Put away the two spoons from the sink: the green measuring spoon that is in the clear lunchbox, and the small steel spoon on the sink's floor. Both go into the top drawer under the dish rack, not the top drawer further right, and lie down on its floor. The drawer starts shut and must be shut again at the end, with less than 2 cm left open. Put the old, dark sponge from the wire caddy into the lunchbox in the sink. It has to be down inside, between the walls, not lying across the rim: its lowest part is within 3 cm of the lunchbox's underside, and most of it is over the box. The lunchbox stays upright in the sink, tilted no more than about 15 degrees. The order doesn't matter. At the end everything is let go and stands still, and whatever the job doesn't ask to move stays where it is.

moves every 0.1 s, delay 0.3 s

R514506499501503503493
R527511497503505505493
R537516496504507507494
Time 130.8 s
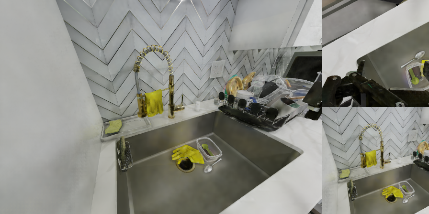C527 R613552306498600492401499513088e603467194

R542519495505508509500
R543520494505508509500
R540519495505507509500
R539519496506507509493
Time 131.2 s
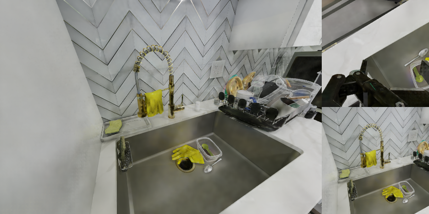C527 R620554306494600493402495518081e604467194

R539519497506507509493
R538518497506507509494
R539519497506508509500
R540519497506508509500
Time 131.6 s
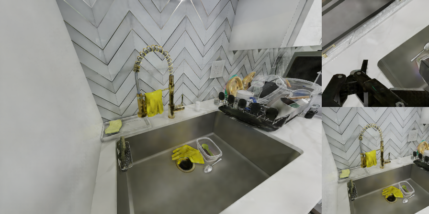C527 R635560303484599499405485527074e606467194

R539519498506508508500
R540519498506508508493
R541519498505508508493
R540518499505507508495
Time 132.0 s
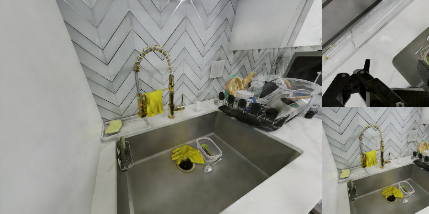C527 R647566302476597505409476534073e609467197

R542518500505507508500
R545518502506508508500
R545517503505508508500
R546519504505508508493
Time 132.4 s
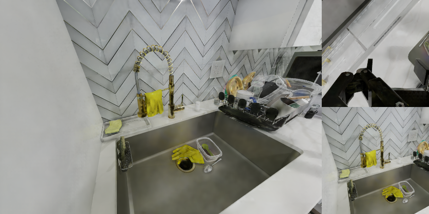C527 R659571299469594512415467540066e613467201

R547520505505508508493
R545520505505507507494
R545521505505507508500
R545521505504507508500
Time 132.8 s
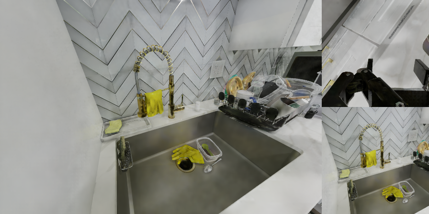C527 R671577299463591520422458546060e618467209

R543520505504506509500
R543521505504506509492
R544522506504506510492
R542521506504506510494
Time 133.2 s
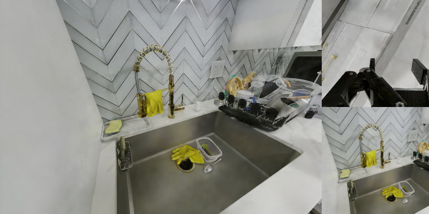C527 R684584299459587528429450550060e625470219

R543523507504507510500
R544524508505507510500
R542523509505506509500
R543525509505506509493
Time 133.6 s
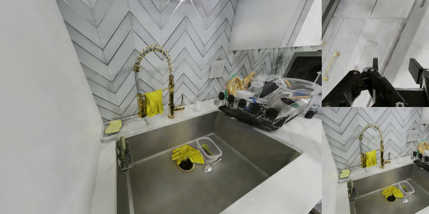C527 R696590300454582535439442554052e633476230

R543526510505506509493
R541525511505506509494
R540526513505506509500
R540527514505506510500
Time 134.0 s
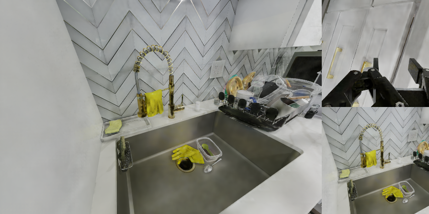C527 R706597301452577542447436556047e642483237

R539526514506506510500
R540527514506507510493
R540528514505507510493
R537525513505507510495
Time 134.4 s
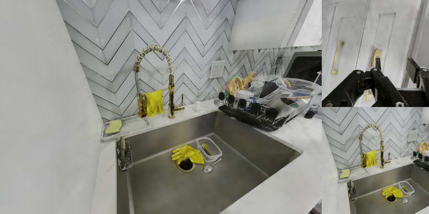C527 R717605303450571549457430557044e653493242

R528518512503505508500
R524514511503504508500
R520510511503504507500
R519508510503504507500
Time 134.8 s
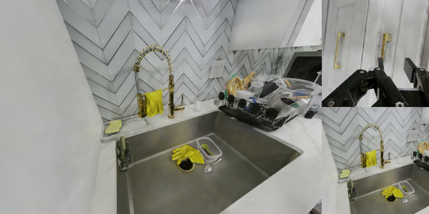C527 R728613305449565556466425556037e663505244

R517507508503504506500
R515506507502503506500
R512505506502503506500
R511503506502502505500
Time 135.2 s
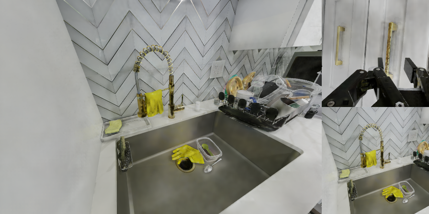C527 R733618307449562559471422556038e669513244

R510503506502502505500
R509503505502502505500
R508502505502502505500
R506500504502502505500
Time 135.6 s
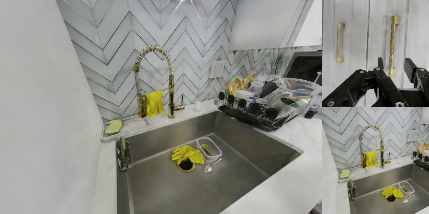C527 R737620308448560561474421556038e672518243

R504499503502502504500
R502497503502501504500
R501496503501501504500
R501496503501501503500
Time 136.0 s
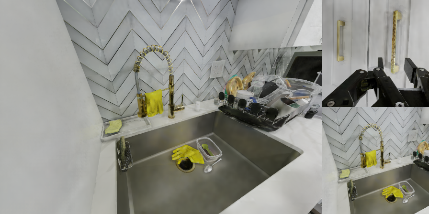C527 R739622308448559562476420555038e674521242

R500496502501501503500
R500497501501501503500
hold
hold
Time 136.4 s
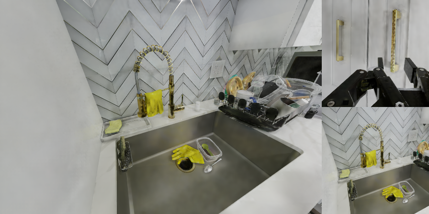C527 R739621309448558562477420555038e674522242

hold
hold
hold
hold
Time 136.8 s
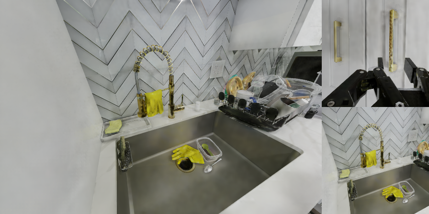C527 R739621309447556563479419555038e675522241

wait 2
R490507509500500500494
R480513519500500500494
R475517524500500499495
R471523527
R470525528499501497500
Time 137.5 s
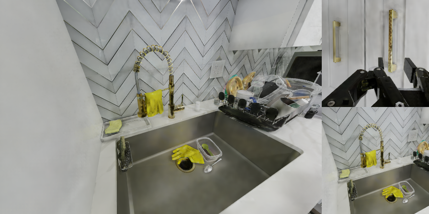C527 R738621311446555564480418554032e674523242

R476521521499501497500
R479519516499501497500
R483518513499501496500
R486516511500501496500
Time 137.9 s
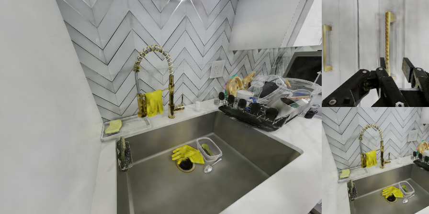C527 R729627320445555563481418554032e672523246

R488516509500501496500
R491514507500501496500
R493513505500501496500
R495511503500501496500
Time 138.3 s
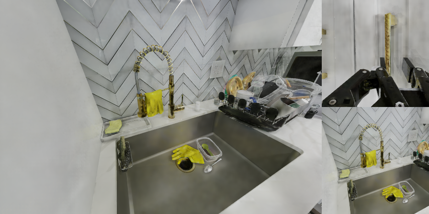C527 R724630325445555563481418554032e670523249

R496510501500501496500
R496509502500501496500
R496509502500500496500
R495509503500500496500
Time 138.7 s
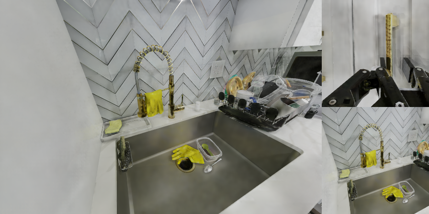C527 R723632327445555563481418555032e670524250

R495509504500500495500
R495508504500500495468
R495508503500500496468
R496507503500500496471
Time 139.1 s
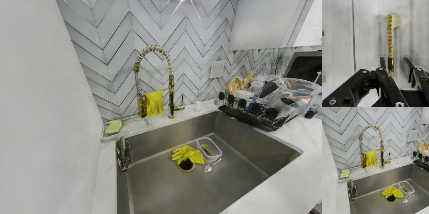C527 R722633327445555563482418555032e670524250

R497506501500500496481
R497503503501500496489
R497504503500500497489
R497503503500501497489
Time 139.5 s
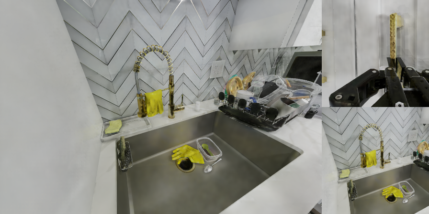C527 R722634327445555563481419555011e670524250

R497503503
R500503495
R503503488
R508503474
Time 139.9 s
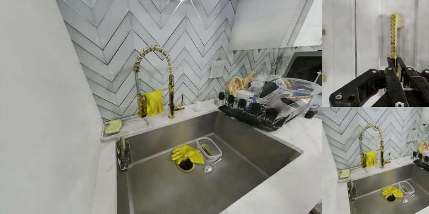C527 R722634327446556563480418554011e670524250

R514503460
R515503457
R520503446
R523503438
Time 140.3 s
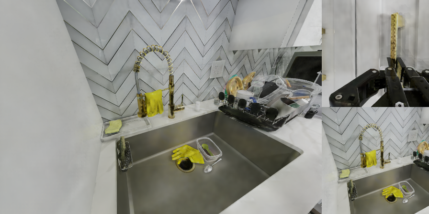C527 R722634327447556564479418554011e670523250

R525502433
R526502430
R526502429497499499490
R525502432497499499490
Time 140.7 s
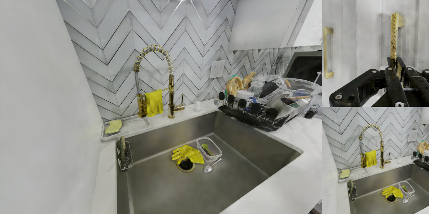C527 R726634317447555565479418553011e672522246

R524502434497499500490
R523502435497498500490
R522502437497498500490
R522501437498498500490
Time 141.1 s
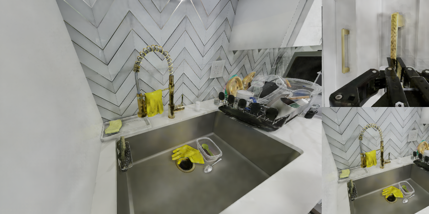C527 R732634302448555565479418553011e675522241

R522501437498497501490
R518501446498497501490
R517501450498497502490
R515501454498496502490
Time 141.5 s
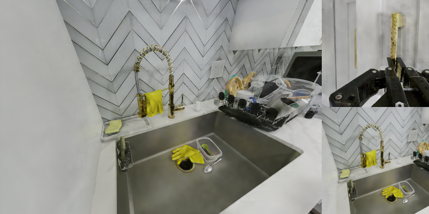C527 R738634289450556566479418553011e678522235

R512501460498496502490
R511501464498496502490
R509501468497497501490
R508501471497497501490
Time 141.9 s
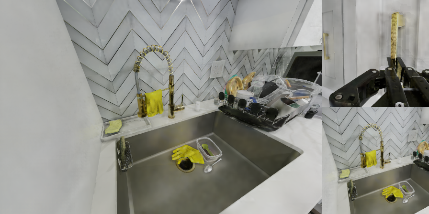C527 R742634279450556566479418553011e680524231

R507501473497497501490
R507501473497497501490
R506501474497497501517
R506501476497497501517
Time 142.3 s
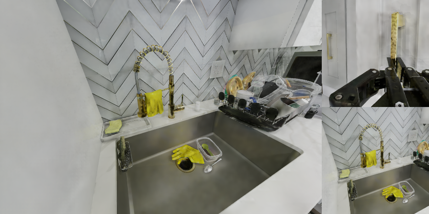C527 R743634276450556566479418553011e681525229

R505501477497497501517
R503500480498496502509
R501500483498496502500
R499500485498496502500
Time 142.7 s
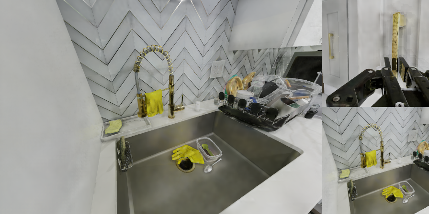C527 R744634273450557566479419554028e682526228

R500500488499497502500
R500500492
R500500496
hold
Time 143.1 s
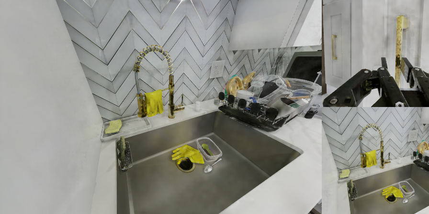C527 R744634270448557564478419554028e682527227

hold
R501487498492500497500
R502474495485501494500
R503462495479501491500
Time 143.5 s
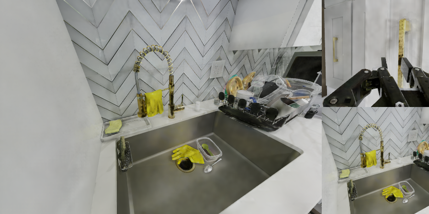C527 R745634269447556563478419554028e683528227

R502454498476502489500
R496452501475503488500
R491454501476503488500
R482455504480500487500
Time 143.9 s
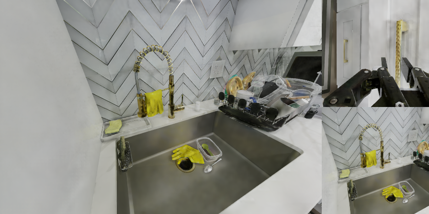C527 R747628266449569551473430566028e679521231

R476455508484497485500
R466455515489493483500
R458453521492489482500
R451452525494487482500
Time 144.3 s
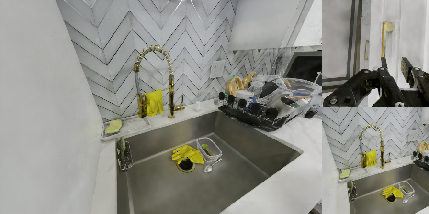C527 R748615267456583534464449578028e669508238

R447452527495486482500
R446452527496485482500
R446452526497485482500
R446453525498484482500
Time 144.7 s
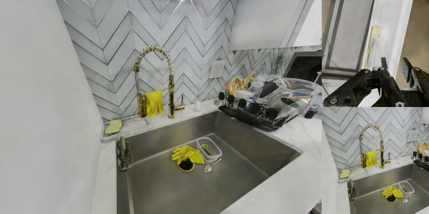C527 R741601274468593517446467577028e654493241

R446454525498484483500
R446454526498484483500
R447455527499483483500
R459470519501488488500
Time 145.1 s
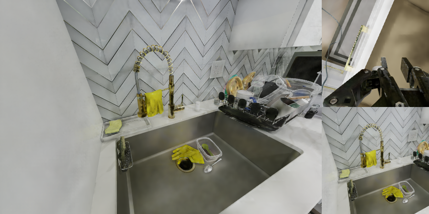C527 R728584285485599502426487566028e636479235

R469485511504493494500
R481498503505497498500
R488505499504498499500
R490506500504499499500
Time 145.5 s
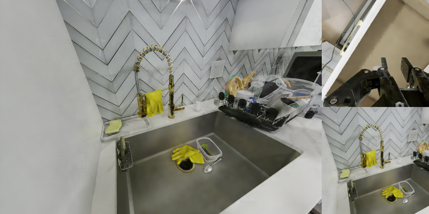C527 R718572292499600497417501556028e627472226

R491505502504499499500
R490503502503499499500
R491501501
R493500501
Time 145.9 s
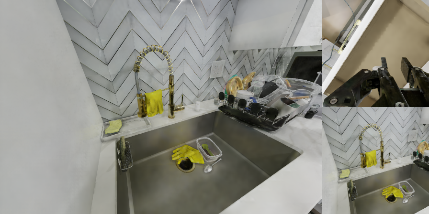C527 R717573291500600498417501556028e625471223

R496500500
R499500500
hold
R502501501
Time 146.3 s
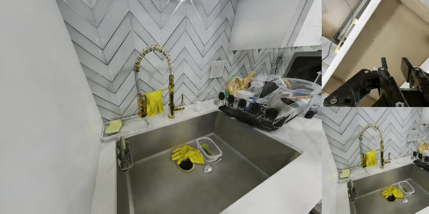C527 R715573291500600500416500555028e624470221

R502501501
R502501501
R503501501
R503501500
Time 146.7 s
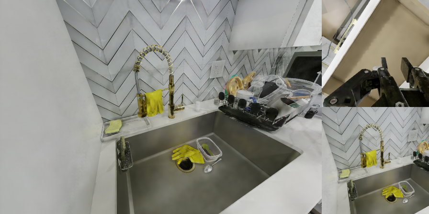C527 R714573291500600501417500555028e624470220

R503501500
R503501500
R488502502500496500494
R473503503500493499494
R460503504501491499495
R449502504502489500500
R444500502503489500500
R445499500504489500500
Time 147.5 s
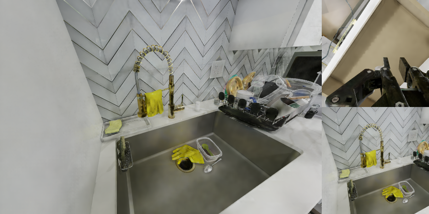C527 R711574292501600498414502551022e623469219

R445499499504489500500
R444500498504489501500
R445500498504490501500
R445501498504490500500
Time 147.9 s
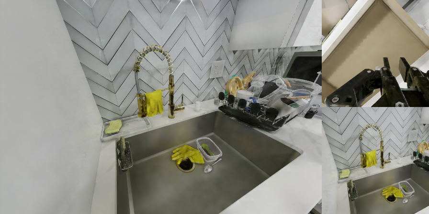C527 R698576295502600499409502542022e620468213

R446501498503489500500
R447501498503489500500
R447500498503489500500
R448500498503489500500
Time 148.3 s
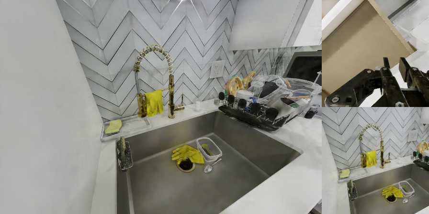C527 R682577296502600501405502531022e617467204

R449500498503490500500
R449501498503490500500
R449501498503490500500
R450501498503490499500
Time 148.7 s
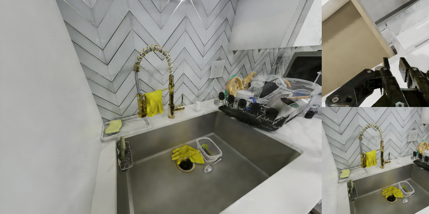C527 R667578298502600502402502519022e615467198

R450501498503489499500
R450501498503489499500
R452501498503490500500
R452502499503490500500
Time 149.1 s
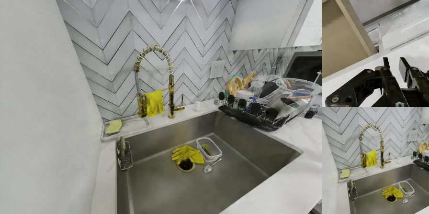C527 R652579299503600504400502509022e613467193

R452503501502489500500
R452503502502489500500
R452504505502489500500
R453505507502490501500
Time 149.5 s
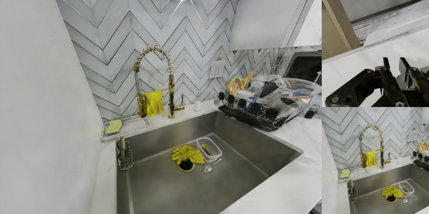C527 R638580301503600506400504497022e612468190

R454506509502490501500
R455509513502490502494
R455512516501489502494
R457514518501490502495
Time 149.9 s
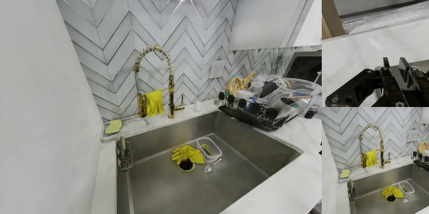C527 R624582304505600508401506485022e612467190

R459515523500489501500
R461516527500489501500
R463515530500489501500
R465516534499489501500
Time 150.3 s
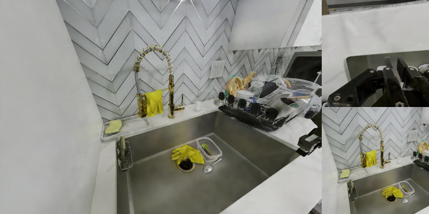C527 R612585308504599511404507474016e612467195

R467517536499488501500
R469518537499488502500
R470519539499488502500
R471520540499488501500
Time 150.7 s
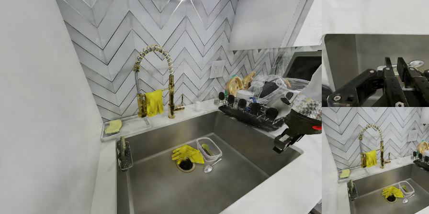C527 R601589316504599512407509464016e610467206

R473520541499488501500
R472520541499488501500
R472520542499488501500
R472520541499488501500
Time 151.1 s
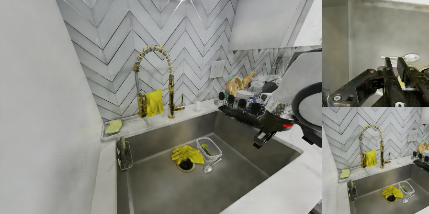C527 R593594327503599514412509453016e606468219

R472521542499488501500
R471521542499488501500
R472521541499489501500
R472521542500489501500
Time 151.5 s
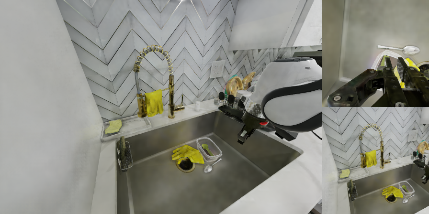C527 R585599338503599514418511444016e603471231

R471521542500488501500
R472521541500488501500
R474525541499488501500
R476528541499487500500
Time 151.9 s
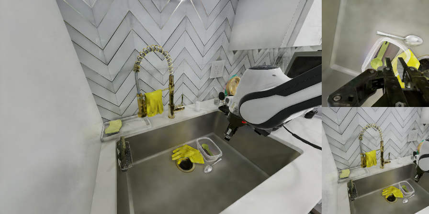C527 R577605348502599516425512435016e599477242

R478530539500487500500
R483536536500487500500
R487541532500487500500
R491541529500487500500
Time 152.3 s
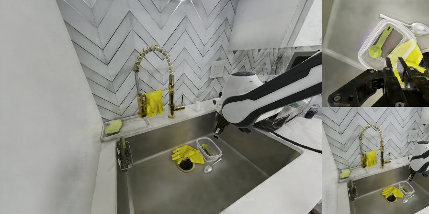C527 R571610357501599516432512428016e596483251

R495532523500490500500
R499528518500491500500
R502524515500492500500
R503521512500493500500
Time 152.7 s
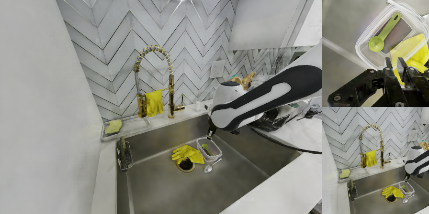C527 R566621365499599517440513421016e594491260

R504519510500494500500
R503517508500494500500
R503515507500495501500
R503513507500495501500
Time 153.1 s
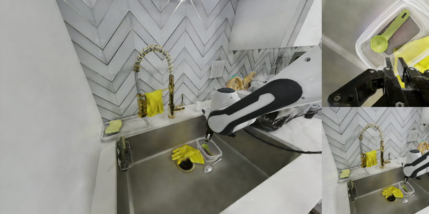C527 R566628368499599517445514417016e593496265

R503512507500496501500
R503511507500496500500
R503511506499496500500
R503508505499496500500
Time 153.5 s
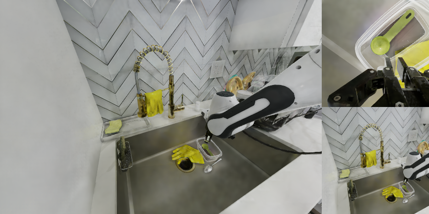C527 R566632369498598517448514416016e593499267

R503506504499497501500
R503504503
R503502503
R503502503
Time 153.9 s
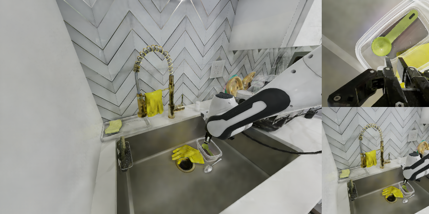C527 R566634370499598517450514415016e593501269

R503502502
R503502502
R502502501
hold
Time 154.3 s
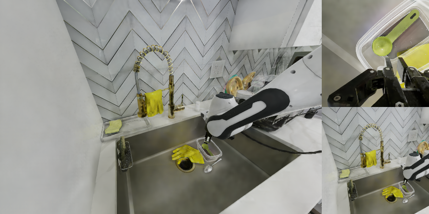C527 R566634371498598517451514414016e594501269

hold
R498500498
R499500498
hold
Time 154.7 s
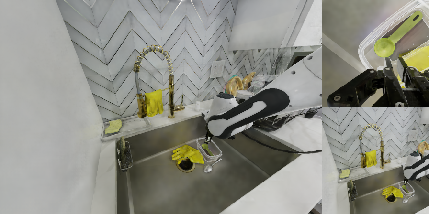C527 R567635371497598517452514414016e595502270

hold
hold
hold
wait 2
R501510498
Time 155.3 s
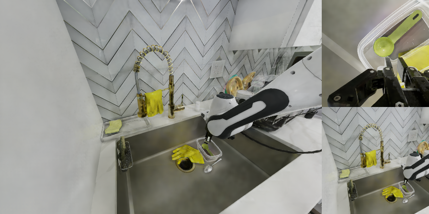C527 R566635371497598517452513414016e595502270

R502519498
R501520499
R501522502
R500520506
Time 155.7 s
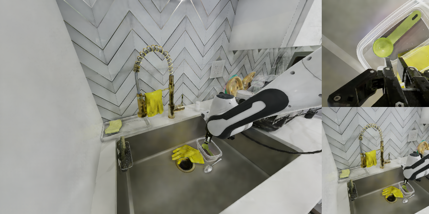C527 R567636370497599516451513414016e595503270

R500519508503499500500
R500513509504499500500
R500512509504499500500
R501510509504500500500
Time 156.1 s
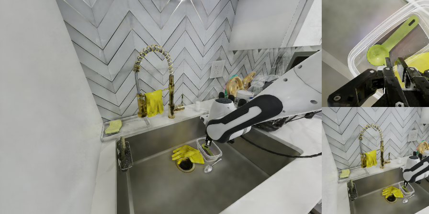C527 R567643369497599514451511413016e594506272

R501510509504500500500
R501510508504500500500
R501511508504500499500
R501511508503500499500
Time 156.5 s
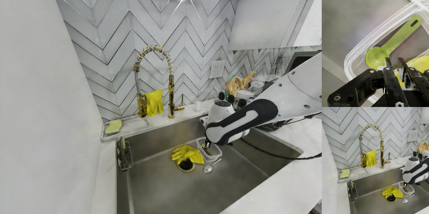C527 R566646369497599514452511413016e594508273

R501508508503500499500
R500504508504500499500
R500502508504500499500
R500501507504499499500
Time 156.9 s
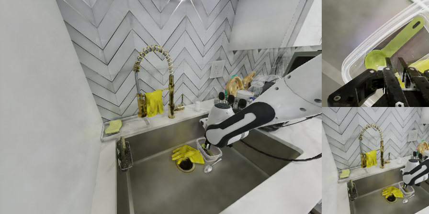C527 R567649369497599514451510413016e594510274

R500500507504500499500
R500501507504500499500
R501501505
R501501503
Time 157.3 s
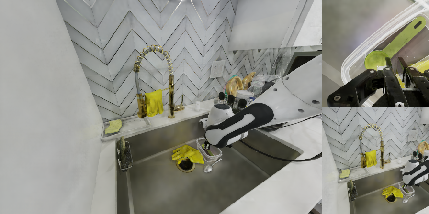C527 R567649370497599514451511413016e593511275

hold
hold
hold
hold
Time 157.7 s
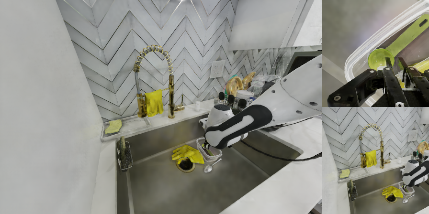C527 R567649371497599517452514413016e593511275

hold
hold
R500504499
R500508500
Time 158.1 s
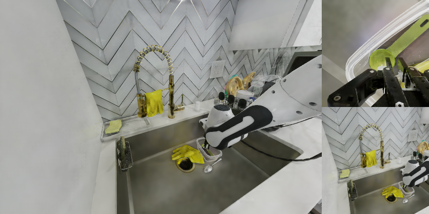C527 R567649371498598517452514414016e593511275

R500511500
R500512501
R500512501
R501511503
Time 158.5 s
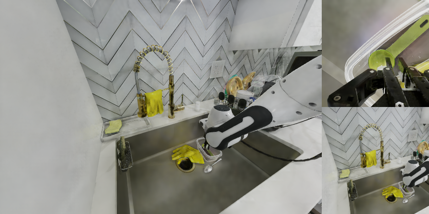C527 R567651371498599517451514414016e593512275

R502510503
R503508503
R504508502
R504508502
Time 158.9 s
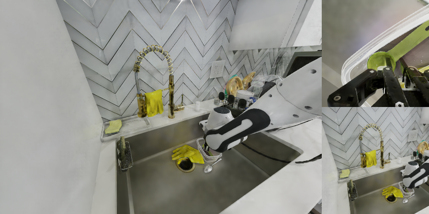C527 R567653371498598517451514414016e593513276

R504507501
R504507501
R503507500
R503507500
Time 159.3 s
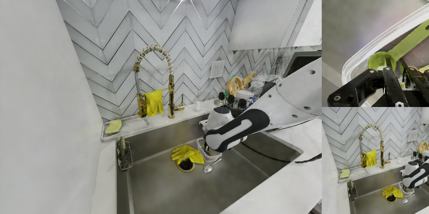C527 R567653371498598518451514414016e593514276

R503507500
R503507500
R503507500
R503506499
R503506499
R502506499
R502506499
R502506498
R502506498
R502506498
R502506498499500500484
R502507498499500500484
R502507498499500500486
R502508496498499500489
R502508496498499500490
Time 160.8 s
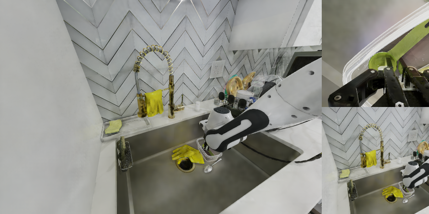C527 R568653373498598518451515414010e593514276

R502508496498499500490
R502508496
R502508496
R502508496
R502508496
R502508496
R502508496
R502508496
R502508496
R502508496
R502508496
R502508496
R502500493
R503493490
R501479486
R500465483
R498446480
R496429478498500500492
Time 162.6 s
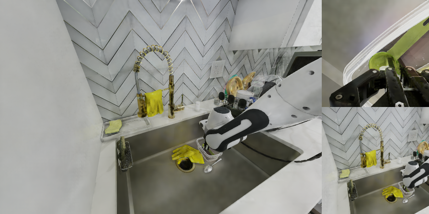C527 R568653373498598519451515414010e593513275

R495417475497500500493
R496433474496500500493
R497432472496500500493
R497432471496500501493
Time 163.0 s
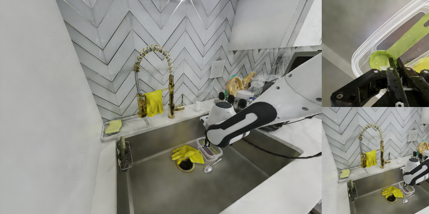C527 R567642373498598520451516414007e593507272

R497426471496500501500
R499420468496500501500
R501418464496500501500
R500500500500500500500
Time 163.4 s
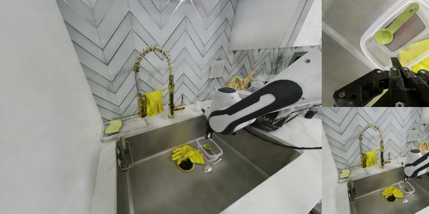C527 R566622371498598520452517414000e595495264

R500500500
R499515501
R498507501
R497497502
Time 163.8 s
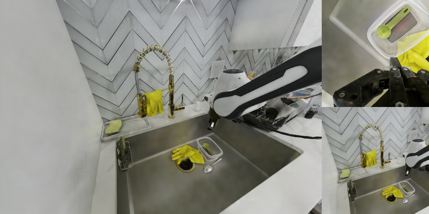C527 R567609369499598520452517414000e597488257

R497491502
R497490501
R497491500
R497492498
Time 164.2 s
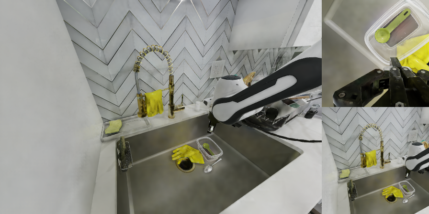C527 R567613370499598519452517414000e597490260

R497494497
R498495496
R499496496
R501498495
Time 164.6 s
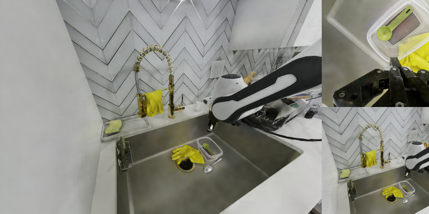C527 R567612371499598520452517414000e597490260

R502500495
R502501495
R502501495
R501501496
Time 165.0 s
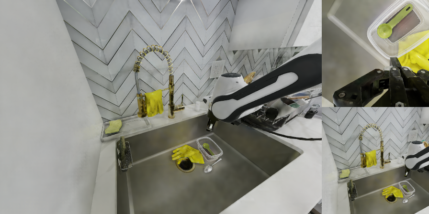C527 R566611371498598521452518414000e597489259

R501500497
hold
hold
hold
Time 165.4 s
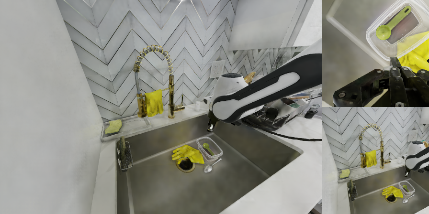C527 R566611370498598520452517414000e597489259

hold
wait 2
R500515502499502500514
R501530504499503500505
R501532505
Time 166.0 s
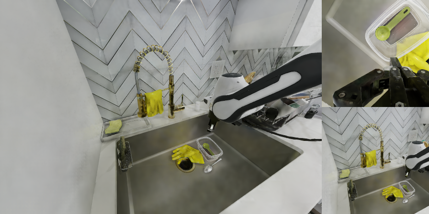C527 R566611369499598520452517414000e597489259

R501540508500503500504
R500541513501503501511
R500539517502503501509
R499530519502502501500
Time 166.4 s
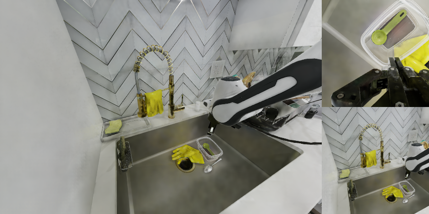C527 R567617367499599516450514415007e597491261

R499526520503501501500
R499522520503501501500
R499521519503501501500
R499520518503502500500
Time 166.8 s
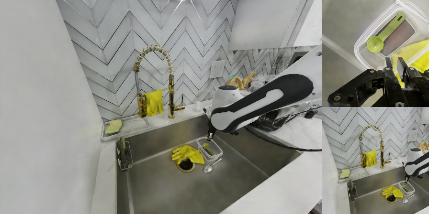C527 R567626367499599515447512416016e596495265

R499519517503501500500
R499518517503501500500
R499517516504501500500
R499517516504501500500
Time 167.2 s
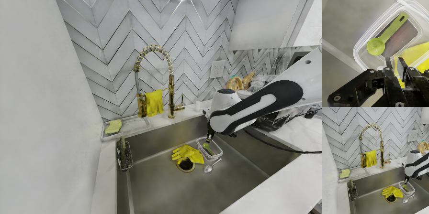C527 R568630368499599514446511417016e596498267

R499516516504501500500
R499513515503500500500
R498510515503500500500
R498508515504500500500
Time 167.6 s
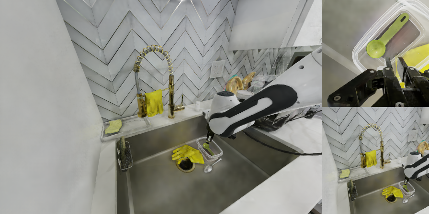C527 R568633368499599514445511417016e596500268

R498507514504500500500
R498507514504500500500
R499507513503500500500
R499507511
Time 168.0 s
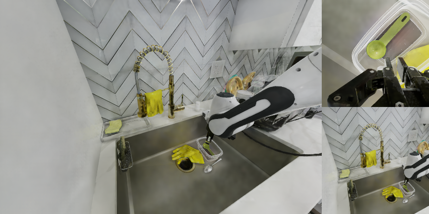C527 R568634369499599514445511417016e596501269

R498506508
R498503505
R499500502
R500498501
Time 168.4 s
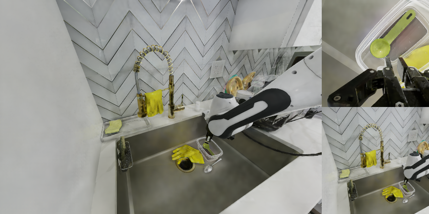C527 R568636371499599516445513418016e595503270

R501498499
R501498498
R501499498
R501499497
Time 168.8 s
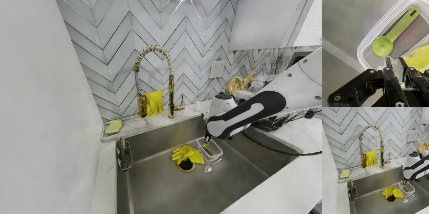C527 R567636373499599517445514418016e594504271

R500499497
R500499497
R500499497
R500499497
R503508496499500499500
R506517495498500499500
R506517496
R504521498
R501522501
R500521503
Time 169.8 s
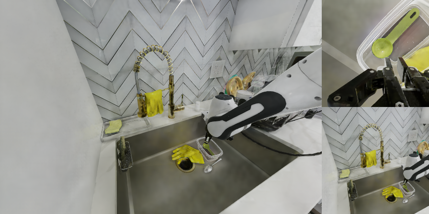C527 R568638372500599516445513418016e594504271

R499516506
R499514508
R499512509
R499513509
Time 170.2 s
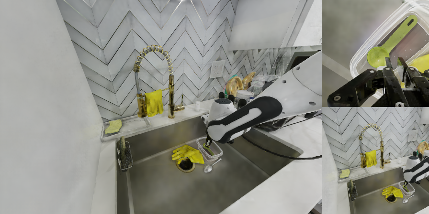C527 R569643370500599514445512418016e594506272

R499513509
R498514509
R498513509
R498510508
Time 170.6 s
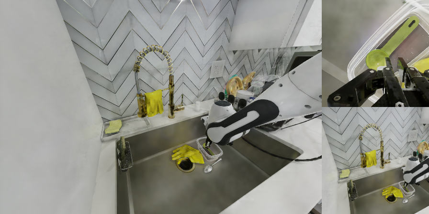C527 R569646370500599514445512418016e594508273

R499508508
R499505508
R499504508
R499504508
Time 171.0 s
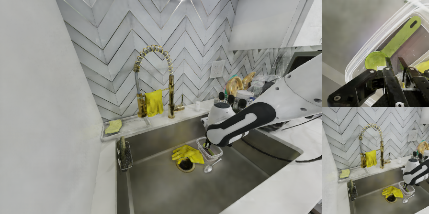C527 R569648370500599514444511418016e594510274

R499504507
R499504506
R499504504
R500502502
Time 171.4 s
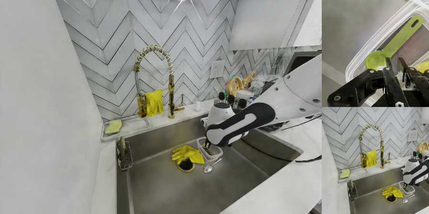C527 R569648371499599515445512418016e594511275

hold
hold
hold
hold
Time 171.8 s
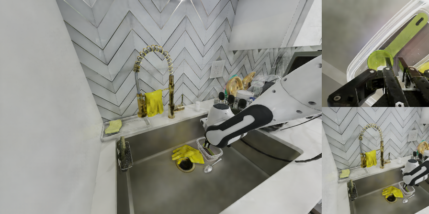C527 R569649372500599515445513417016e594512275

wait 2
R500503499
R500507499500499500500
R500507499
R500509500
R500510500
R500511501
R500511502
R501511502
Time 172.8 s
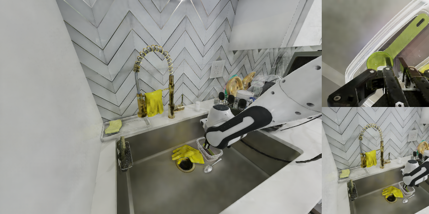C527 R569651372500599516445513417016e594513276

R501509502
R501507502
R501507501
R501506501
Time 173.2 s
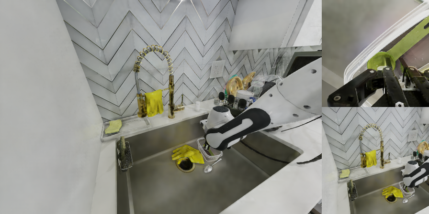C527 R569653372500599516445513417016e593514276

R501506501
R501506501
R501506500
R501506500
R501506500
R501505499
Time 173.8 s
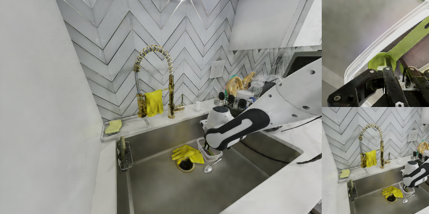C527 R569653372500599516445513417016e593515276

R501505499
R501505499
R501505499
R501505499
R501505499
R501505499499500500484
R501506498499500500484
R501506498499499500486
R501507496499499500489
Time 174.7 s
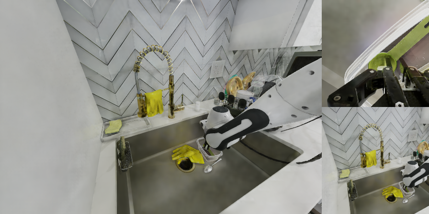C527 R569653373500599516445513417015e593515277

R501506496499499500489
R500505495499500500489
R500503495
R500502495
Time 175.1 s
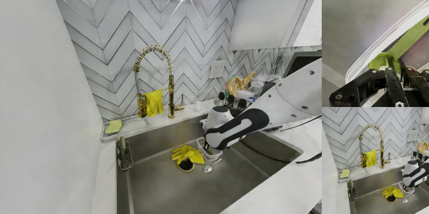C527 R569653373500599517445514417010e593515277

R500500495
R500499494
R500497494
R499496494
R499494494
R499493493
R499491493
R499490493
R499489492
R499487492
R498486491
R498485490
R498483490
R498481489
R499481488
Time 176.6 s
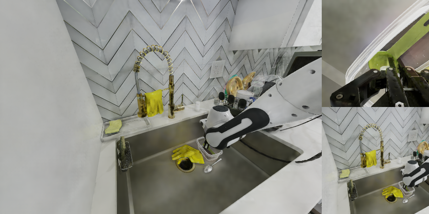C527 R569652374500599517445514417008e593515276

R499482488
R499483488
R499484487
R500485487
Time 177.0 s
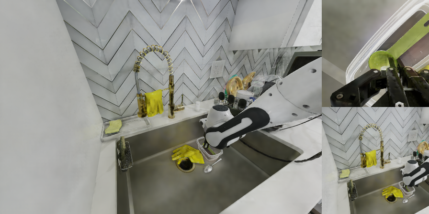C527 R569651374500598518446515417007e593514276

R500485487
R500486489
R499489491
R499493494
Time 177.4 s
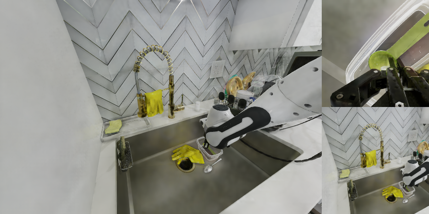C527 R569650373500598517446514417007e593513276

R499498497
hold
R500503501
R499503502
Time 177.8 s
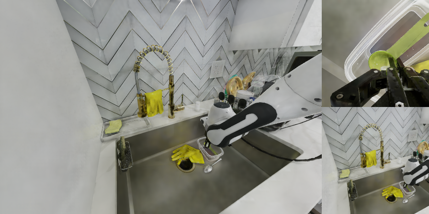C527 R568646371500599516446513417007e594509274

R499503503
R499503503
R499503503
R499503503
R499503503
R499502504
R499502504
R499501504
R499500503
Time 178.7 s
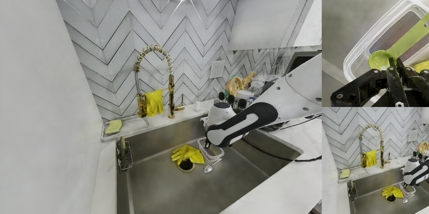C527 R569647370500599515446513417007e594509274

R500500502
hold
hold
hold
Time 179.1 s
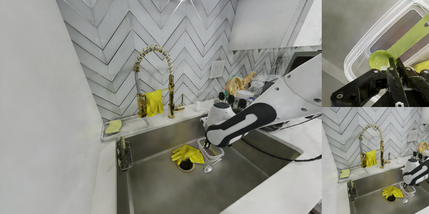C527 R568647371500599516445513417007e594510274

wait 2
R499488498
R498476496
R497460492
R496446488
R496433481
R497425475
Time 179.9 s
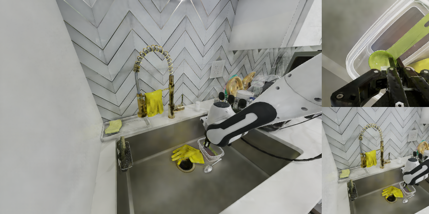C527 R567644372499599517445514417007e594507273

R499421473
R501420472
R506422469
R509425466
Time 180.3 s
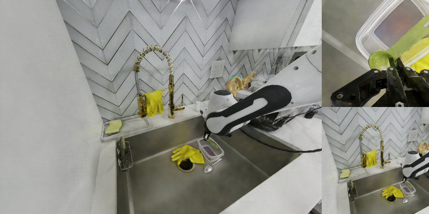C527 R564625372499598517446514417007e595498266

R519435454497503499493
R527444444497505499493
R532460439497507499493
R534473438497508500493
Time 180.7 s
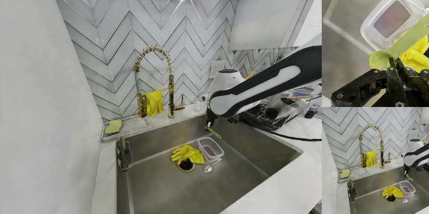C527 R564603367499599517444513418007e597486255

R533482439498508500493
R533486441498509500493
R532487443498509500493
R531486445499509500493
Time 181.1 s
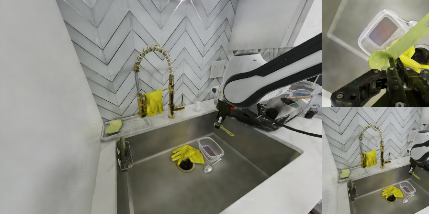C527 R572593354500599514439511422007e600477242

R532485445499509500493
R532484445500509500493
R532484446500509500493
R532484445500509500493
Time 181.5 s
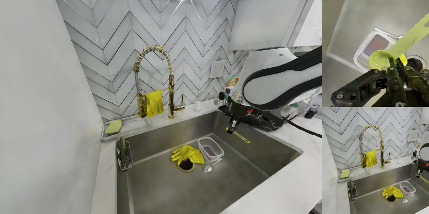C527 R579590341501599512433509426007e603471230

R532484445499509500493
R532484445499509500493
R533484447499509500493
R534484449500509501493
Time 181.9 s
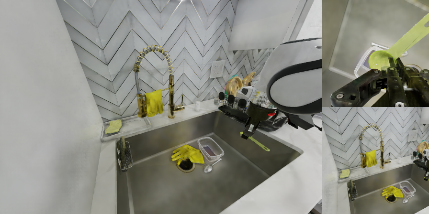C527 R588587329502599511427509432007e605468218

R534485450500509501493
R537487454500510501493
R540488457500510501493
R541489460500510501493
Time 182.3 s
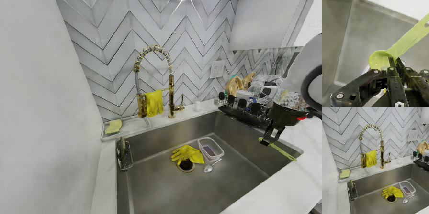C527 R597584317502600509422507438007e606466205

R543491465499510501493
R545492470499509501493
R547493474499508500493
R549495481500507500493
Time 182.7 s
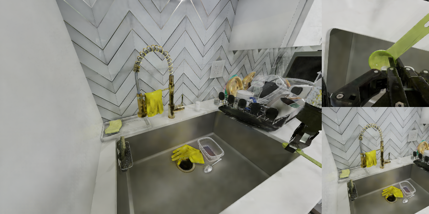C527 R608582307502600507416506447007e607467195

R551496485499507499493
R551498488499506499493
R552498491499506499493
R552499495499505499493
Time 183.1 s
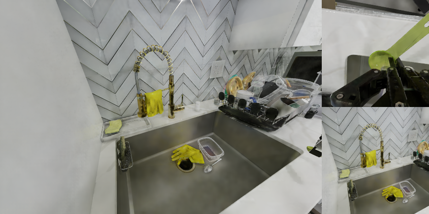C527 R622580303502600506410504456007e608467190

R552499499498505499493
R553500502498505499493
R554501503497505499493
R554501504497505499493
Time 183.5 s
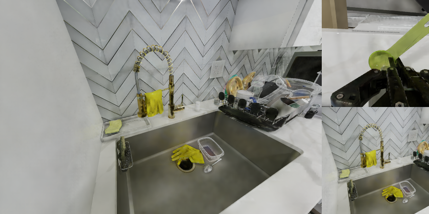C527 R636580301502600506407504464007e608467191

R554501503497505499493
R555501503497505499493
R554501503496505499493
R554501502496506499493
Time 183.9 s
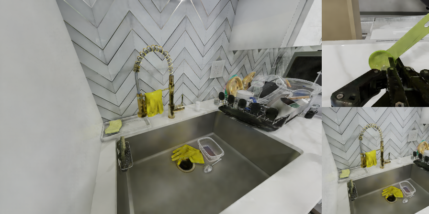C527 R649581302501600505405503470007e610467196

R554501503496506500493
R553501503497506500493
R553501503497506500493
R552501504497506501493
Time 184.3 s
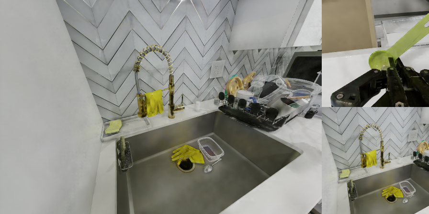C527 R666581303502600503402503479007e613467204

R550501504497506501493
R551502504497506501493
R551502504497506501493
R551502504497506502493
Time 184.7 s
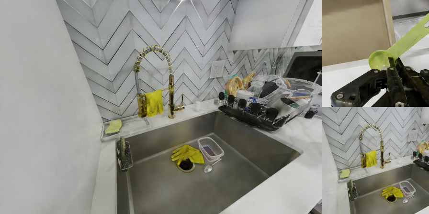C527 R679581304503600502401503485007e616467212

R552501505497506502493
R553501505497506501493
R553501505498506501493
R553502505498506501493
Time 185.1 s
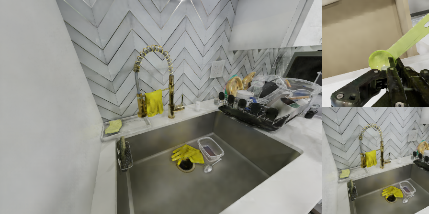C527 R695582305502600500400502494007e621470222

R553502504497506501493
R553502504497506501493
R553506506497506501493
R552510506497507501493
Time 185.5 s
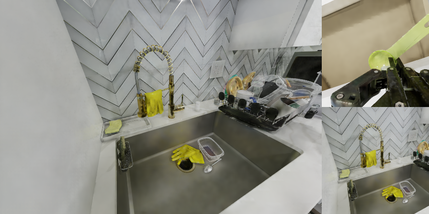C527 R710582306501600499400501502007e627474231

R551513506497507501493
R547521507497507501493
R544528508497507501493
R540532508497507501493
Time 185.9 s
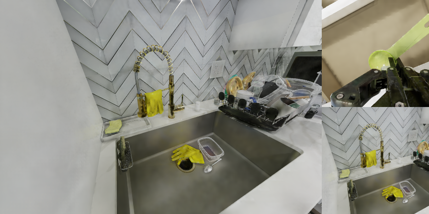C527 R724585307500600497401500511007e634480239

R535537508497507501493
R530540509497508500493
R526541509497508500493
R522542510498508500493
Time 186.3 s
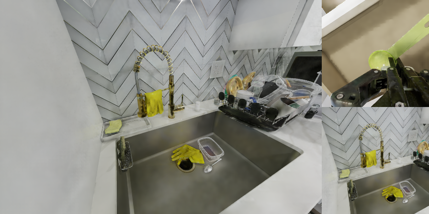C527 R735594309499600496402500518007e641489248

R520543509499507500493
R519543508499506499493
R517545507500504498493
R515546506500503498493
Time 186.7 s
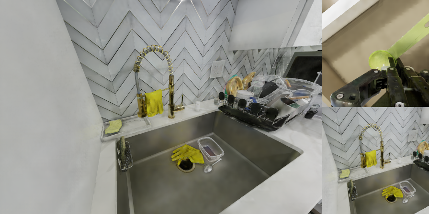C527 R739606310497600493403499524007e647497253

R512543506501502498493
R510539505501502497493
R510535504501502497493
R509523504501501497493
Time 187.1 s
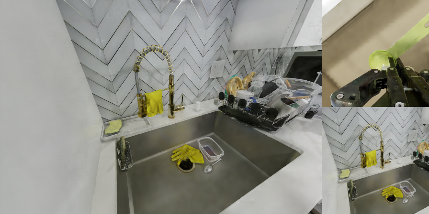C527 R741622311495600492404498527007e652506258

R508519504
R508516504
R508515504
R508511503
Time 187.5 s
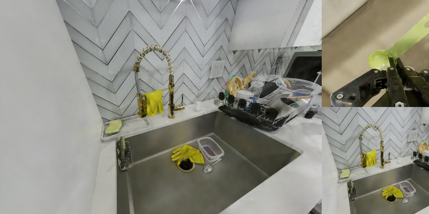C527 R742632311496600492404499527007e654512260

R508511503
R508509503
R508509503
R507507502
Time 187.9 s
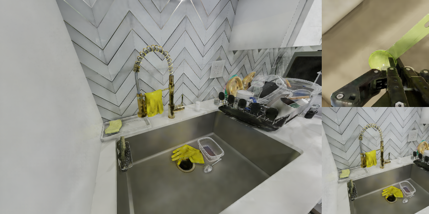C527 R742636312496600492404499527007e655514261

R507508502
R507508502
R507508503
R507505503
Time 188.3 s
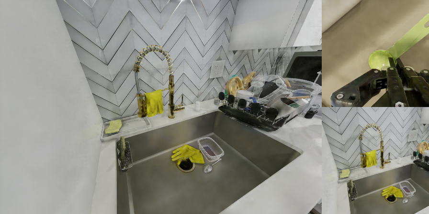C527 R742639312496600492404499527007e655516261

R507503503
R507500503
R507499502
R507499502
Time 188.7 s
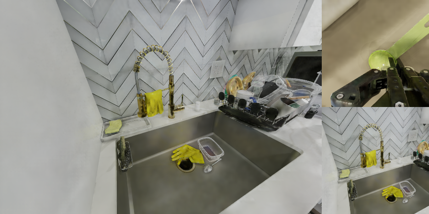C527 R742641312496600492404499527007e656517261

R506499501
R503500501
hold
hold
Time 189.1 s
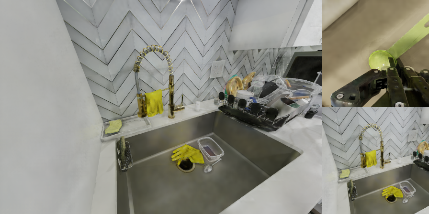C527 R743641312497600493404500528007e656517261

hold
hold
hold
hold
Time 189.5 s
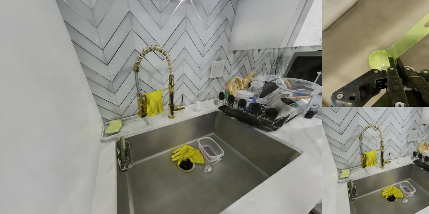C527 R744641312498600493404500528007e656517261

R501500499500500500517
R501500499500500500517
R501500499500500500517
R500500499500500500507
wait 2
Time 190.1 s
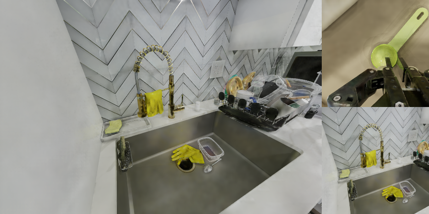C527 R744641312498600493404500528020e656518261

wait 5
R500488500500500500495
R499476500500500500495
R498457499
R495440497
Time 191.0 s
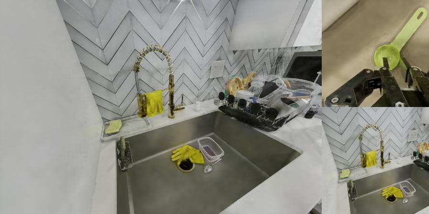C527 R744641312498600493404500528023e656517261

R491427493
R486420489497500502500
R480419485497500503500
R476421483497500503500
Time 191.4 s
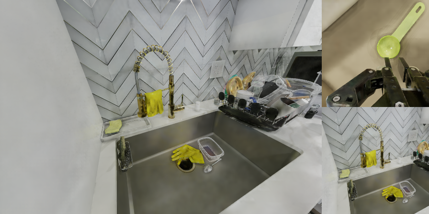C527 R746629315500600496404501528018e655512259

R471424481496503502500
R467426479496505501500
R460430478496506500500
R454432476496506500500
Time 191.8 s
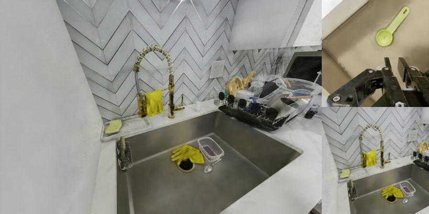C527 R745606314500600496404501528018e650500254

R443440475497507500500
R435448474497508500500
R431465475497507501500
R430479476497506501500
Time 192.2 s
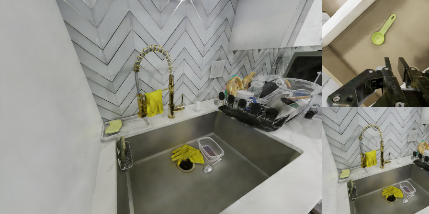C527 R737586312502600495406504534018e641489247

R433490477498506501500
R437496478498505501500
R440499480499505500500
R443500482500505499500
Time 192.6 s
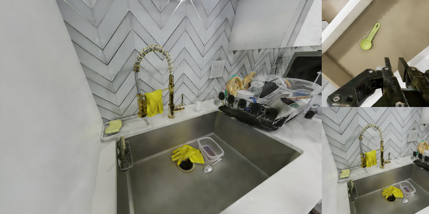C527 R723577310503600493408505540018e632479239

R443500483500505498500
R442499484500504498500
R443499485500504498500
R443498485501504498500
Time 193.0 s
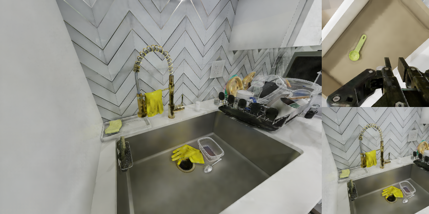C527 R705577307503600491411506545018e625473230

R444498485501504498500
R445499485501504498500
R445499485501504498500
R445499485501504498500
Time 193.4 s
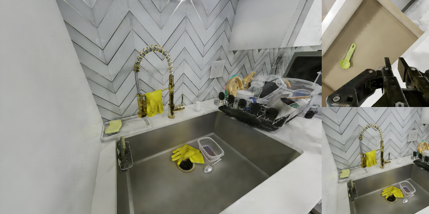C527 R690577306504599490413508549018e620470222

R446499485500504498500
R447499485500504498500
R448499485500505498500
R449500485500505498500
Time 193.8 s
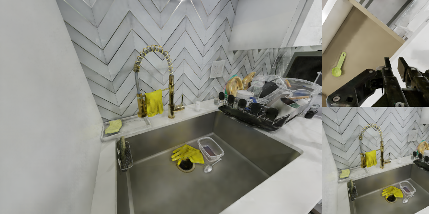C527 R677578305505599490415509552018e617468216

R449500484500504498500
R449500484500504498500
R450499484500504498500
R450499484500505498493
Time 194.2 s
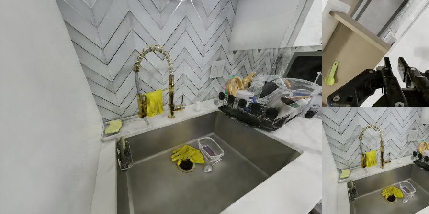C527 R660578304506599489418511556018e613467209

R450499484500505498493
R451499483500505498494
R450499483500504498500
R450499484499505499500
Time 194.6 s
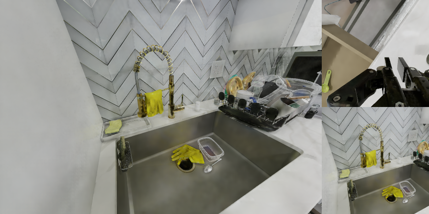C527 R645578303507599489421512560011e610466204

R450499484499505499500
R449501486499505500500
R448502487499506500500
R449503488498506500500
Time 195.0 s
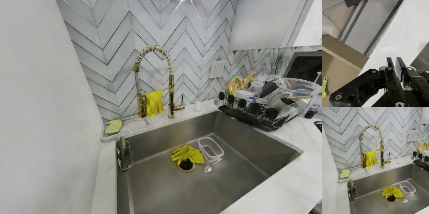C527 R631579302510599490423514563011e608466200

R450505491498506500500
R451507494498506500500
R452509497497506500500
R454512503497506500500
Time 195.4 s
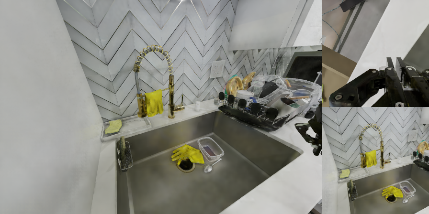C527 R618580302511599490426515566011e606466199

R454515509497506500500
R455515514498506500500
R457518519498506500500
R458520523498506500500
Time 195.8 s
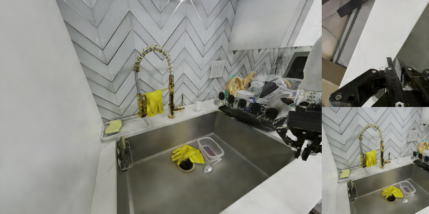C527 R603583303513599489430517570011e604466203

R460521524498506500500
R462522527497506500500
R465523529497506499500
R467523531498506499500
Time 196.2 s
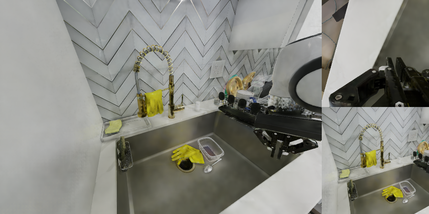C527 R590588309513598488434517573011e603467213

R469524533498505498500
R469525533498505498500
R470525533498505497500
R470526533498505497500
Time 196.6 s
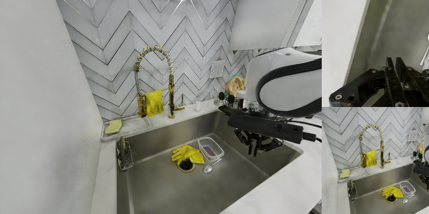C527 R581594316512598487438518576011e602469224

R470527533498504497500
R471527532498504497500
R474531529498505497500
R476534527498505496500
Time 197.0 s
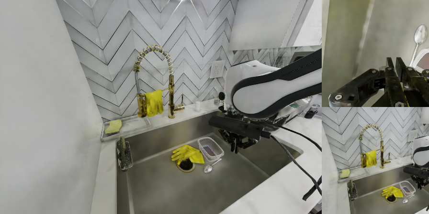C527 R571602326512598486442519579011e600475239

R479537525498505496500
R483541522498505496500
R488544520498505496500
R492544518498505496500
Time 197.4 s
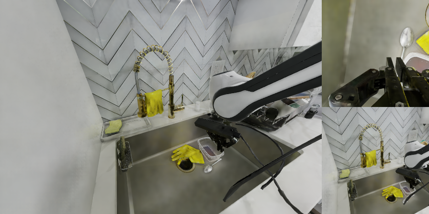C527 R562611334512598485446520582011e598483251

R496534514499503496500
R499529511499503496500
R501525508500502496500
R502522506500502496500
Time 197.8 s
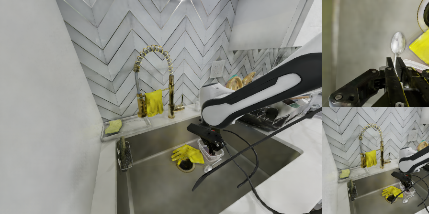C527 R558623338513598482450522584011e595491260

R503520505500502496500
R503517504500501496500
R504514504500501496500
R504512503500501496500
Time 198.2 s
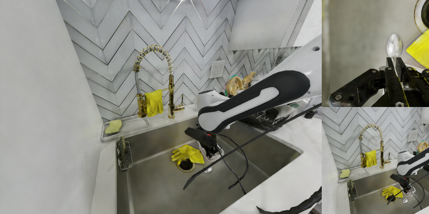C527 R557630340513597481453523585011e594496265

R504512503501500496500
R504512503501500496500
R504511502500500496500
R504508501500500497500
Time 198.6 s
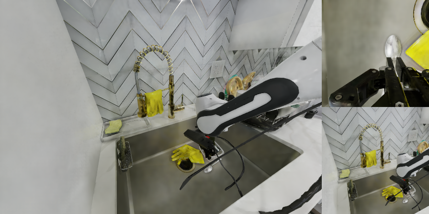C527 R557633341513597481454523586011e593498267

R505505502500500497500
R505503501500500497500
R505502501500500497500
R505502500500500497500
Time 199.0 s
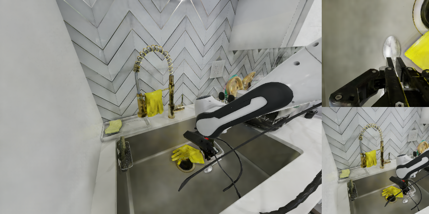C527 R557635341513597481454523586011e593500268

R505502500500500497500
R504502499500500497500
R503501499
hold
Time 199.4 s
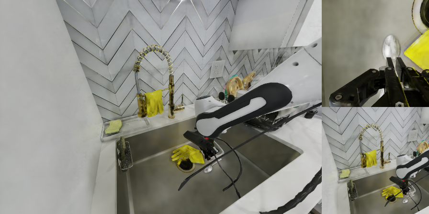C527 R557635341514597481455523586011e592500268

hold
hold
hold
hold
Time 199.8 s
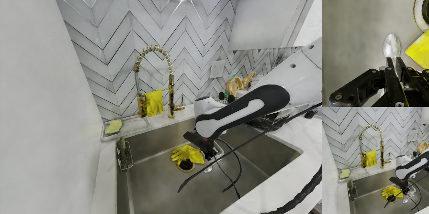C527 R558636341516597481455524586011e591500268

hold
hold
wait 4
R499515501501499501488
R498527501501499502488
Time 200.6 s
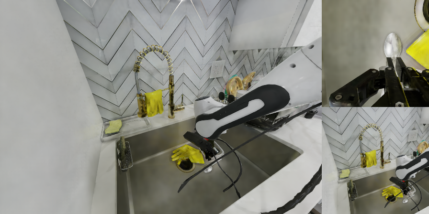C527 R558636341516597481455524586011e591500268

R497532502502499503491
R496535505503499504500
R496532507503499504500
R497526507503499503500
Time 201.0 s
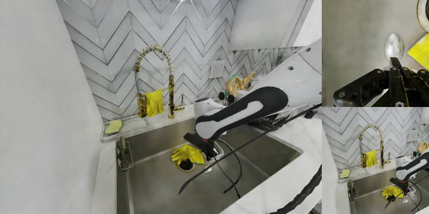C527 R558640340516597480455525586000e591502269

R497522508503499503500
R497518508503500502500
R497516508503500502500
R497512507503500502500
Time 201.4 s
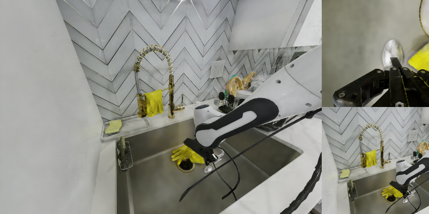C527 R558648340515597481454524585000e590506271

R497511507503499502500
R497511507503499502500
R497512507503499502500
R497514506503500501500
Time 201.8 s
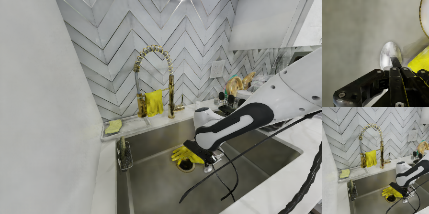C527 R558651340514597481454524586000e590509273

R497512506
R497509506
R497508505
R498508504
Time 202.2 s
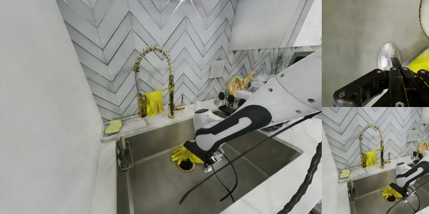C527 R558653341514597481454523586000e590510273

R498507504
R498507503
R499507501
R500506499
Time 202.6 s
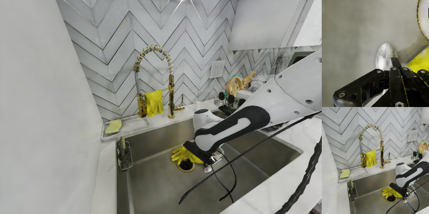C527 R557653342514597482454523586000e590511274

R501506498
R501505497
R502505497
R502504497
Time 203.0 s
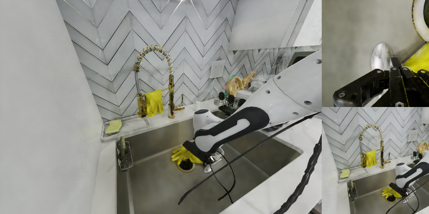C527 R557654343513598484454520586000e589511274

R502504497
R502504497
R502504497
R502504497
R502504497
R502504493
R503504489
R504504486
R504504482
R504501480
R503499479
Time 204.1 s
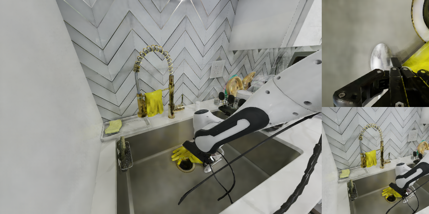C527 R557655342513598484454520586000e589511274

R503499474
R502499469
R502499465
R501499463
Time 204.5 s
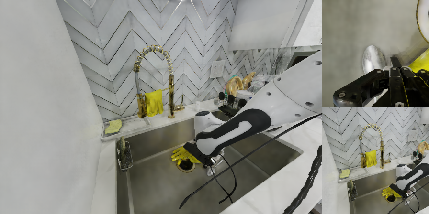C527 R557656341513598485454519587000e589510273

R501499463
R501499465
R501499467
R501499473
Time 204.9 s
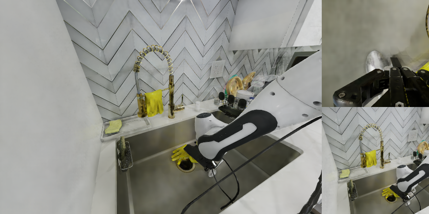C527 R557655337513598486454519587000e589508272

R501499474
R501499474
R501500473
R500500473
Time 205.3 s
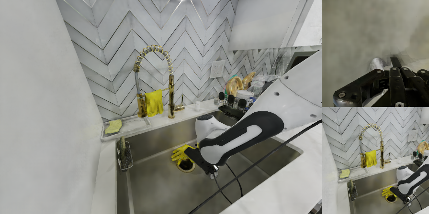C527 R557655333513598485454519586000e589506271

R501500475
R501500478
R501500480
R501500481
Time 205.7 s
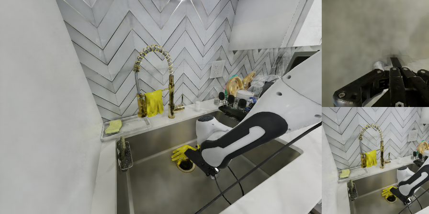C527 R556655330513598486454519586000e589505270

R501500482
R501500482
R501500482
R501500482
R501500482
R501500482
R501500482
R501500482
R501500482
R500498489
R498497497
R499496504498499501500
R500495511
R504495517500497502500
R508495520501495503500
R511496519501495504500
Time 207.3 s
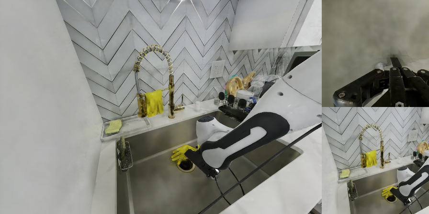C527 R556655330513598486454519587000e589504270

R512497517502495504500
R512497510501493504500
R512497503501491503500
R500500500500500500500
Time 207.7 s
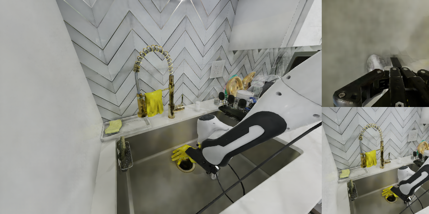C527 R559655335512599488451517586000e590505271

R500500500500500500500
hold
hold
hold
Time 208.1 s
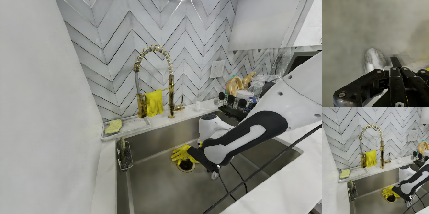C527 R560655336512599489449516585000e590505271

R501497500
R501494501
R505494502501499502500
R508495502503498504500
R510495499503496504500
R512495495502494503500
R514495490500492501500
R516495487499491500500
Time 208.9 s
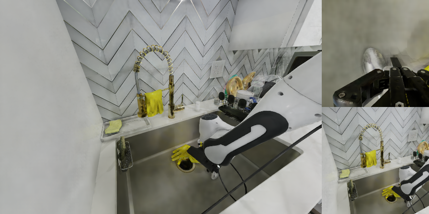C527 R560655336511599490449514585000e591505271

R518495484498491500500
R519495482498491500500
R520495480497490500500
R520495479497490499500
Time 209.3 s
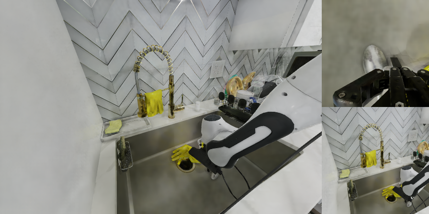C527 R561655336510599493444512582000e592504270

R519495479497490499500
R519495479497491499500
R500500500500500500500
R500500500500500500500
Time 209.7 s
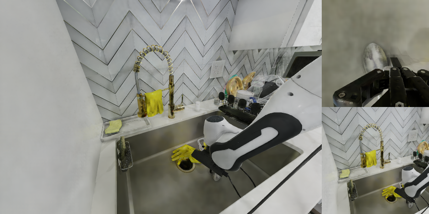C527 R563655335510599493439512578000e592503270

hold
hold
hold
R499494501
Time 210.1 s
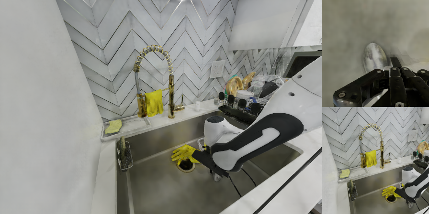C527 R563655334511599493438512577000e593503270

R499488501
R500488500
R501488499499500501500
R504488496
R506488492498499501500
R509488489
R512489486498498501500
R515489484498497501500
R516489482498497501500
R517489482498497501500
R518489482498496500500
R518489483499496500500
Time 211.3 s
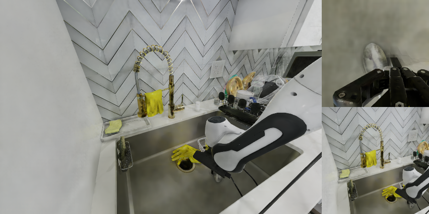C527 R565655333511599493437512577000e593502269

R518489483499496500500
R519489483499496500500
R520490483499496500500
R515482489499496500514
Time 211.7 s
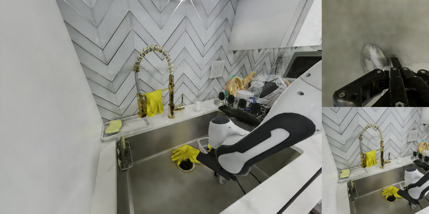C527 R568655330511599492436513576000e594500268

R511475494499497500506
R510468501499492502500
R510461505499488503494
R512456508499482505510
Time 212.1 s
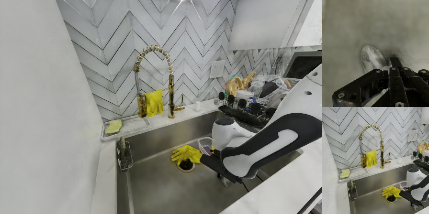C527 R571655328511599492435513575012e596498267

R515453508498477506510
R516451507497475507518
R517451506497474507510
R516452505497473507518
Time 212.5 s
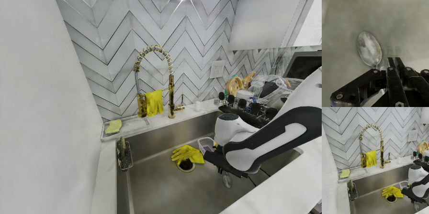C527 R574648333508600495424509564016e600495265

R515453505497472507509
R510462500497480505508
R506471496497488503500
R501479492497493502500
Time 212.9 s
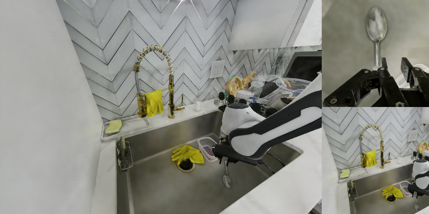C527 R579639338503600496410504543036e606492262

R498482491497496501500
R498483491498497501500
R500483492498498501500
R502484493
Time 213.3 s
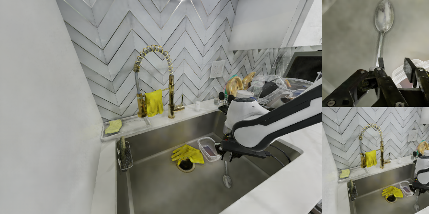C527 R580636339501600496406502535036e609490261

R503488494
R502493496
R501498497
hold
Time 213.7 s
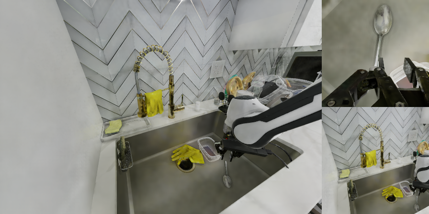C527 R580633338500600495406502533036e609489259

R499503501
R499502502
R499502503
R499502503
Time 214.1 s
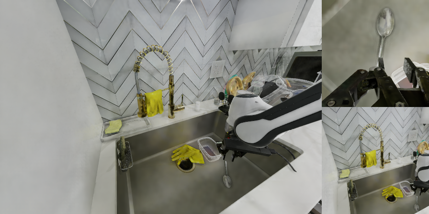C527 R580631336500600494405502532036e609487257

R499502503
R499502503
R499502503
R499502503
R501517502500497500488
R503532502500494500488
R503531503501494500490
R505537504501493500500
R506536505502492499500
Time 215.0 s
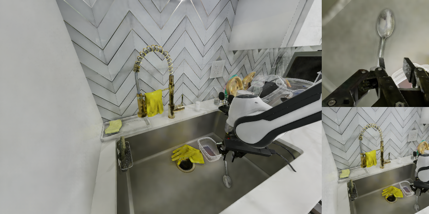C527 R580632335500600493405502532029e609488258

R505530506502493499500
R504528506502495499500
R503524505502496498500
R503519505502496498500
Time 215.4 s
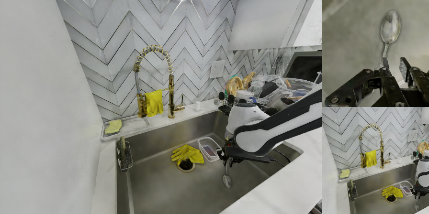C527 R581643334499600492404501526024e611493263

R502517504503497498500
R502515504503497498500
R502514504503498498500
R502512504502498498500
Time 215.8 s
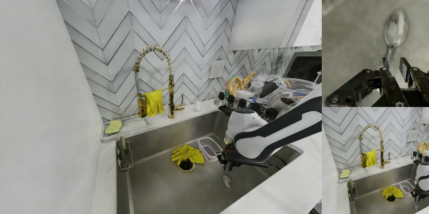C527 R582649334499600492403501525024e611496267

R502511504502498498500
R502512504502498498500
R503512504502499498500
R503511504503499498500
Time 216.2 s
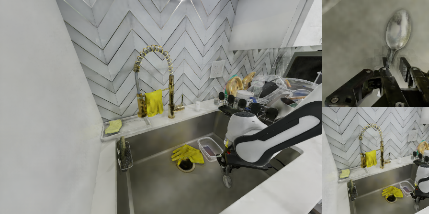C527 R582652333499600492403501524024e611498268

R502508504503499498500
R502506504502499498500
R501504504502499498500
R501503505502499498500
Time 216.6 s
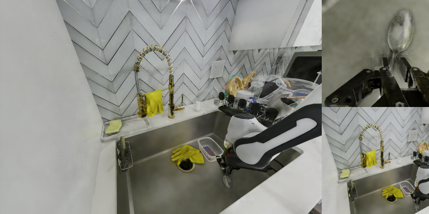C527 R582654333499600492403500524024e611499269

R501503505502499498500
R501503504502499498500
R500502502
hold
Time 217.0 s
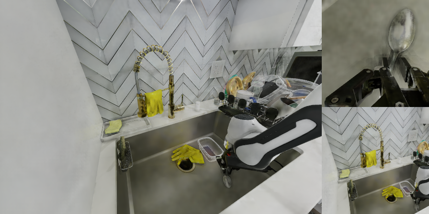C527 R583655333499600493403501523024e610500269

hold
hold
hold
hold
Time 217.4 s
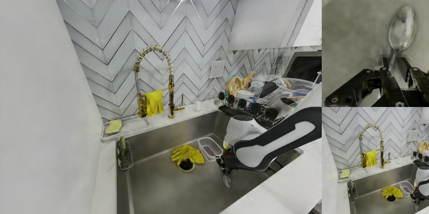C527 R583655334501600494403502522024e610500269

R501500500500500500476
R501500500500500500476
R500500500500500500479
R499501499500500500489
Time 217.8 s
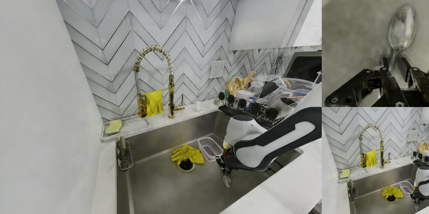C527 R583655334501600494403502523021e609500269

R499500499500500500493
R499501499500500500493
R499500499500500500493
hold
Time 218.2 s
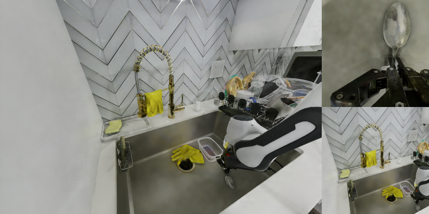C527 R583655334501600495403502523007e609500269

R500498498
R500495497
R500490496
R501485495
R501478496
R501471497
R501473495
R501478492
R502484489
R502488488496501500493
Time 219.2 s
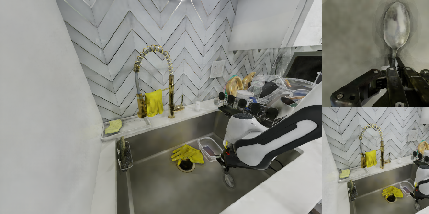C527 R583652336501600496403502522007e609499268

R502489489496501500493
R502490491
R502492495
R502495497
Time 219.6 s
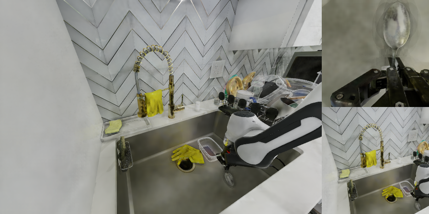C527 R582650335501600496403502523007e609496267

R501499499
hold
R499502501
R499502501
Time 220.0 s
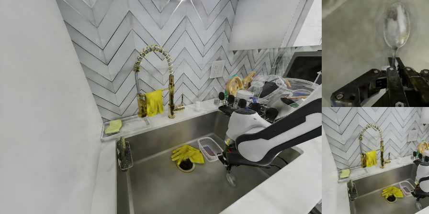C527 R583647333501600494403503523007e610495265

R499502501
R499502501
R499502501
R499502501
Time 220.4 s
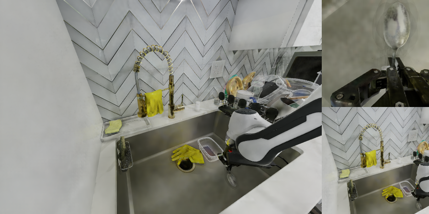C527 R583647333501600494403503523007e610495265

R499502501
R499502501
R499501502500508501493
R499499502501516501493
R499498503501523500493
R500496504501527499493
R500495505501528499493
R501494505502529498493
R501486506502523498493
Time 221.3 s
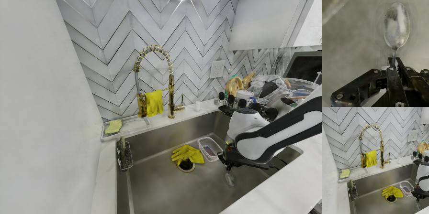C527 R582647333498600493408501539007e610495265

R502480506503518498493
R502467505503512498493
R504458502502508498493
R504447499501505497493
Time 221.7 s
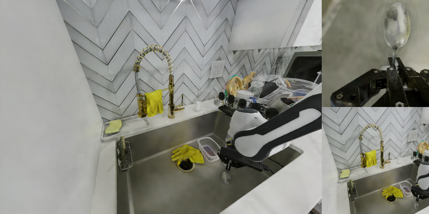C527 R582646333497600492418502558007e609494264

R503440497500503498493
R501433496500501498493
R502429496500499498493
R504434494501490499493
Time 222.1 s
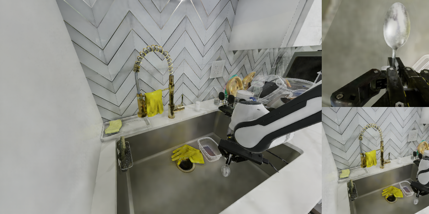C527 R582634336497600494423501564007e608488258

R506441493501483499493
R508449491501477499493
R509453490500475499493
R511457487500474499493
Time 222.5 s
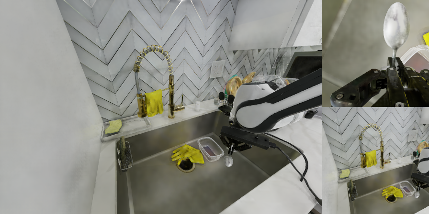C527 R581617336498600494420502559007e607480249

R512459486500474499493
R521459477501481500493
R529457468501488500493
R535462462501494499493
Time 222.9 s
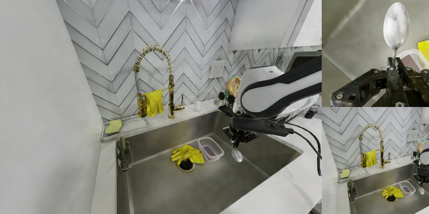C527 R582603334500600494406502533007e606474238

R538467459501498499493
R536473460
R537477461
R538478463
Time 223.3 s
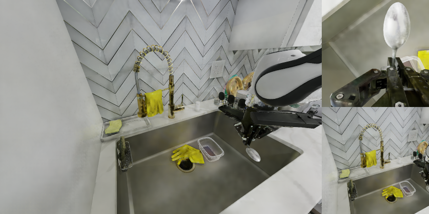C527 R588594327499600493403501524007e605470229

R538479464
R540479467
R542480469
R542482471
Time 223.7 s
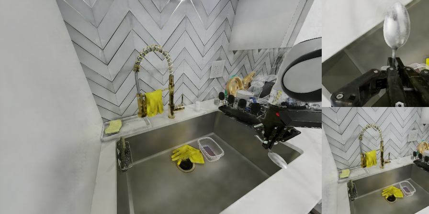C527 R598588317499600492403501523007e604467216

R545484475
R546486477502502500493
R546487480
R548490484
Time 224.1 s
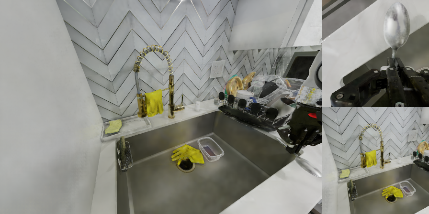C527 R611583307499600492403501523007e602466205

R550492488
R551494490
R553495492
R555496494
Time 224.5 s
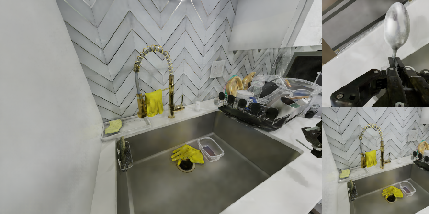C527 R622582303498600493403500525007e602466200

R554497496
R555498499501501497493
R557499502
R557500505
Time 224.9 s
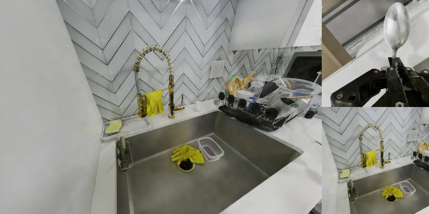C527 R637581299497600494403498525007e604466200

R559500506
R561501507500500497493
R560501507500500497493
R562501507500500497493
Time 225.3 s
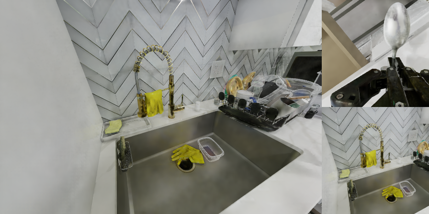C527 R648581297496600494404498526007e606466201

R562502507500500497493
R562501506500500496493
R562503506500500496493
R562505505500500496493
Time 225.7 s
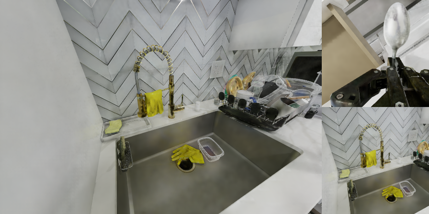C527 R664582296495600494404497527007e610466207

R562506506500500496493
R561513507500500496493
R559520509500500496493
R556525510500500496493
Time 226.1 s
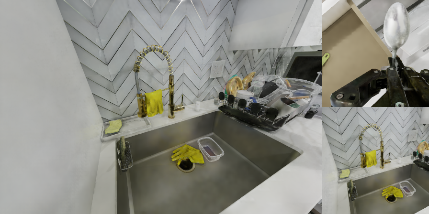C527 R678583296495600494404497527007e615467213

R549532512500501497493
R544538514500501497493
R540540515
R536543515
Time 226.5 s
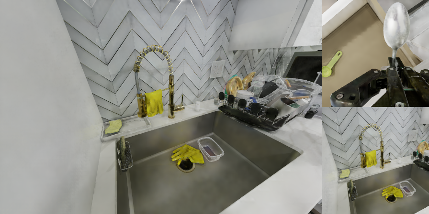C527 R691589296496600493404498527007e622470221

R534544514
R532544514501501497493
R529545512501501497493
R525547511502501497493
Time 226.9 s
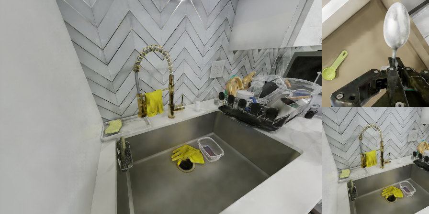C527 R697600298495600492404498528007e627473229

R523547510502500497493
R519548508
R517549508
R515543508
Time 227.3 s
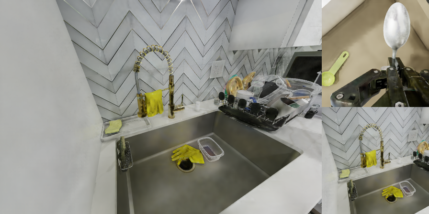C527 R701615299495600492404498528007e634479238

R514539508
R513535508
R513524508502500498493
R513522508
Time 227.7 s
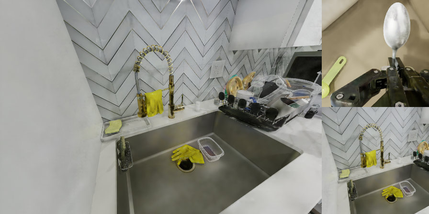C527 R702629299496600492404498528007e639485245

R513519508502500498493
R512519508502500497493
R512515507502500497493
R511514507502500497493
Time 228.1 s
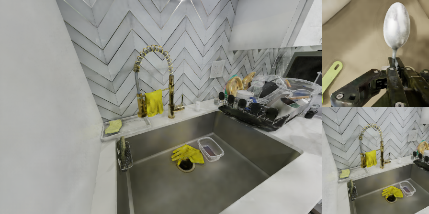C527 R702635299495600492404498528007e641489248

R511512507502500497493
R511512507503501497493
R511510507503501498493
R511510506502500498493
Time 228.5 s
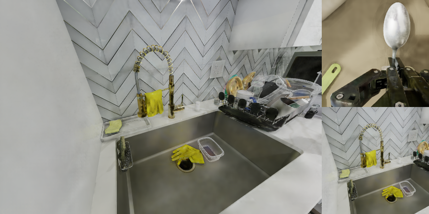C527 R703640299495600491404498528007e643491250

R511511506502500498493
R511510506502500497493
R511508507502500497493
R510506507502500497493
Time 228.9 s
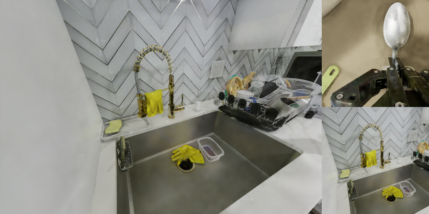C527 R703642300495600491404498528007e644493251

R510504507502500497493
R510503506502500497493
R510502506502500497493
R510502506502500497493
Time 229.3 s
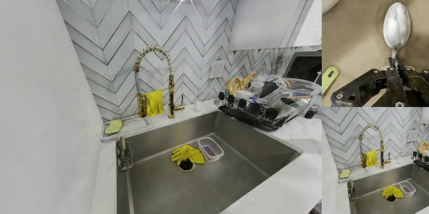C527 R703644300495600491404498528007e645494252

R509502504
R506502502
R504501501
hold
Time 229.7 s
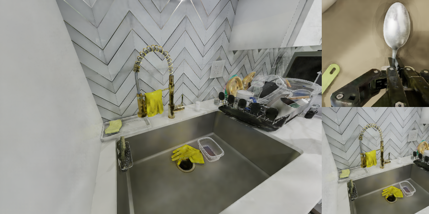C527 R704644301497600493404499528007e645494252

hold
hold
hold
hold
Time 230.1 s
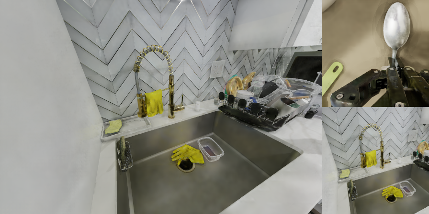C527 R705644301498600493404500528007e645495252

hold
R500500499500500500523
R500500499500500500523
R500500499500500500522
R499500499500500500512
hold
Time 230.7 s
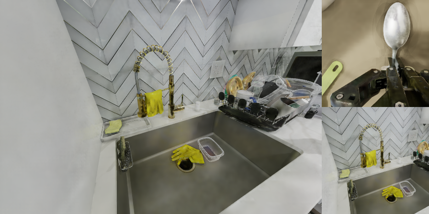C527 R705644301498600494404500528017e645495252

hold
hold
hold
hold
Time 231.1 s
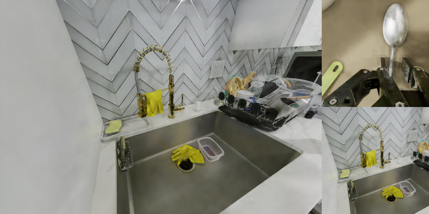C527 R705644301498600494404500528030e645494252

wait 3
R499489499
R499479499
R498464498
R496452497
R493440493
R491432491
R490429489498501502500
R488428489498501502500
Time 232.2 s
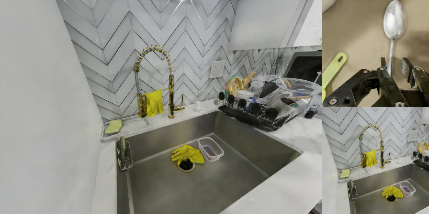C527 R706635303499600495404501527030e643490248

R487430489498501502500
R486431489498501502500
R487451490497501501500
R488471492498501501500
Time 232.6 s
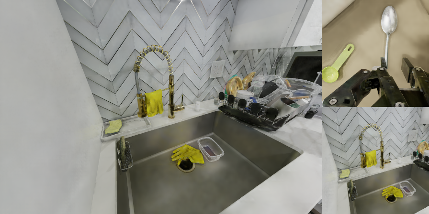C527 R706618303499600496404500527030e637482241

R489488493497501502500
R491498493497501502500
R493500494497501502500
R494499495498501502500
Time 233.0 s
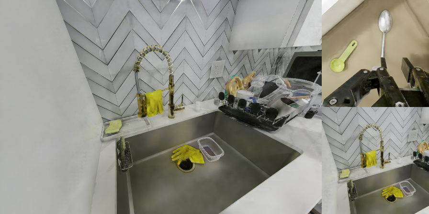C527 R705603302499600496404500527030e632476234

R496497497
R497497499
R498497500
R499497501
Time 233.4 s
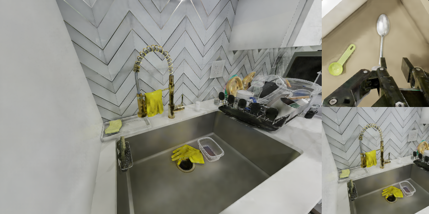C527 R703604300498600494404500528030e631476233

R500497501
R500498502
hold
hold
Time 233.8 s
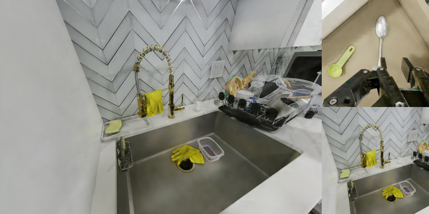C527 R703603300498600493404500528030e631476233

hold
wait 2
R512500492502497500495
R524499483504494500495
R532499476506492500500
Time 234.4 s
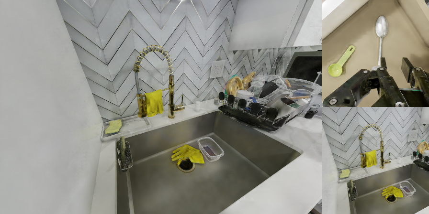C527 R703603300498600494404499528030e631476233

R539498471507490500500
R542498471508489499500
R540498474509489498500
R540499475509489498500
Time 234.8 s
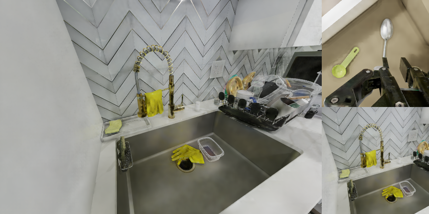C527 R708603295496600496403497525025e632476232

R541499475509488498500
R540500476508488498500
R542501475508488497500
R544502475508488497500
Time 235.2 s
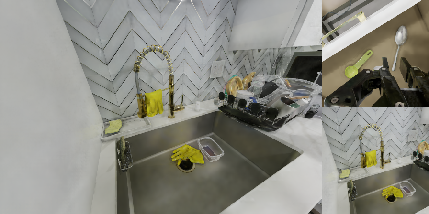C527 R720601285495600504401494514025e635476229

R544504476507489498500
R545510475508488498500
R544516474508487499500
R541520475508487499500
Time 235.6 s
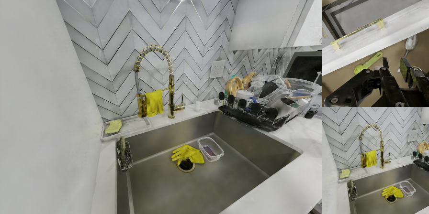C527 R728599278495599510400494505025e638476226

R535530478508486500500
R530538482508485500500
R525542487508485500500
R520547491508486500500
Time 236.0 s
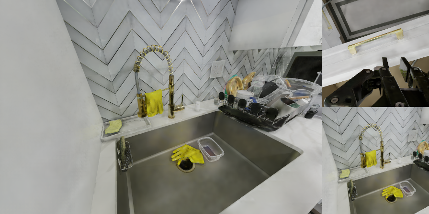C527 R740602268494598519400496492025e645479226

R516551495508487500500
R513551497508488499500
R512553497508489499500
R512554497508489498500
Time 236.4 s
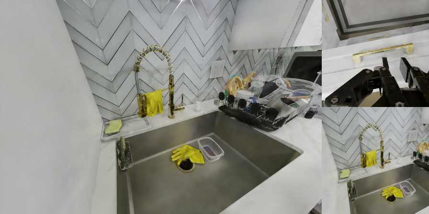C527 R744614264490596526402495479025e654485226

R513549496507491497500
R511543503505492497500
R508537510505493497500
R504526519503495496500
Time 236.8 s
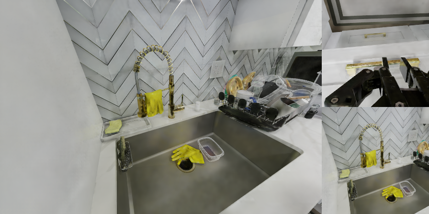C527 R744627264485594532405495469025e662491226

R502518524502497496500
R499512527501499496500
R497508529501500496500
R493508535500501497500
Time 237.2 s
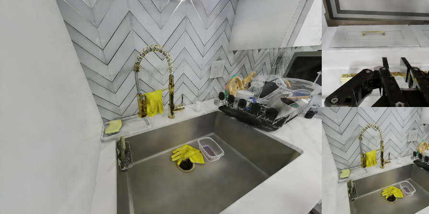C527 R744634267483592534407496464025e666496227

R488508545
R486508545
R484508549
R483508550
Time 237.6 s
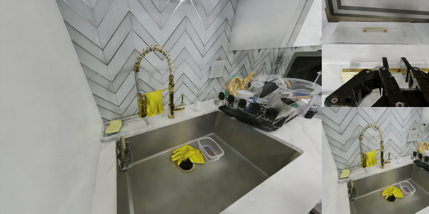C527 R742635274483593534407497462025e665497229

R485508547
R485508547
R485508547
R486508545
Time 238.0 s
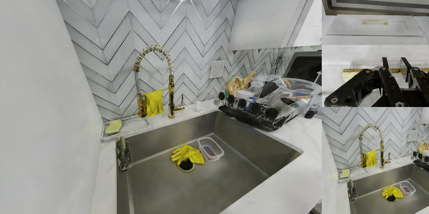C527 R736635289483593534408497462025e663497234

R485508547
R485508548
R486508546
R491508535
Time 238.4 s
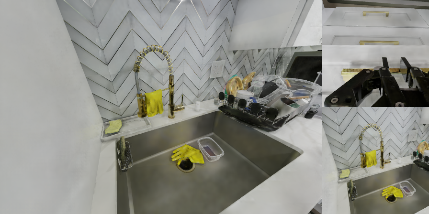C527 R731634301484593534407498462025e661498239

R493508530
R496508525
R498509522
R499509520
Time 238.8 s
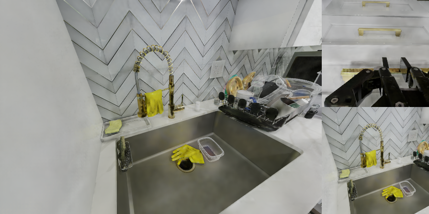C527 R727634312484593534407498462025e659499242

R499509518
R500509517
R500509517
R501509516
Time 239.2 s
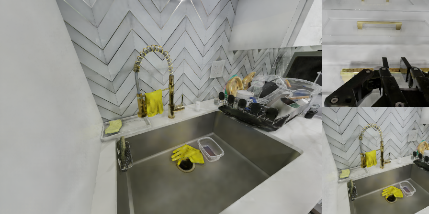C527 R725634316483592534407497462025e659500244

R501509516
R501509515
R502509512
R503509510
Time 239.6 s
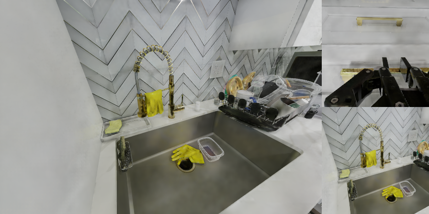C527 R724634319483592534407497462025e658500245

R504509507
R505509506
R505509506
R505509506
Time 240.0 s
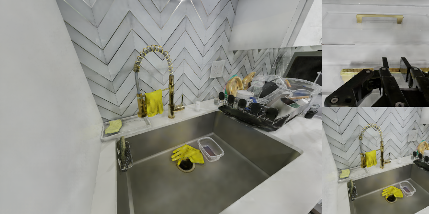C527 R723634321483592534407497462025e658500246

R504508505
R503506504
R502503502
hold
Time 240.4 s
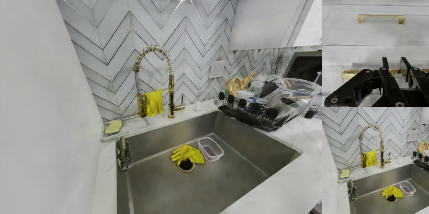C527 R724635322485593535407498463025e658501246

R501498498
R501497498
R501497498
R501497498
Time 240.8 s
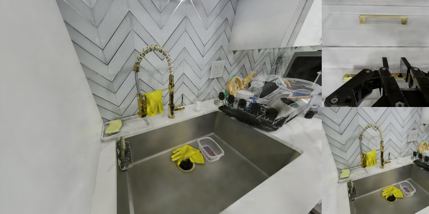C527 R724637323486593534407499464025e659503247

R500498498
R499498497
R498499497
R498499497
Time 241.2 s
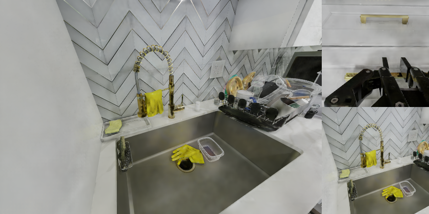C527 R725637323486593535407500464025e659502247

R504484482500499500505
R509470467500499501505
R506451461
R498438458
R487429464499497502500
R478427470499497502500
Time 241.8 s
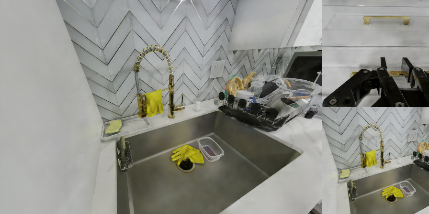C527 R727633320487593535406500465030e659500245

R474427474499498502500
R473430475498499502500
R472432474498499503500
R472433474498499503500
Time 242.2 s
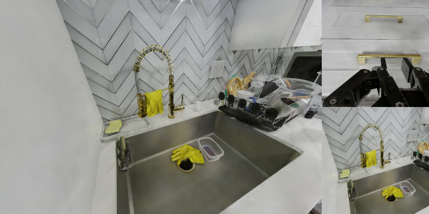C527 R728610313486592536407501463030e651487236

R464437476498499503500
R456441478
R449456482499500502507
R445468485499500502507
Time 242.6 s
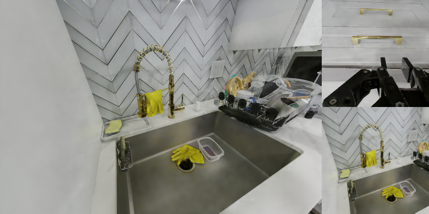C527 R722589308485592536407499462030e640478228

R444479487499500502506
R443488489
R442492491
R444495492
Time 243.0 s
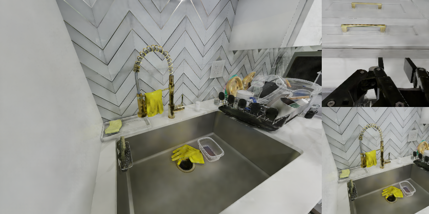C527 R712577306484592535407499462037e630472221

R445496494
R446496495
R448496496501501500500
R448496497
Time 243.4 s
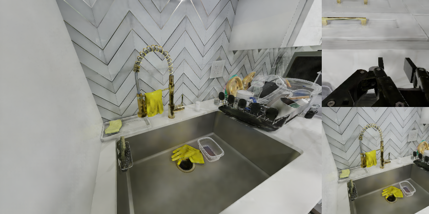C527 R694574305481592534408496461037e619468215

R449495497
R450495498
R449494499503502500500
R448494500503502500500
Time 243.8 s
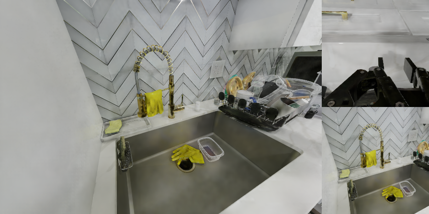C527 R679573305481593532408494460037e610467210

R449494500503502500500
R448494500503502500500
R448494500504502501500
R449494500504502501500
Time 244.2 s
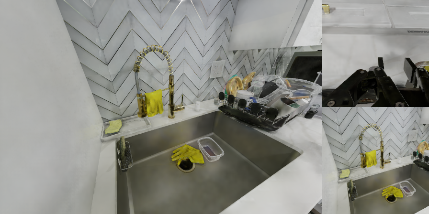C527 R665572305481593531408494460037e602467204

R450494500504502501500
R450493500504502500500
R450493501504502500500
R449493501504501500500
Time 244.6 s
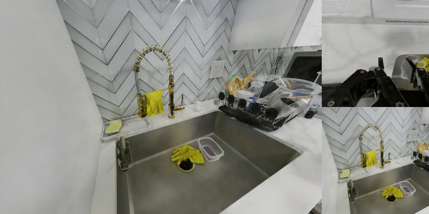C527 R652572306480593531409494460037e596467198

R449493501504501501500
R450493501504502501500
R450493501504502501506
R449493501504502501506
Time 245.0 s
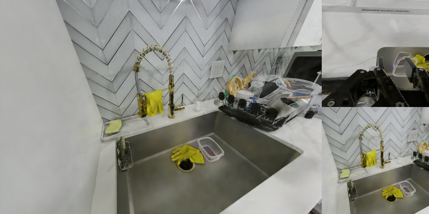C527 R635571306480593531409494460037e589469190

R450493501504501501505
R449493501504501502500
R449493501503501502500
R450493502503501502500
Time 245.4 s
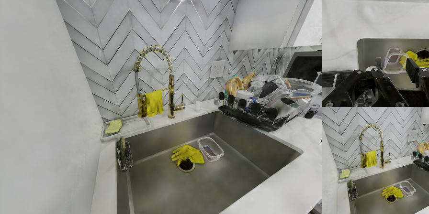C527 R621570306480593531409494460043e585472184

R450493502504501502500
R449492502504501502500
R450492502504501502500
R450492502503501502500
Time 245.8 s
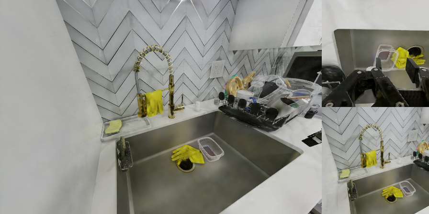C527 R608569307480593531409494460043e583474179

R449492502503501502500
R449492502503501503500
R448491503503501503500
R447490505503501504500
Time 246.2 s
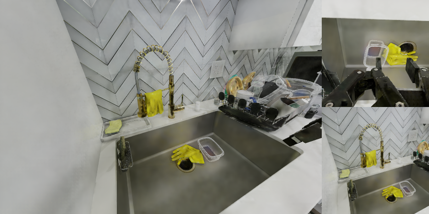C527 R592568307480593531409494460043e582476174

R447489506503501504500
R446489506503500504500e497503496
R445490507503500504500e497502498
R445490507503500504500
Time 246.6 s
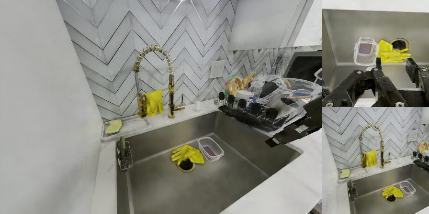C527 R578568307481593531408494460043e581477172

R445491507502500504500
R443491508502500504500
R443492509502500505500
R442493510501500505500
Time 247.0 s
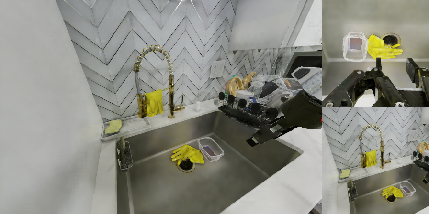C527 R564567307481593532408495460043e579478171

R442493510501500506500
R443493511501500506500
R443494512501500505507
R444494513500500505507
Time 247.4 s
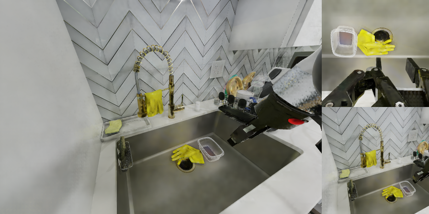C527 R552567308481593533408495460043e578478172

R445494514500500505505e499490529
R446494515500500504500e500490532
R442494515501499504500
R500500500500500500500
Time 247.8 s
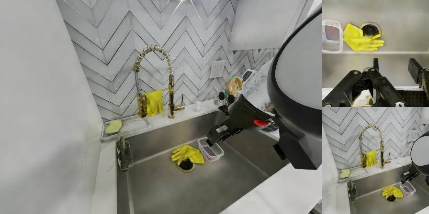C527 R536567310479592533408494460050e577477177

R500500500
R508498497
R504495497
R501493498
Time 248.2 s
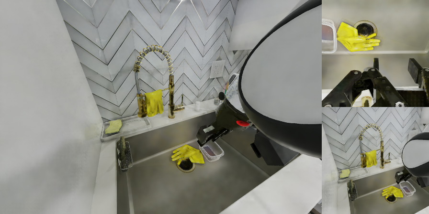C527 R533570311480593531408493461050e576476181

R500492499
R500492499
R500492499
R499493499
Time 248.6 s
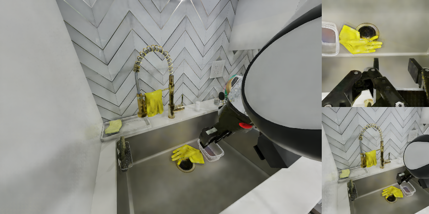C527 R534571311480593531408493462050e576476181

R499496498
R500498498
hold
hold
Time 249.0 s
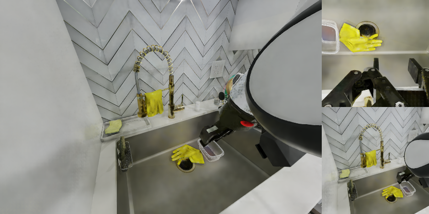C527 R534569311480592533408494461050e577476180

hold
hold
hold
hold
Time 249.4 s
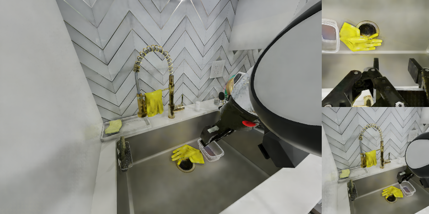C527 R535569310480592533408494460050e577476179

Re511494507
Re523487514
Re534482521
R498503502e541480528
R496505504e544480533
R496506504e544482535
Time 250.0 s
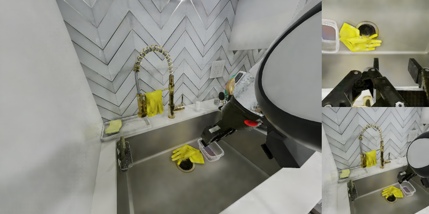C527 R535567309480593532409494460050e582474181

R497505503e543485534
R498503502
hold
R500498500
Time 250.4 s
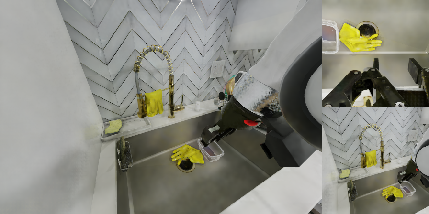C527 R535568310479593532409493460050e592469187

R502495500
R503495499
R504496499
R504497499
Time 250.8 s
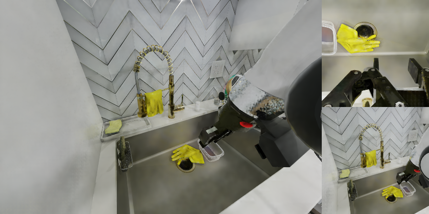C527 R533570310478593531409492460050e598467193

R503498499
R503500498
R502501498
R501501499
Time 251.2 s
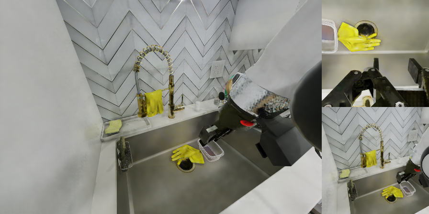C527 R534569311479592532408493460050e598467193

hold
hold
hold
R485499505
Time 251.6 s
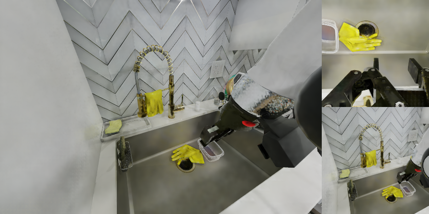C527 R534569310479592532408493460050e598468192

R471499510
R461498513
R452499518
R449500523499500503500
R450501525498500503500
R449501526498499504500
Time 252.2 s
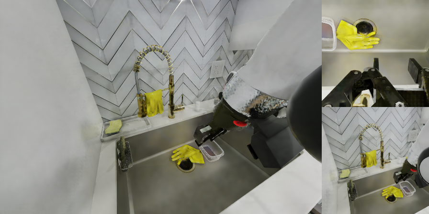C527 R527568311481592534408495460050e597467196

R447501527498499504500
R448501525498500504500
R446502524498500504500
R445503523498500504500
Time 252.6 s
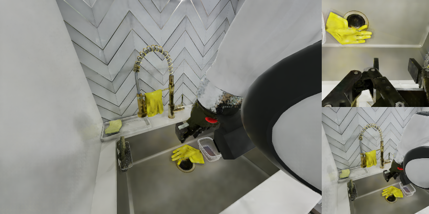C527 R515567315480592534409495460050e594468206

R447503521497500504500
R447504520496500504500
R446505519496500504500
R448506517496500503500
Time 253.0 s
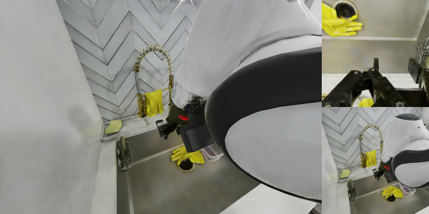C527 R501568320479591536409495459050e593469219

R447508515496500503500
R447509516496500502500
R450509516496501502500
R450511516496501502500
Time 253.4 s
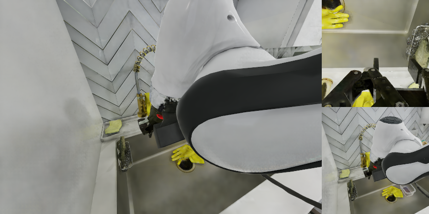C527 R487568323476590535409492458050e591474232

R451512516497501501500
R454513516497501501500
R465512514497501501500
R470511514497501500500
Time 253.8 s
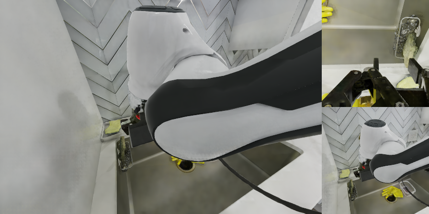C527 R473570325474590535410490458050e587479242

R475510514
R477509513
R480508511
R483509510
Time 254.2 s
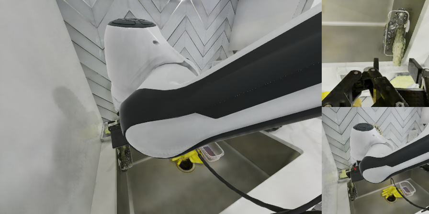C527 R464572326473590534410489458050e581485248

R486508510
R488508510498502500500
R489508510
R489509510
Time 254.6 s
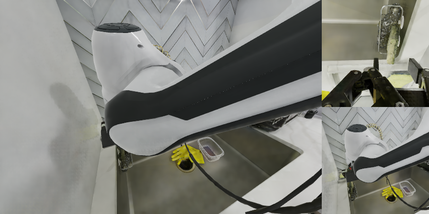C527 R458573327473590534410489457050e578488250

R491509509
R494508508
R496508508
R499507508
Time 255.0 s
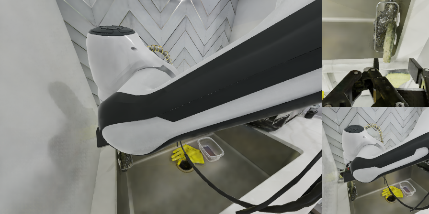C527 R455573328472590534410488458050e576490252

R500507507
R500507507
R500507507
R499506506
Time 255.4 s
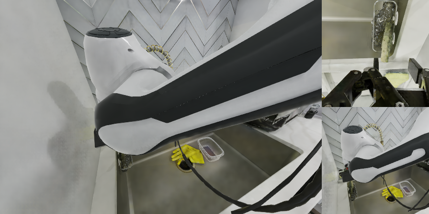C527 R454573328472590534410488458050e575491252

R499504504
R499502502
hold
hold
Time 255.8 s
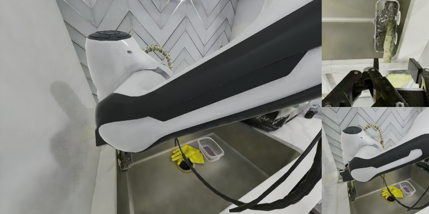C527 R455575330474591533409489459050e575492253

R501499499
R501499499
R502500499
R502500499
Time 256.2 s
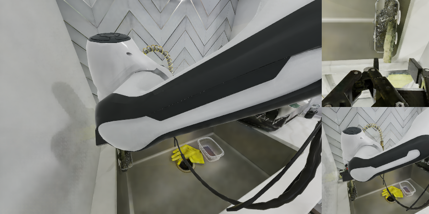C527 R454575330474591533409488460050e574493254

R502500499
R502500499
R502500499
R497514501
R493528504
R489537506
R485539508501499501500
R482534511501499503500
R481528511502499504500
R483518510502500504500
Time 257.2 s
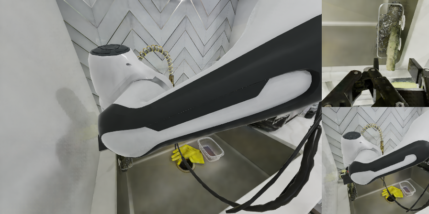C527 R455583330477592532409491459050e572496255

R484514510501500504500
R485511509501501504500
R486509509501501504500
R487510508502501503500
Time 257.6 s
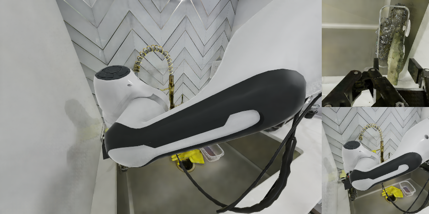C527 R452591332476592532410491458050e569501258

R487510508502500503500
R487510507501500503500
R488510507501501504500
R489508507501501504500
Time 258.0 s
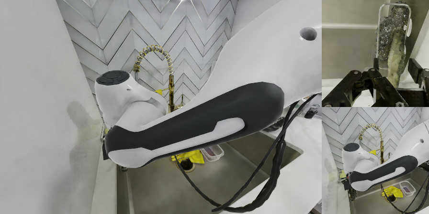C527 R451593333476592532410491458050e568503258

R490505506502500504500
R490503505502500504500
R491502504501500503500
R491502503501501503500
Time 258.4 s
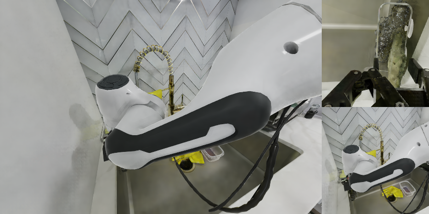C527 R450596334476592532410491458050e567505259

R492502503501501503500
R493502503501501503500
R495502502
R498501502
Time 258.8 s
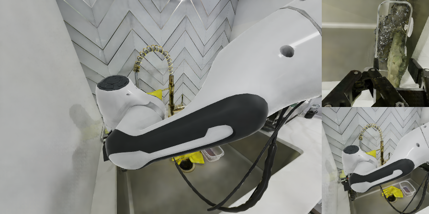C527 R449596335475591532410490458050e566505259

hold
hold
hold
hold
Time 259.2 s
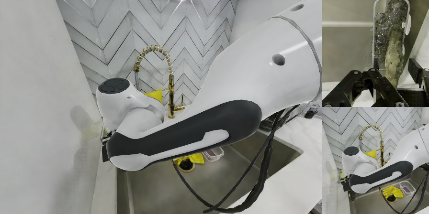C527 R448596335474591533410489459050e566506260

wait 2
R501500499500500500460
R501500499500500500460
R501500499500500500460
R501500499500500500463
R501500499500499500474
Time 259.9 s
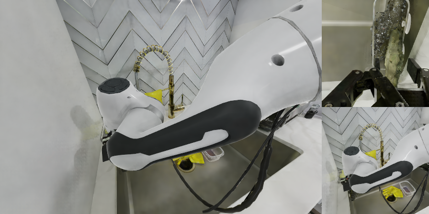C527 R448596335473591533410489459036e566507260

R501500499500500499484
R504501500500500499491
R504501501500500499491
R504493501500500499491
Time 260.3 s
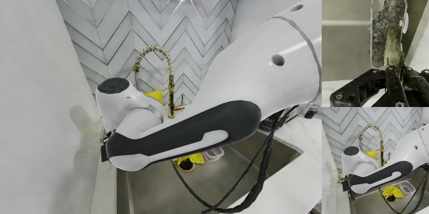C527 R447596335473590533410488458009e566506260

R505486501
R507473500
R509460500
R513445498
R516433496
R529440494
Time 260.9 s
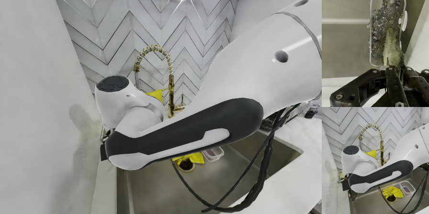C527 R447592336472590534410488459009e566504259

R539453491498499498491
R542472487497499497491
R548489484496500497491
R550499482496500497491
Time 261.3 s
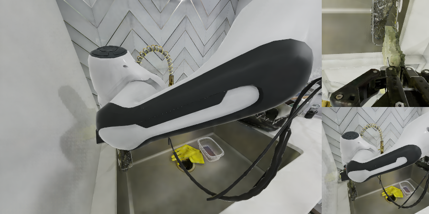C527 R450577337472589536409488460009e570498256

R549502481496499498491
R549501482497499499491
R549500483497499500491
R547499484
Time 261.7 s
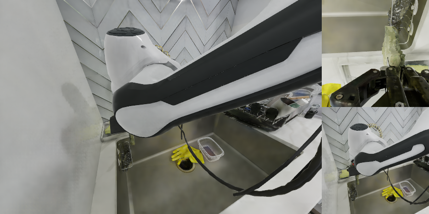C527 R464573337476590535408490463009e578490252

R547499486498499500491
R547500488
R544500489498499500491
R544500492
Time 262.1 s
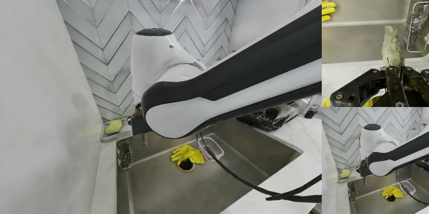C527 R480575336478592534407490465009e585483247

R543501495499499501491
R540501497499499501491
R540502500499499500491
R539503502499499500491
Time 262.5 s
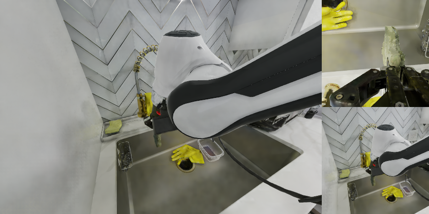C527 R495576337480592533406491468009e591478242

R536502504
R535503506500499501491
R536503508500499501491
R534503509500499501491
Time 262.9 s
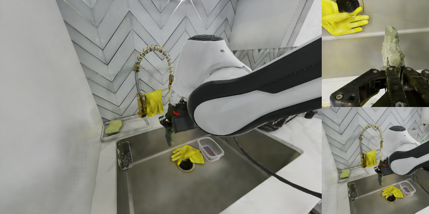C527 R507579340482593532405492470009e594476240

R535503510500499501491
R536503511500499501491
R534503511500499501491
R534503512500499501491
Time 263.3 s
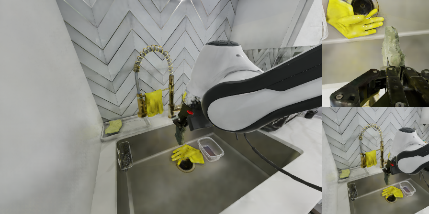C527 R520582344483593531404492472009e597475239

R534503512500499501491
R532503512500499501491
R533504513500499501491
R533505514500499501491
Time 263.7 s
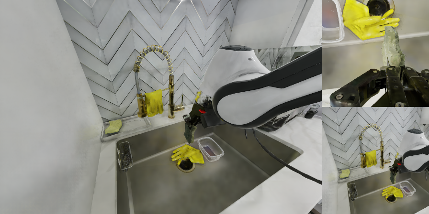C527 R534585349484594531404492474009e600475239

R530506514500499501491
R529510514500499502491
R528514515500499502491
R525517515500499502491
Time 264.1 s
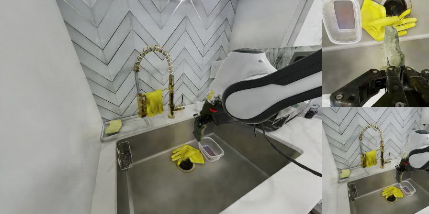C527 R546587353487594530403494477009e603475240

R524522515500499502491
R522525515500499502491
R519525515
R511519513
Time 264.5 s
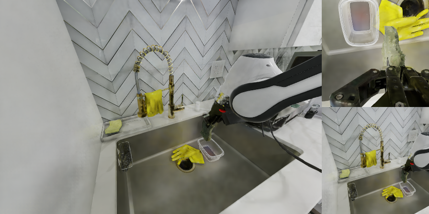C527 R560593358488595530402494480009e606477243

R506516512501498501491
R503514511
R501512512
R500511512
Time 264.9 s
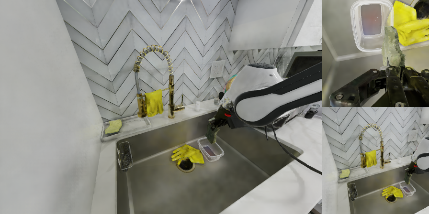C527 R567600360488595529402494482009e608479247

R498510512
R497508512501498501491
R496507511
R496506511
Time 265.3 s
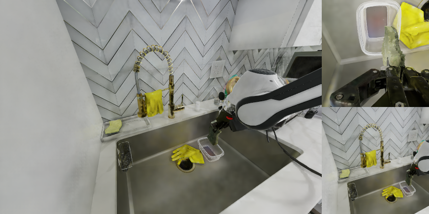C527 R571604361489595529402494482009e609481249

R495506511
R495505511
R493502510
R492500510501497501491
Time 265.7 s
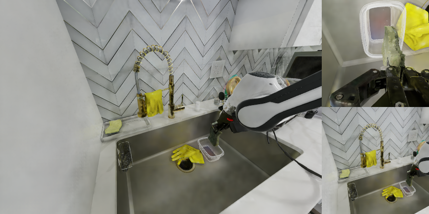C527 R573607361489595528402494483009e610482251

R491499509501497501491
R491498509501497501491
R491499508501497501491
R491499507501497501491
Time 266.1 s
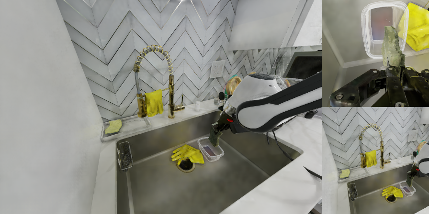C527 R573608362489595528402494483009e610483252

R491499506
R492500504
R494500502
R497500501
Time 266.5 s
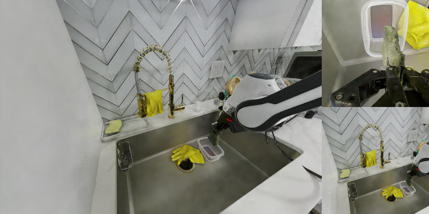C527 R572608363488595529402494482009e610483253

hold
hold
hold
hold
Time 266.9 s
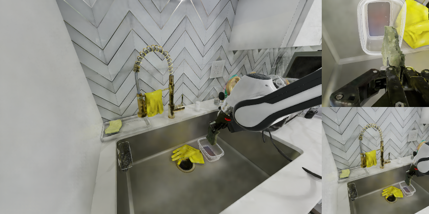C527 R571608364487595529402493480009e611484254

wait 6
R503514498500496500491
R505529497500492500491
R505529497500493500491
R504533498501495500491
R502534499501497500491
R501525500
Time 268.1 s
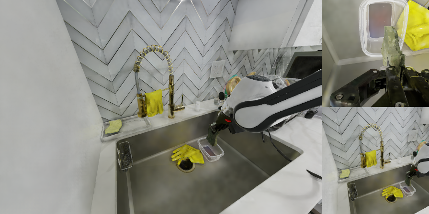C527 R572612364486595528403493476009e611486256

R501525500
R500523501
R500522502
R499517502
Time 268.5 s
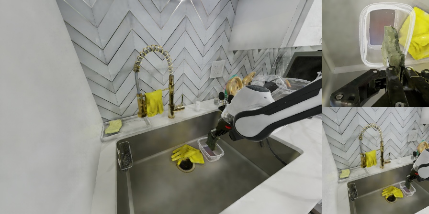C527 R572620363485595527404492474009e613489260

R500515503
R500513504
R500513505
R500513505
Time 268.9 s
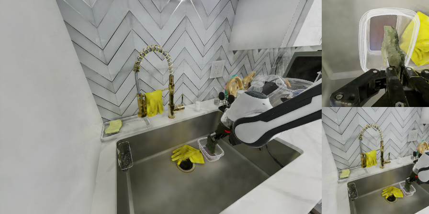C527 R572625362484595527404492473009e613492262

R500513505
R500513504
R500512504
R499509504
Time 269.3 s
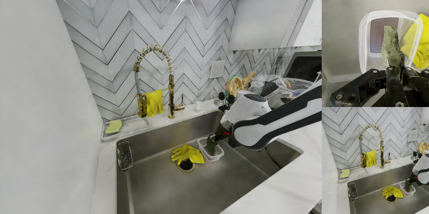C527 R572628362484595527404492472009e612493264

R499506504
R499504504
R500503504
R500503504
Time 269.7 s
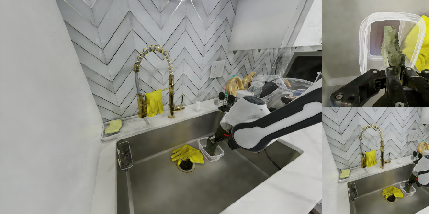C527 R572630362484595527404492472009e612495265

R500503503
R500503502
hold
hold
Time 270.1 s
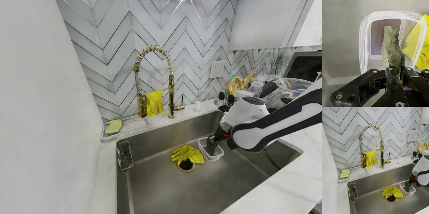C527 R572631363485595528404493473009e611495265

hold
hold
hold
hold
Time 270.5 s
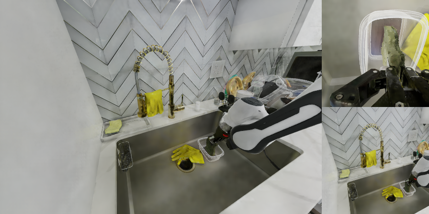C527 R572631363486595528404493473009e611495266

R500499499500500500533
R500499499500500500533
R500499499500500500532
R500499499500500500522
R500499499500500500513
hold
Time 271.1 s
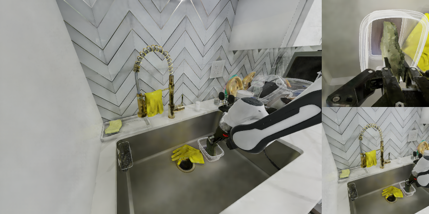C527 R572631363486595528404493473024e611496266

hold
hold
hold
hold
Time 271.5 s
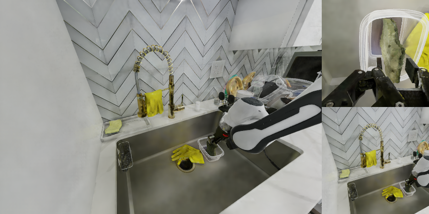C527 R572631364486595528404493473042e611495265

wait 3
R501483496
R503466492
R504451487499500500507
R506443481498500500507
R507442474497500499525
R506443470497499499519
R504445467497498498537
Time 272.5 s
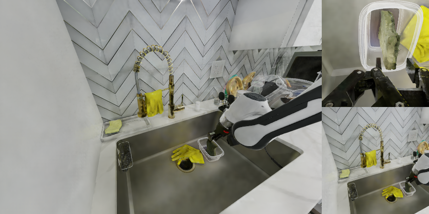C527 R572621364485594531404493474049e612490260

R503446466496498498526
R504463472496498498518
R505479479497498498508
R505493485497498499500
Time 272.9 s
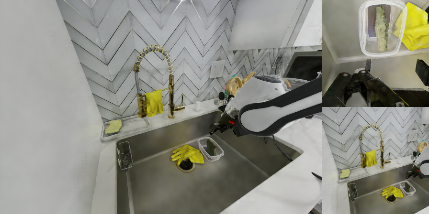C527 R572604359485594531404493475080e612481249

R504501488497498500500
R503502491497498500500
R502500493497498500500
R501498495
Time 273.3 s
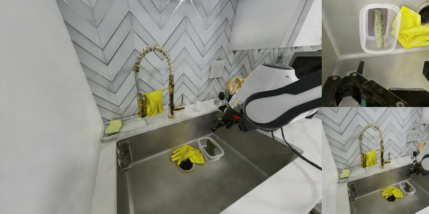C527 R572599356486594531403494475088e610476243

R500497497
R500497499
R500498500
hold
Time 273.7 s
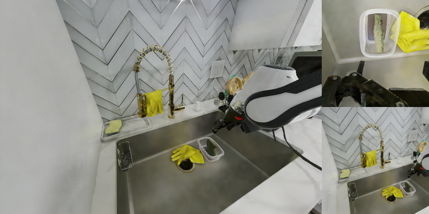C527 R573599354486595528404493473088e610476242

hold
hold
hold
hold
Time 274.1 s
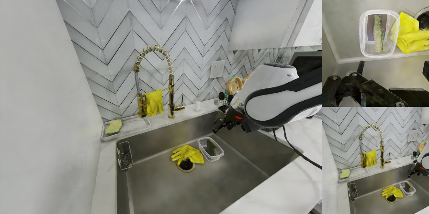C527 R573599354486595528404494473088e610476242

hold
hold
hold
hold
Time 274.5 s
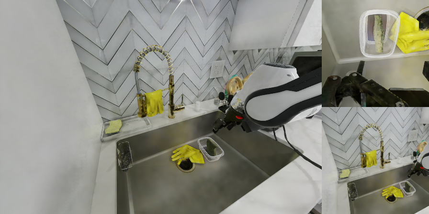C527 R573599354486595528404494473088e610476242

hold
hold
hold
hold
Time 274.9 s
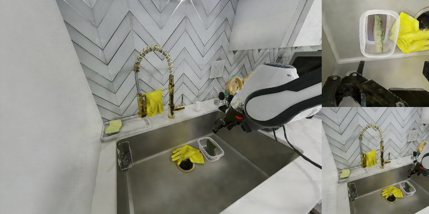C527 R573599354486595528404494473088e610476242

hold
hold
hold
hold
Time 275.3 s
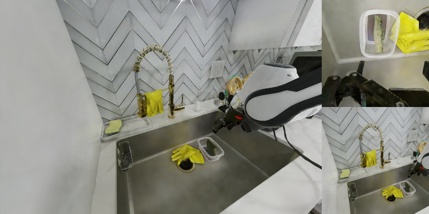C527 R573599354486595528404494473088e610476242

done
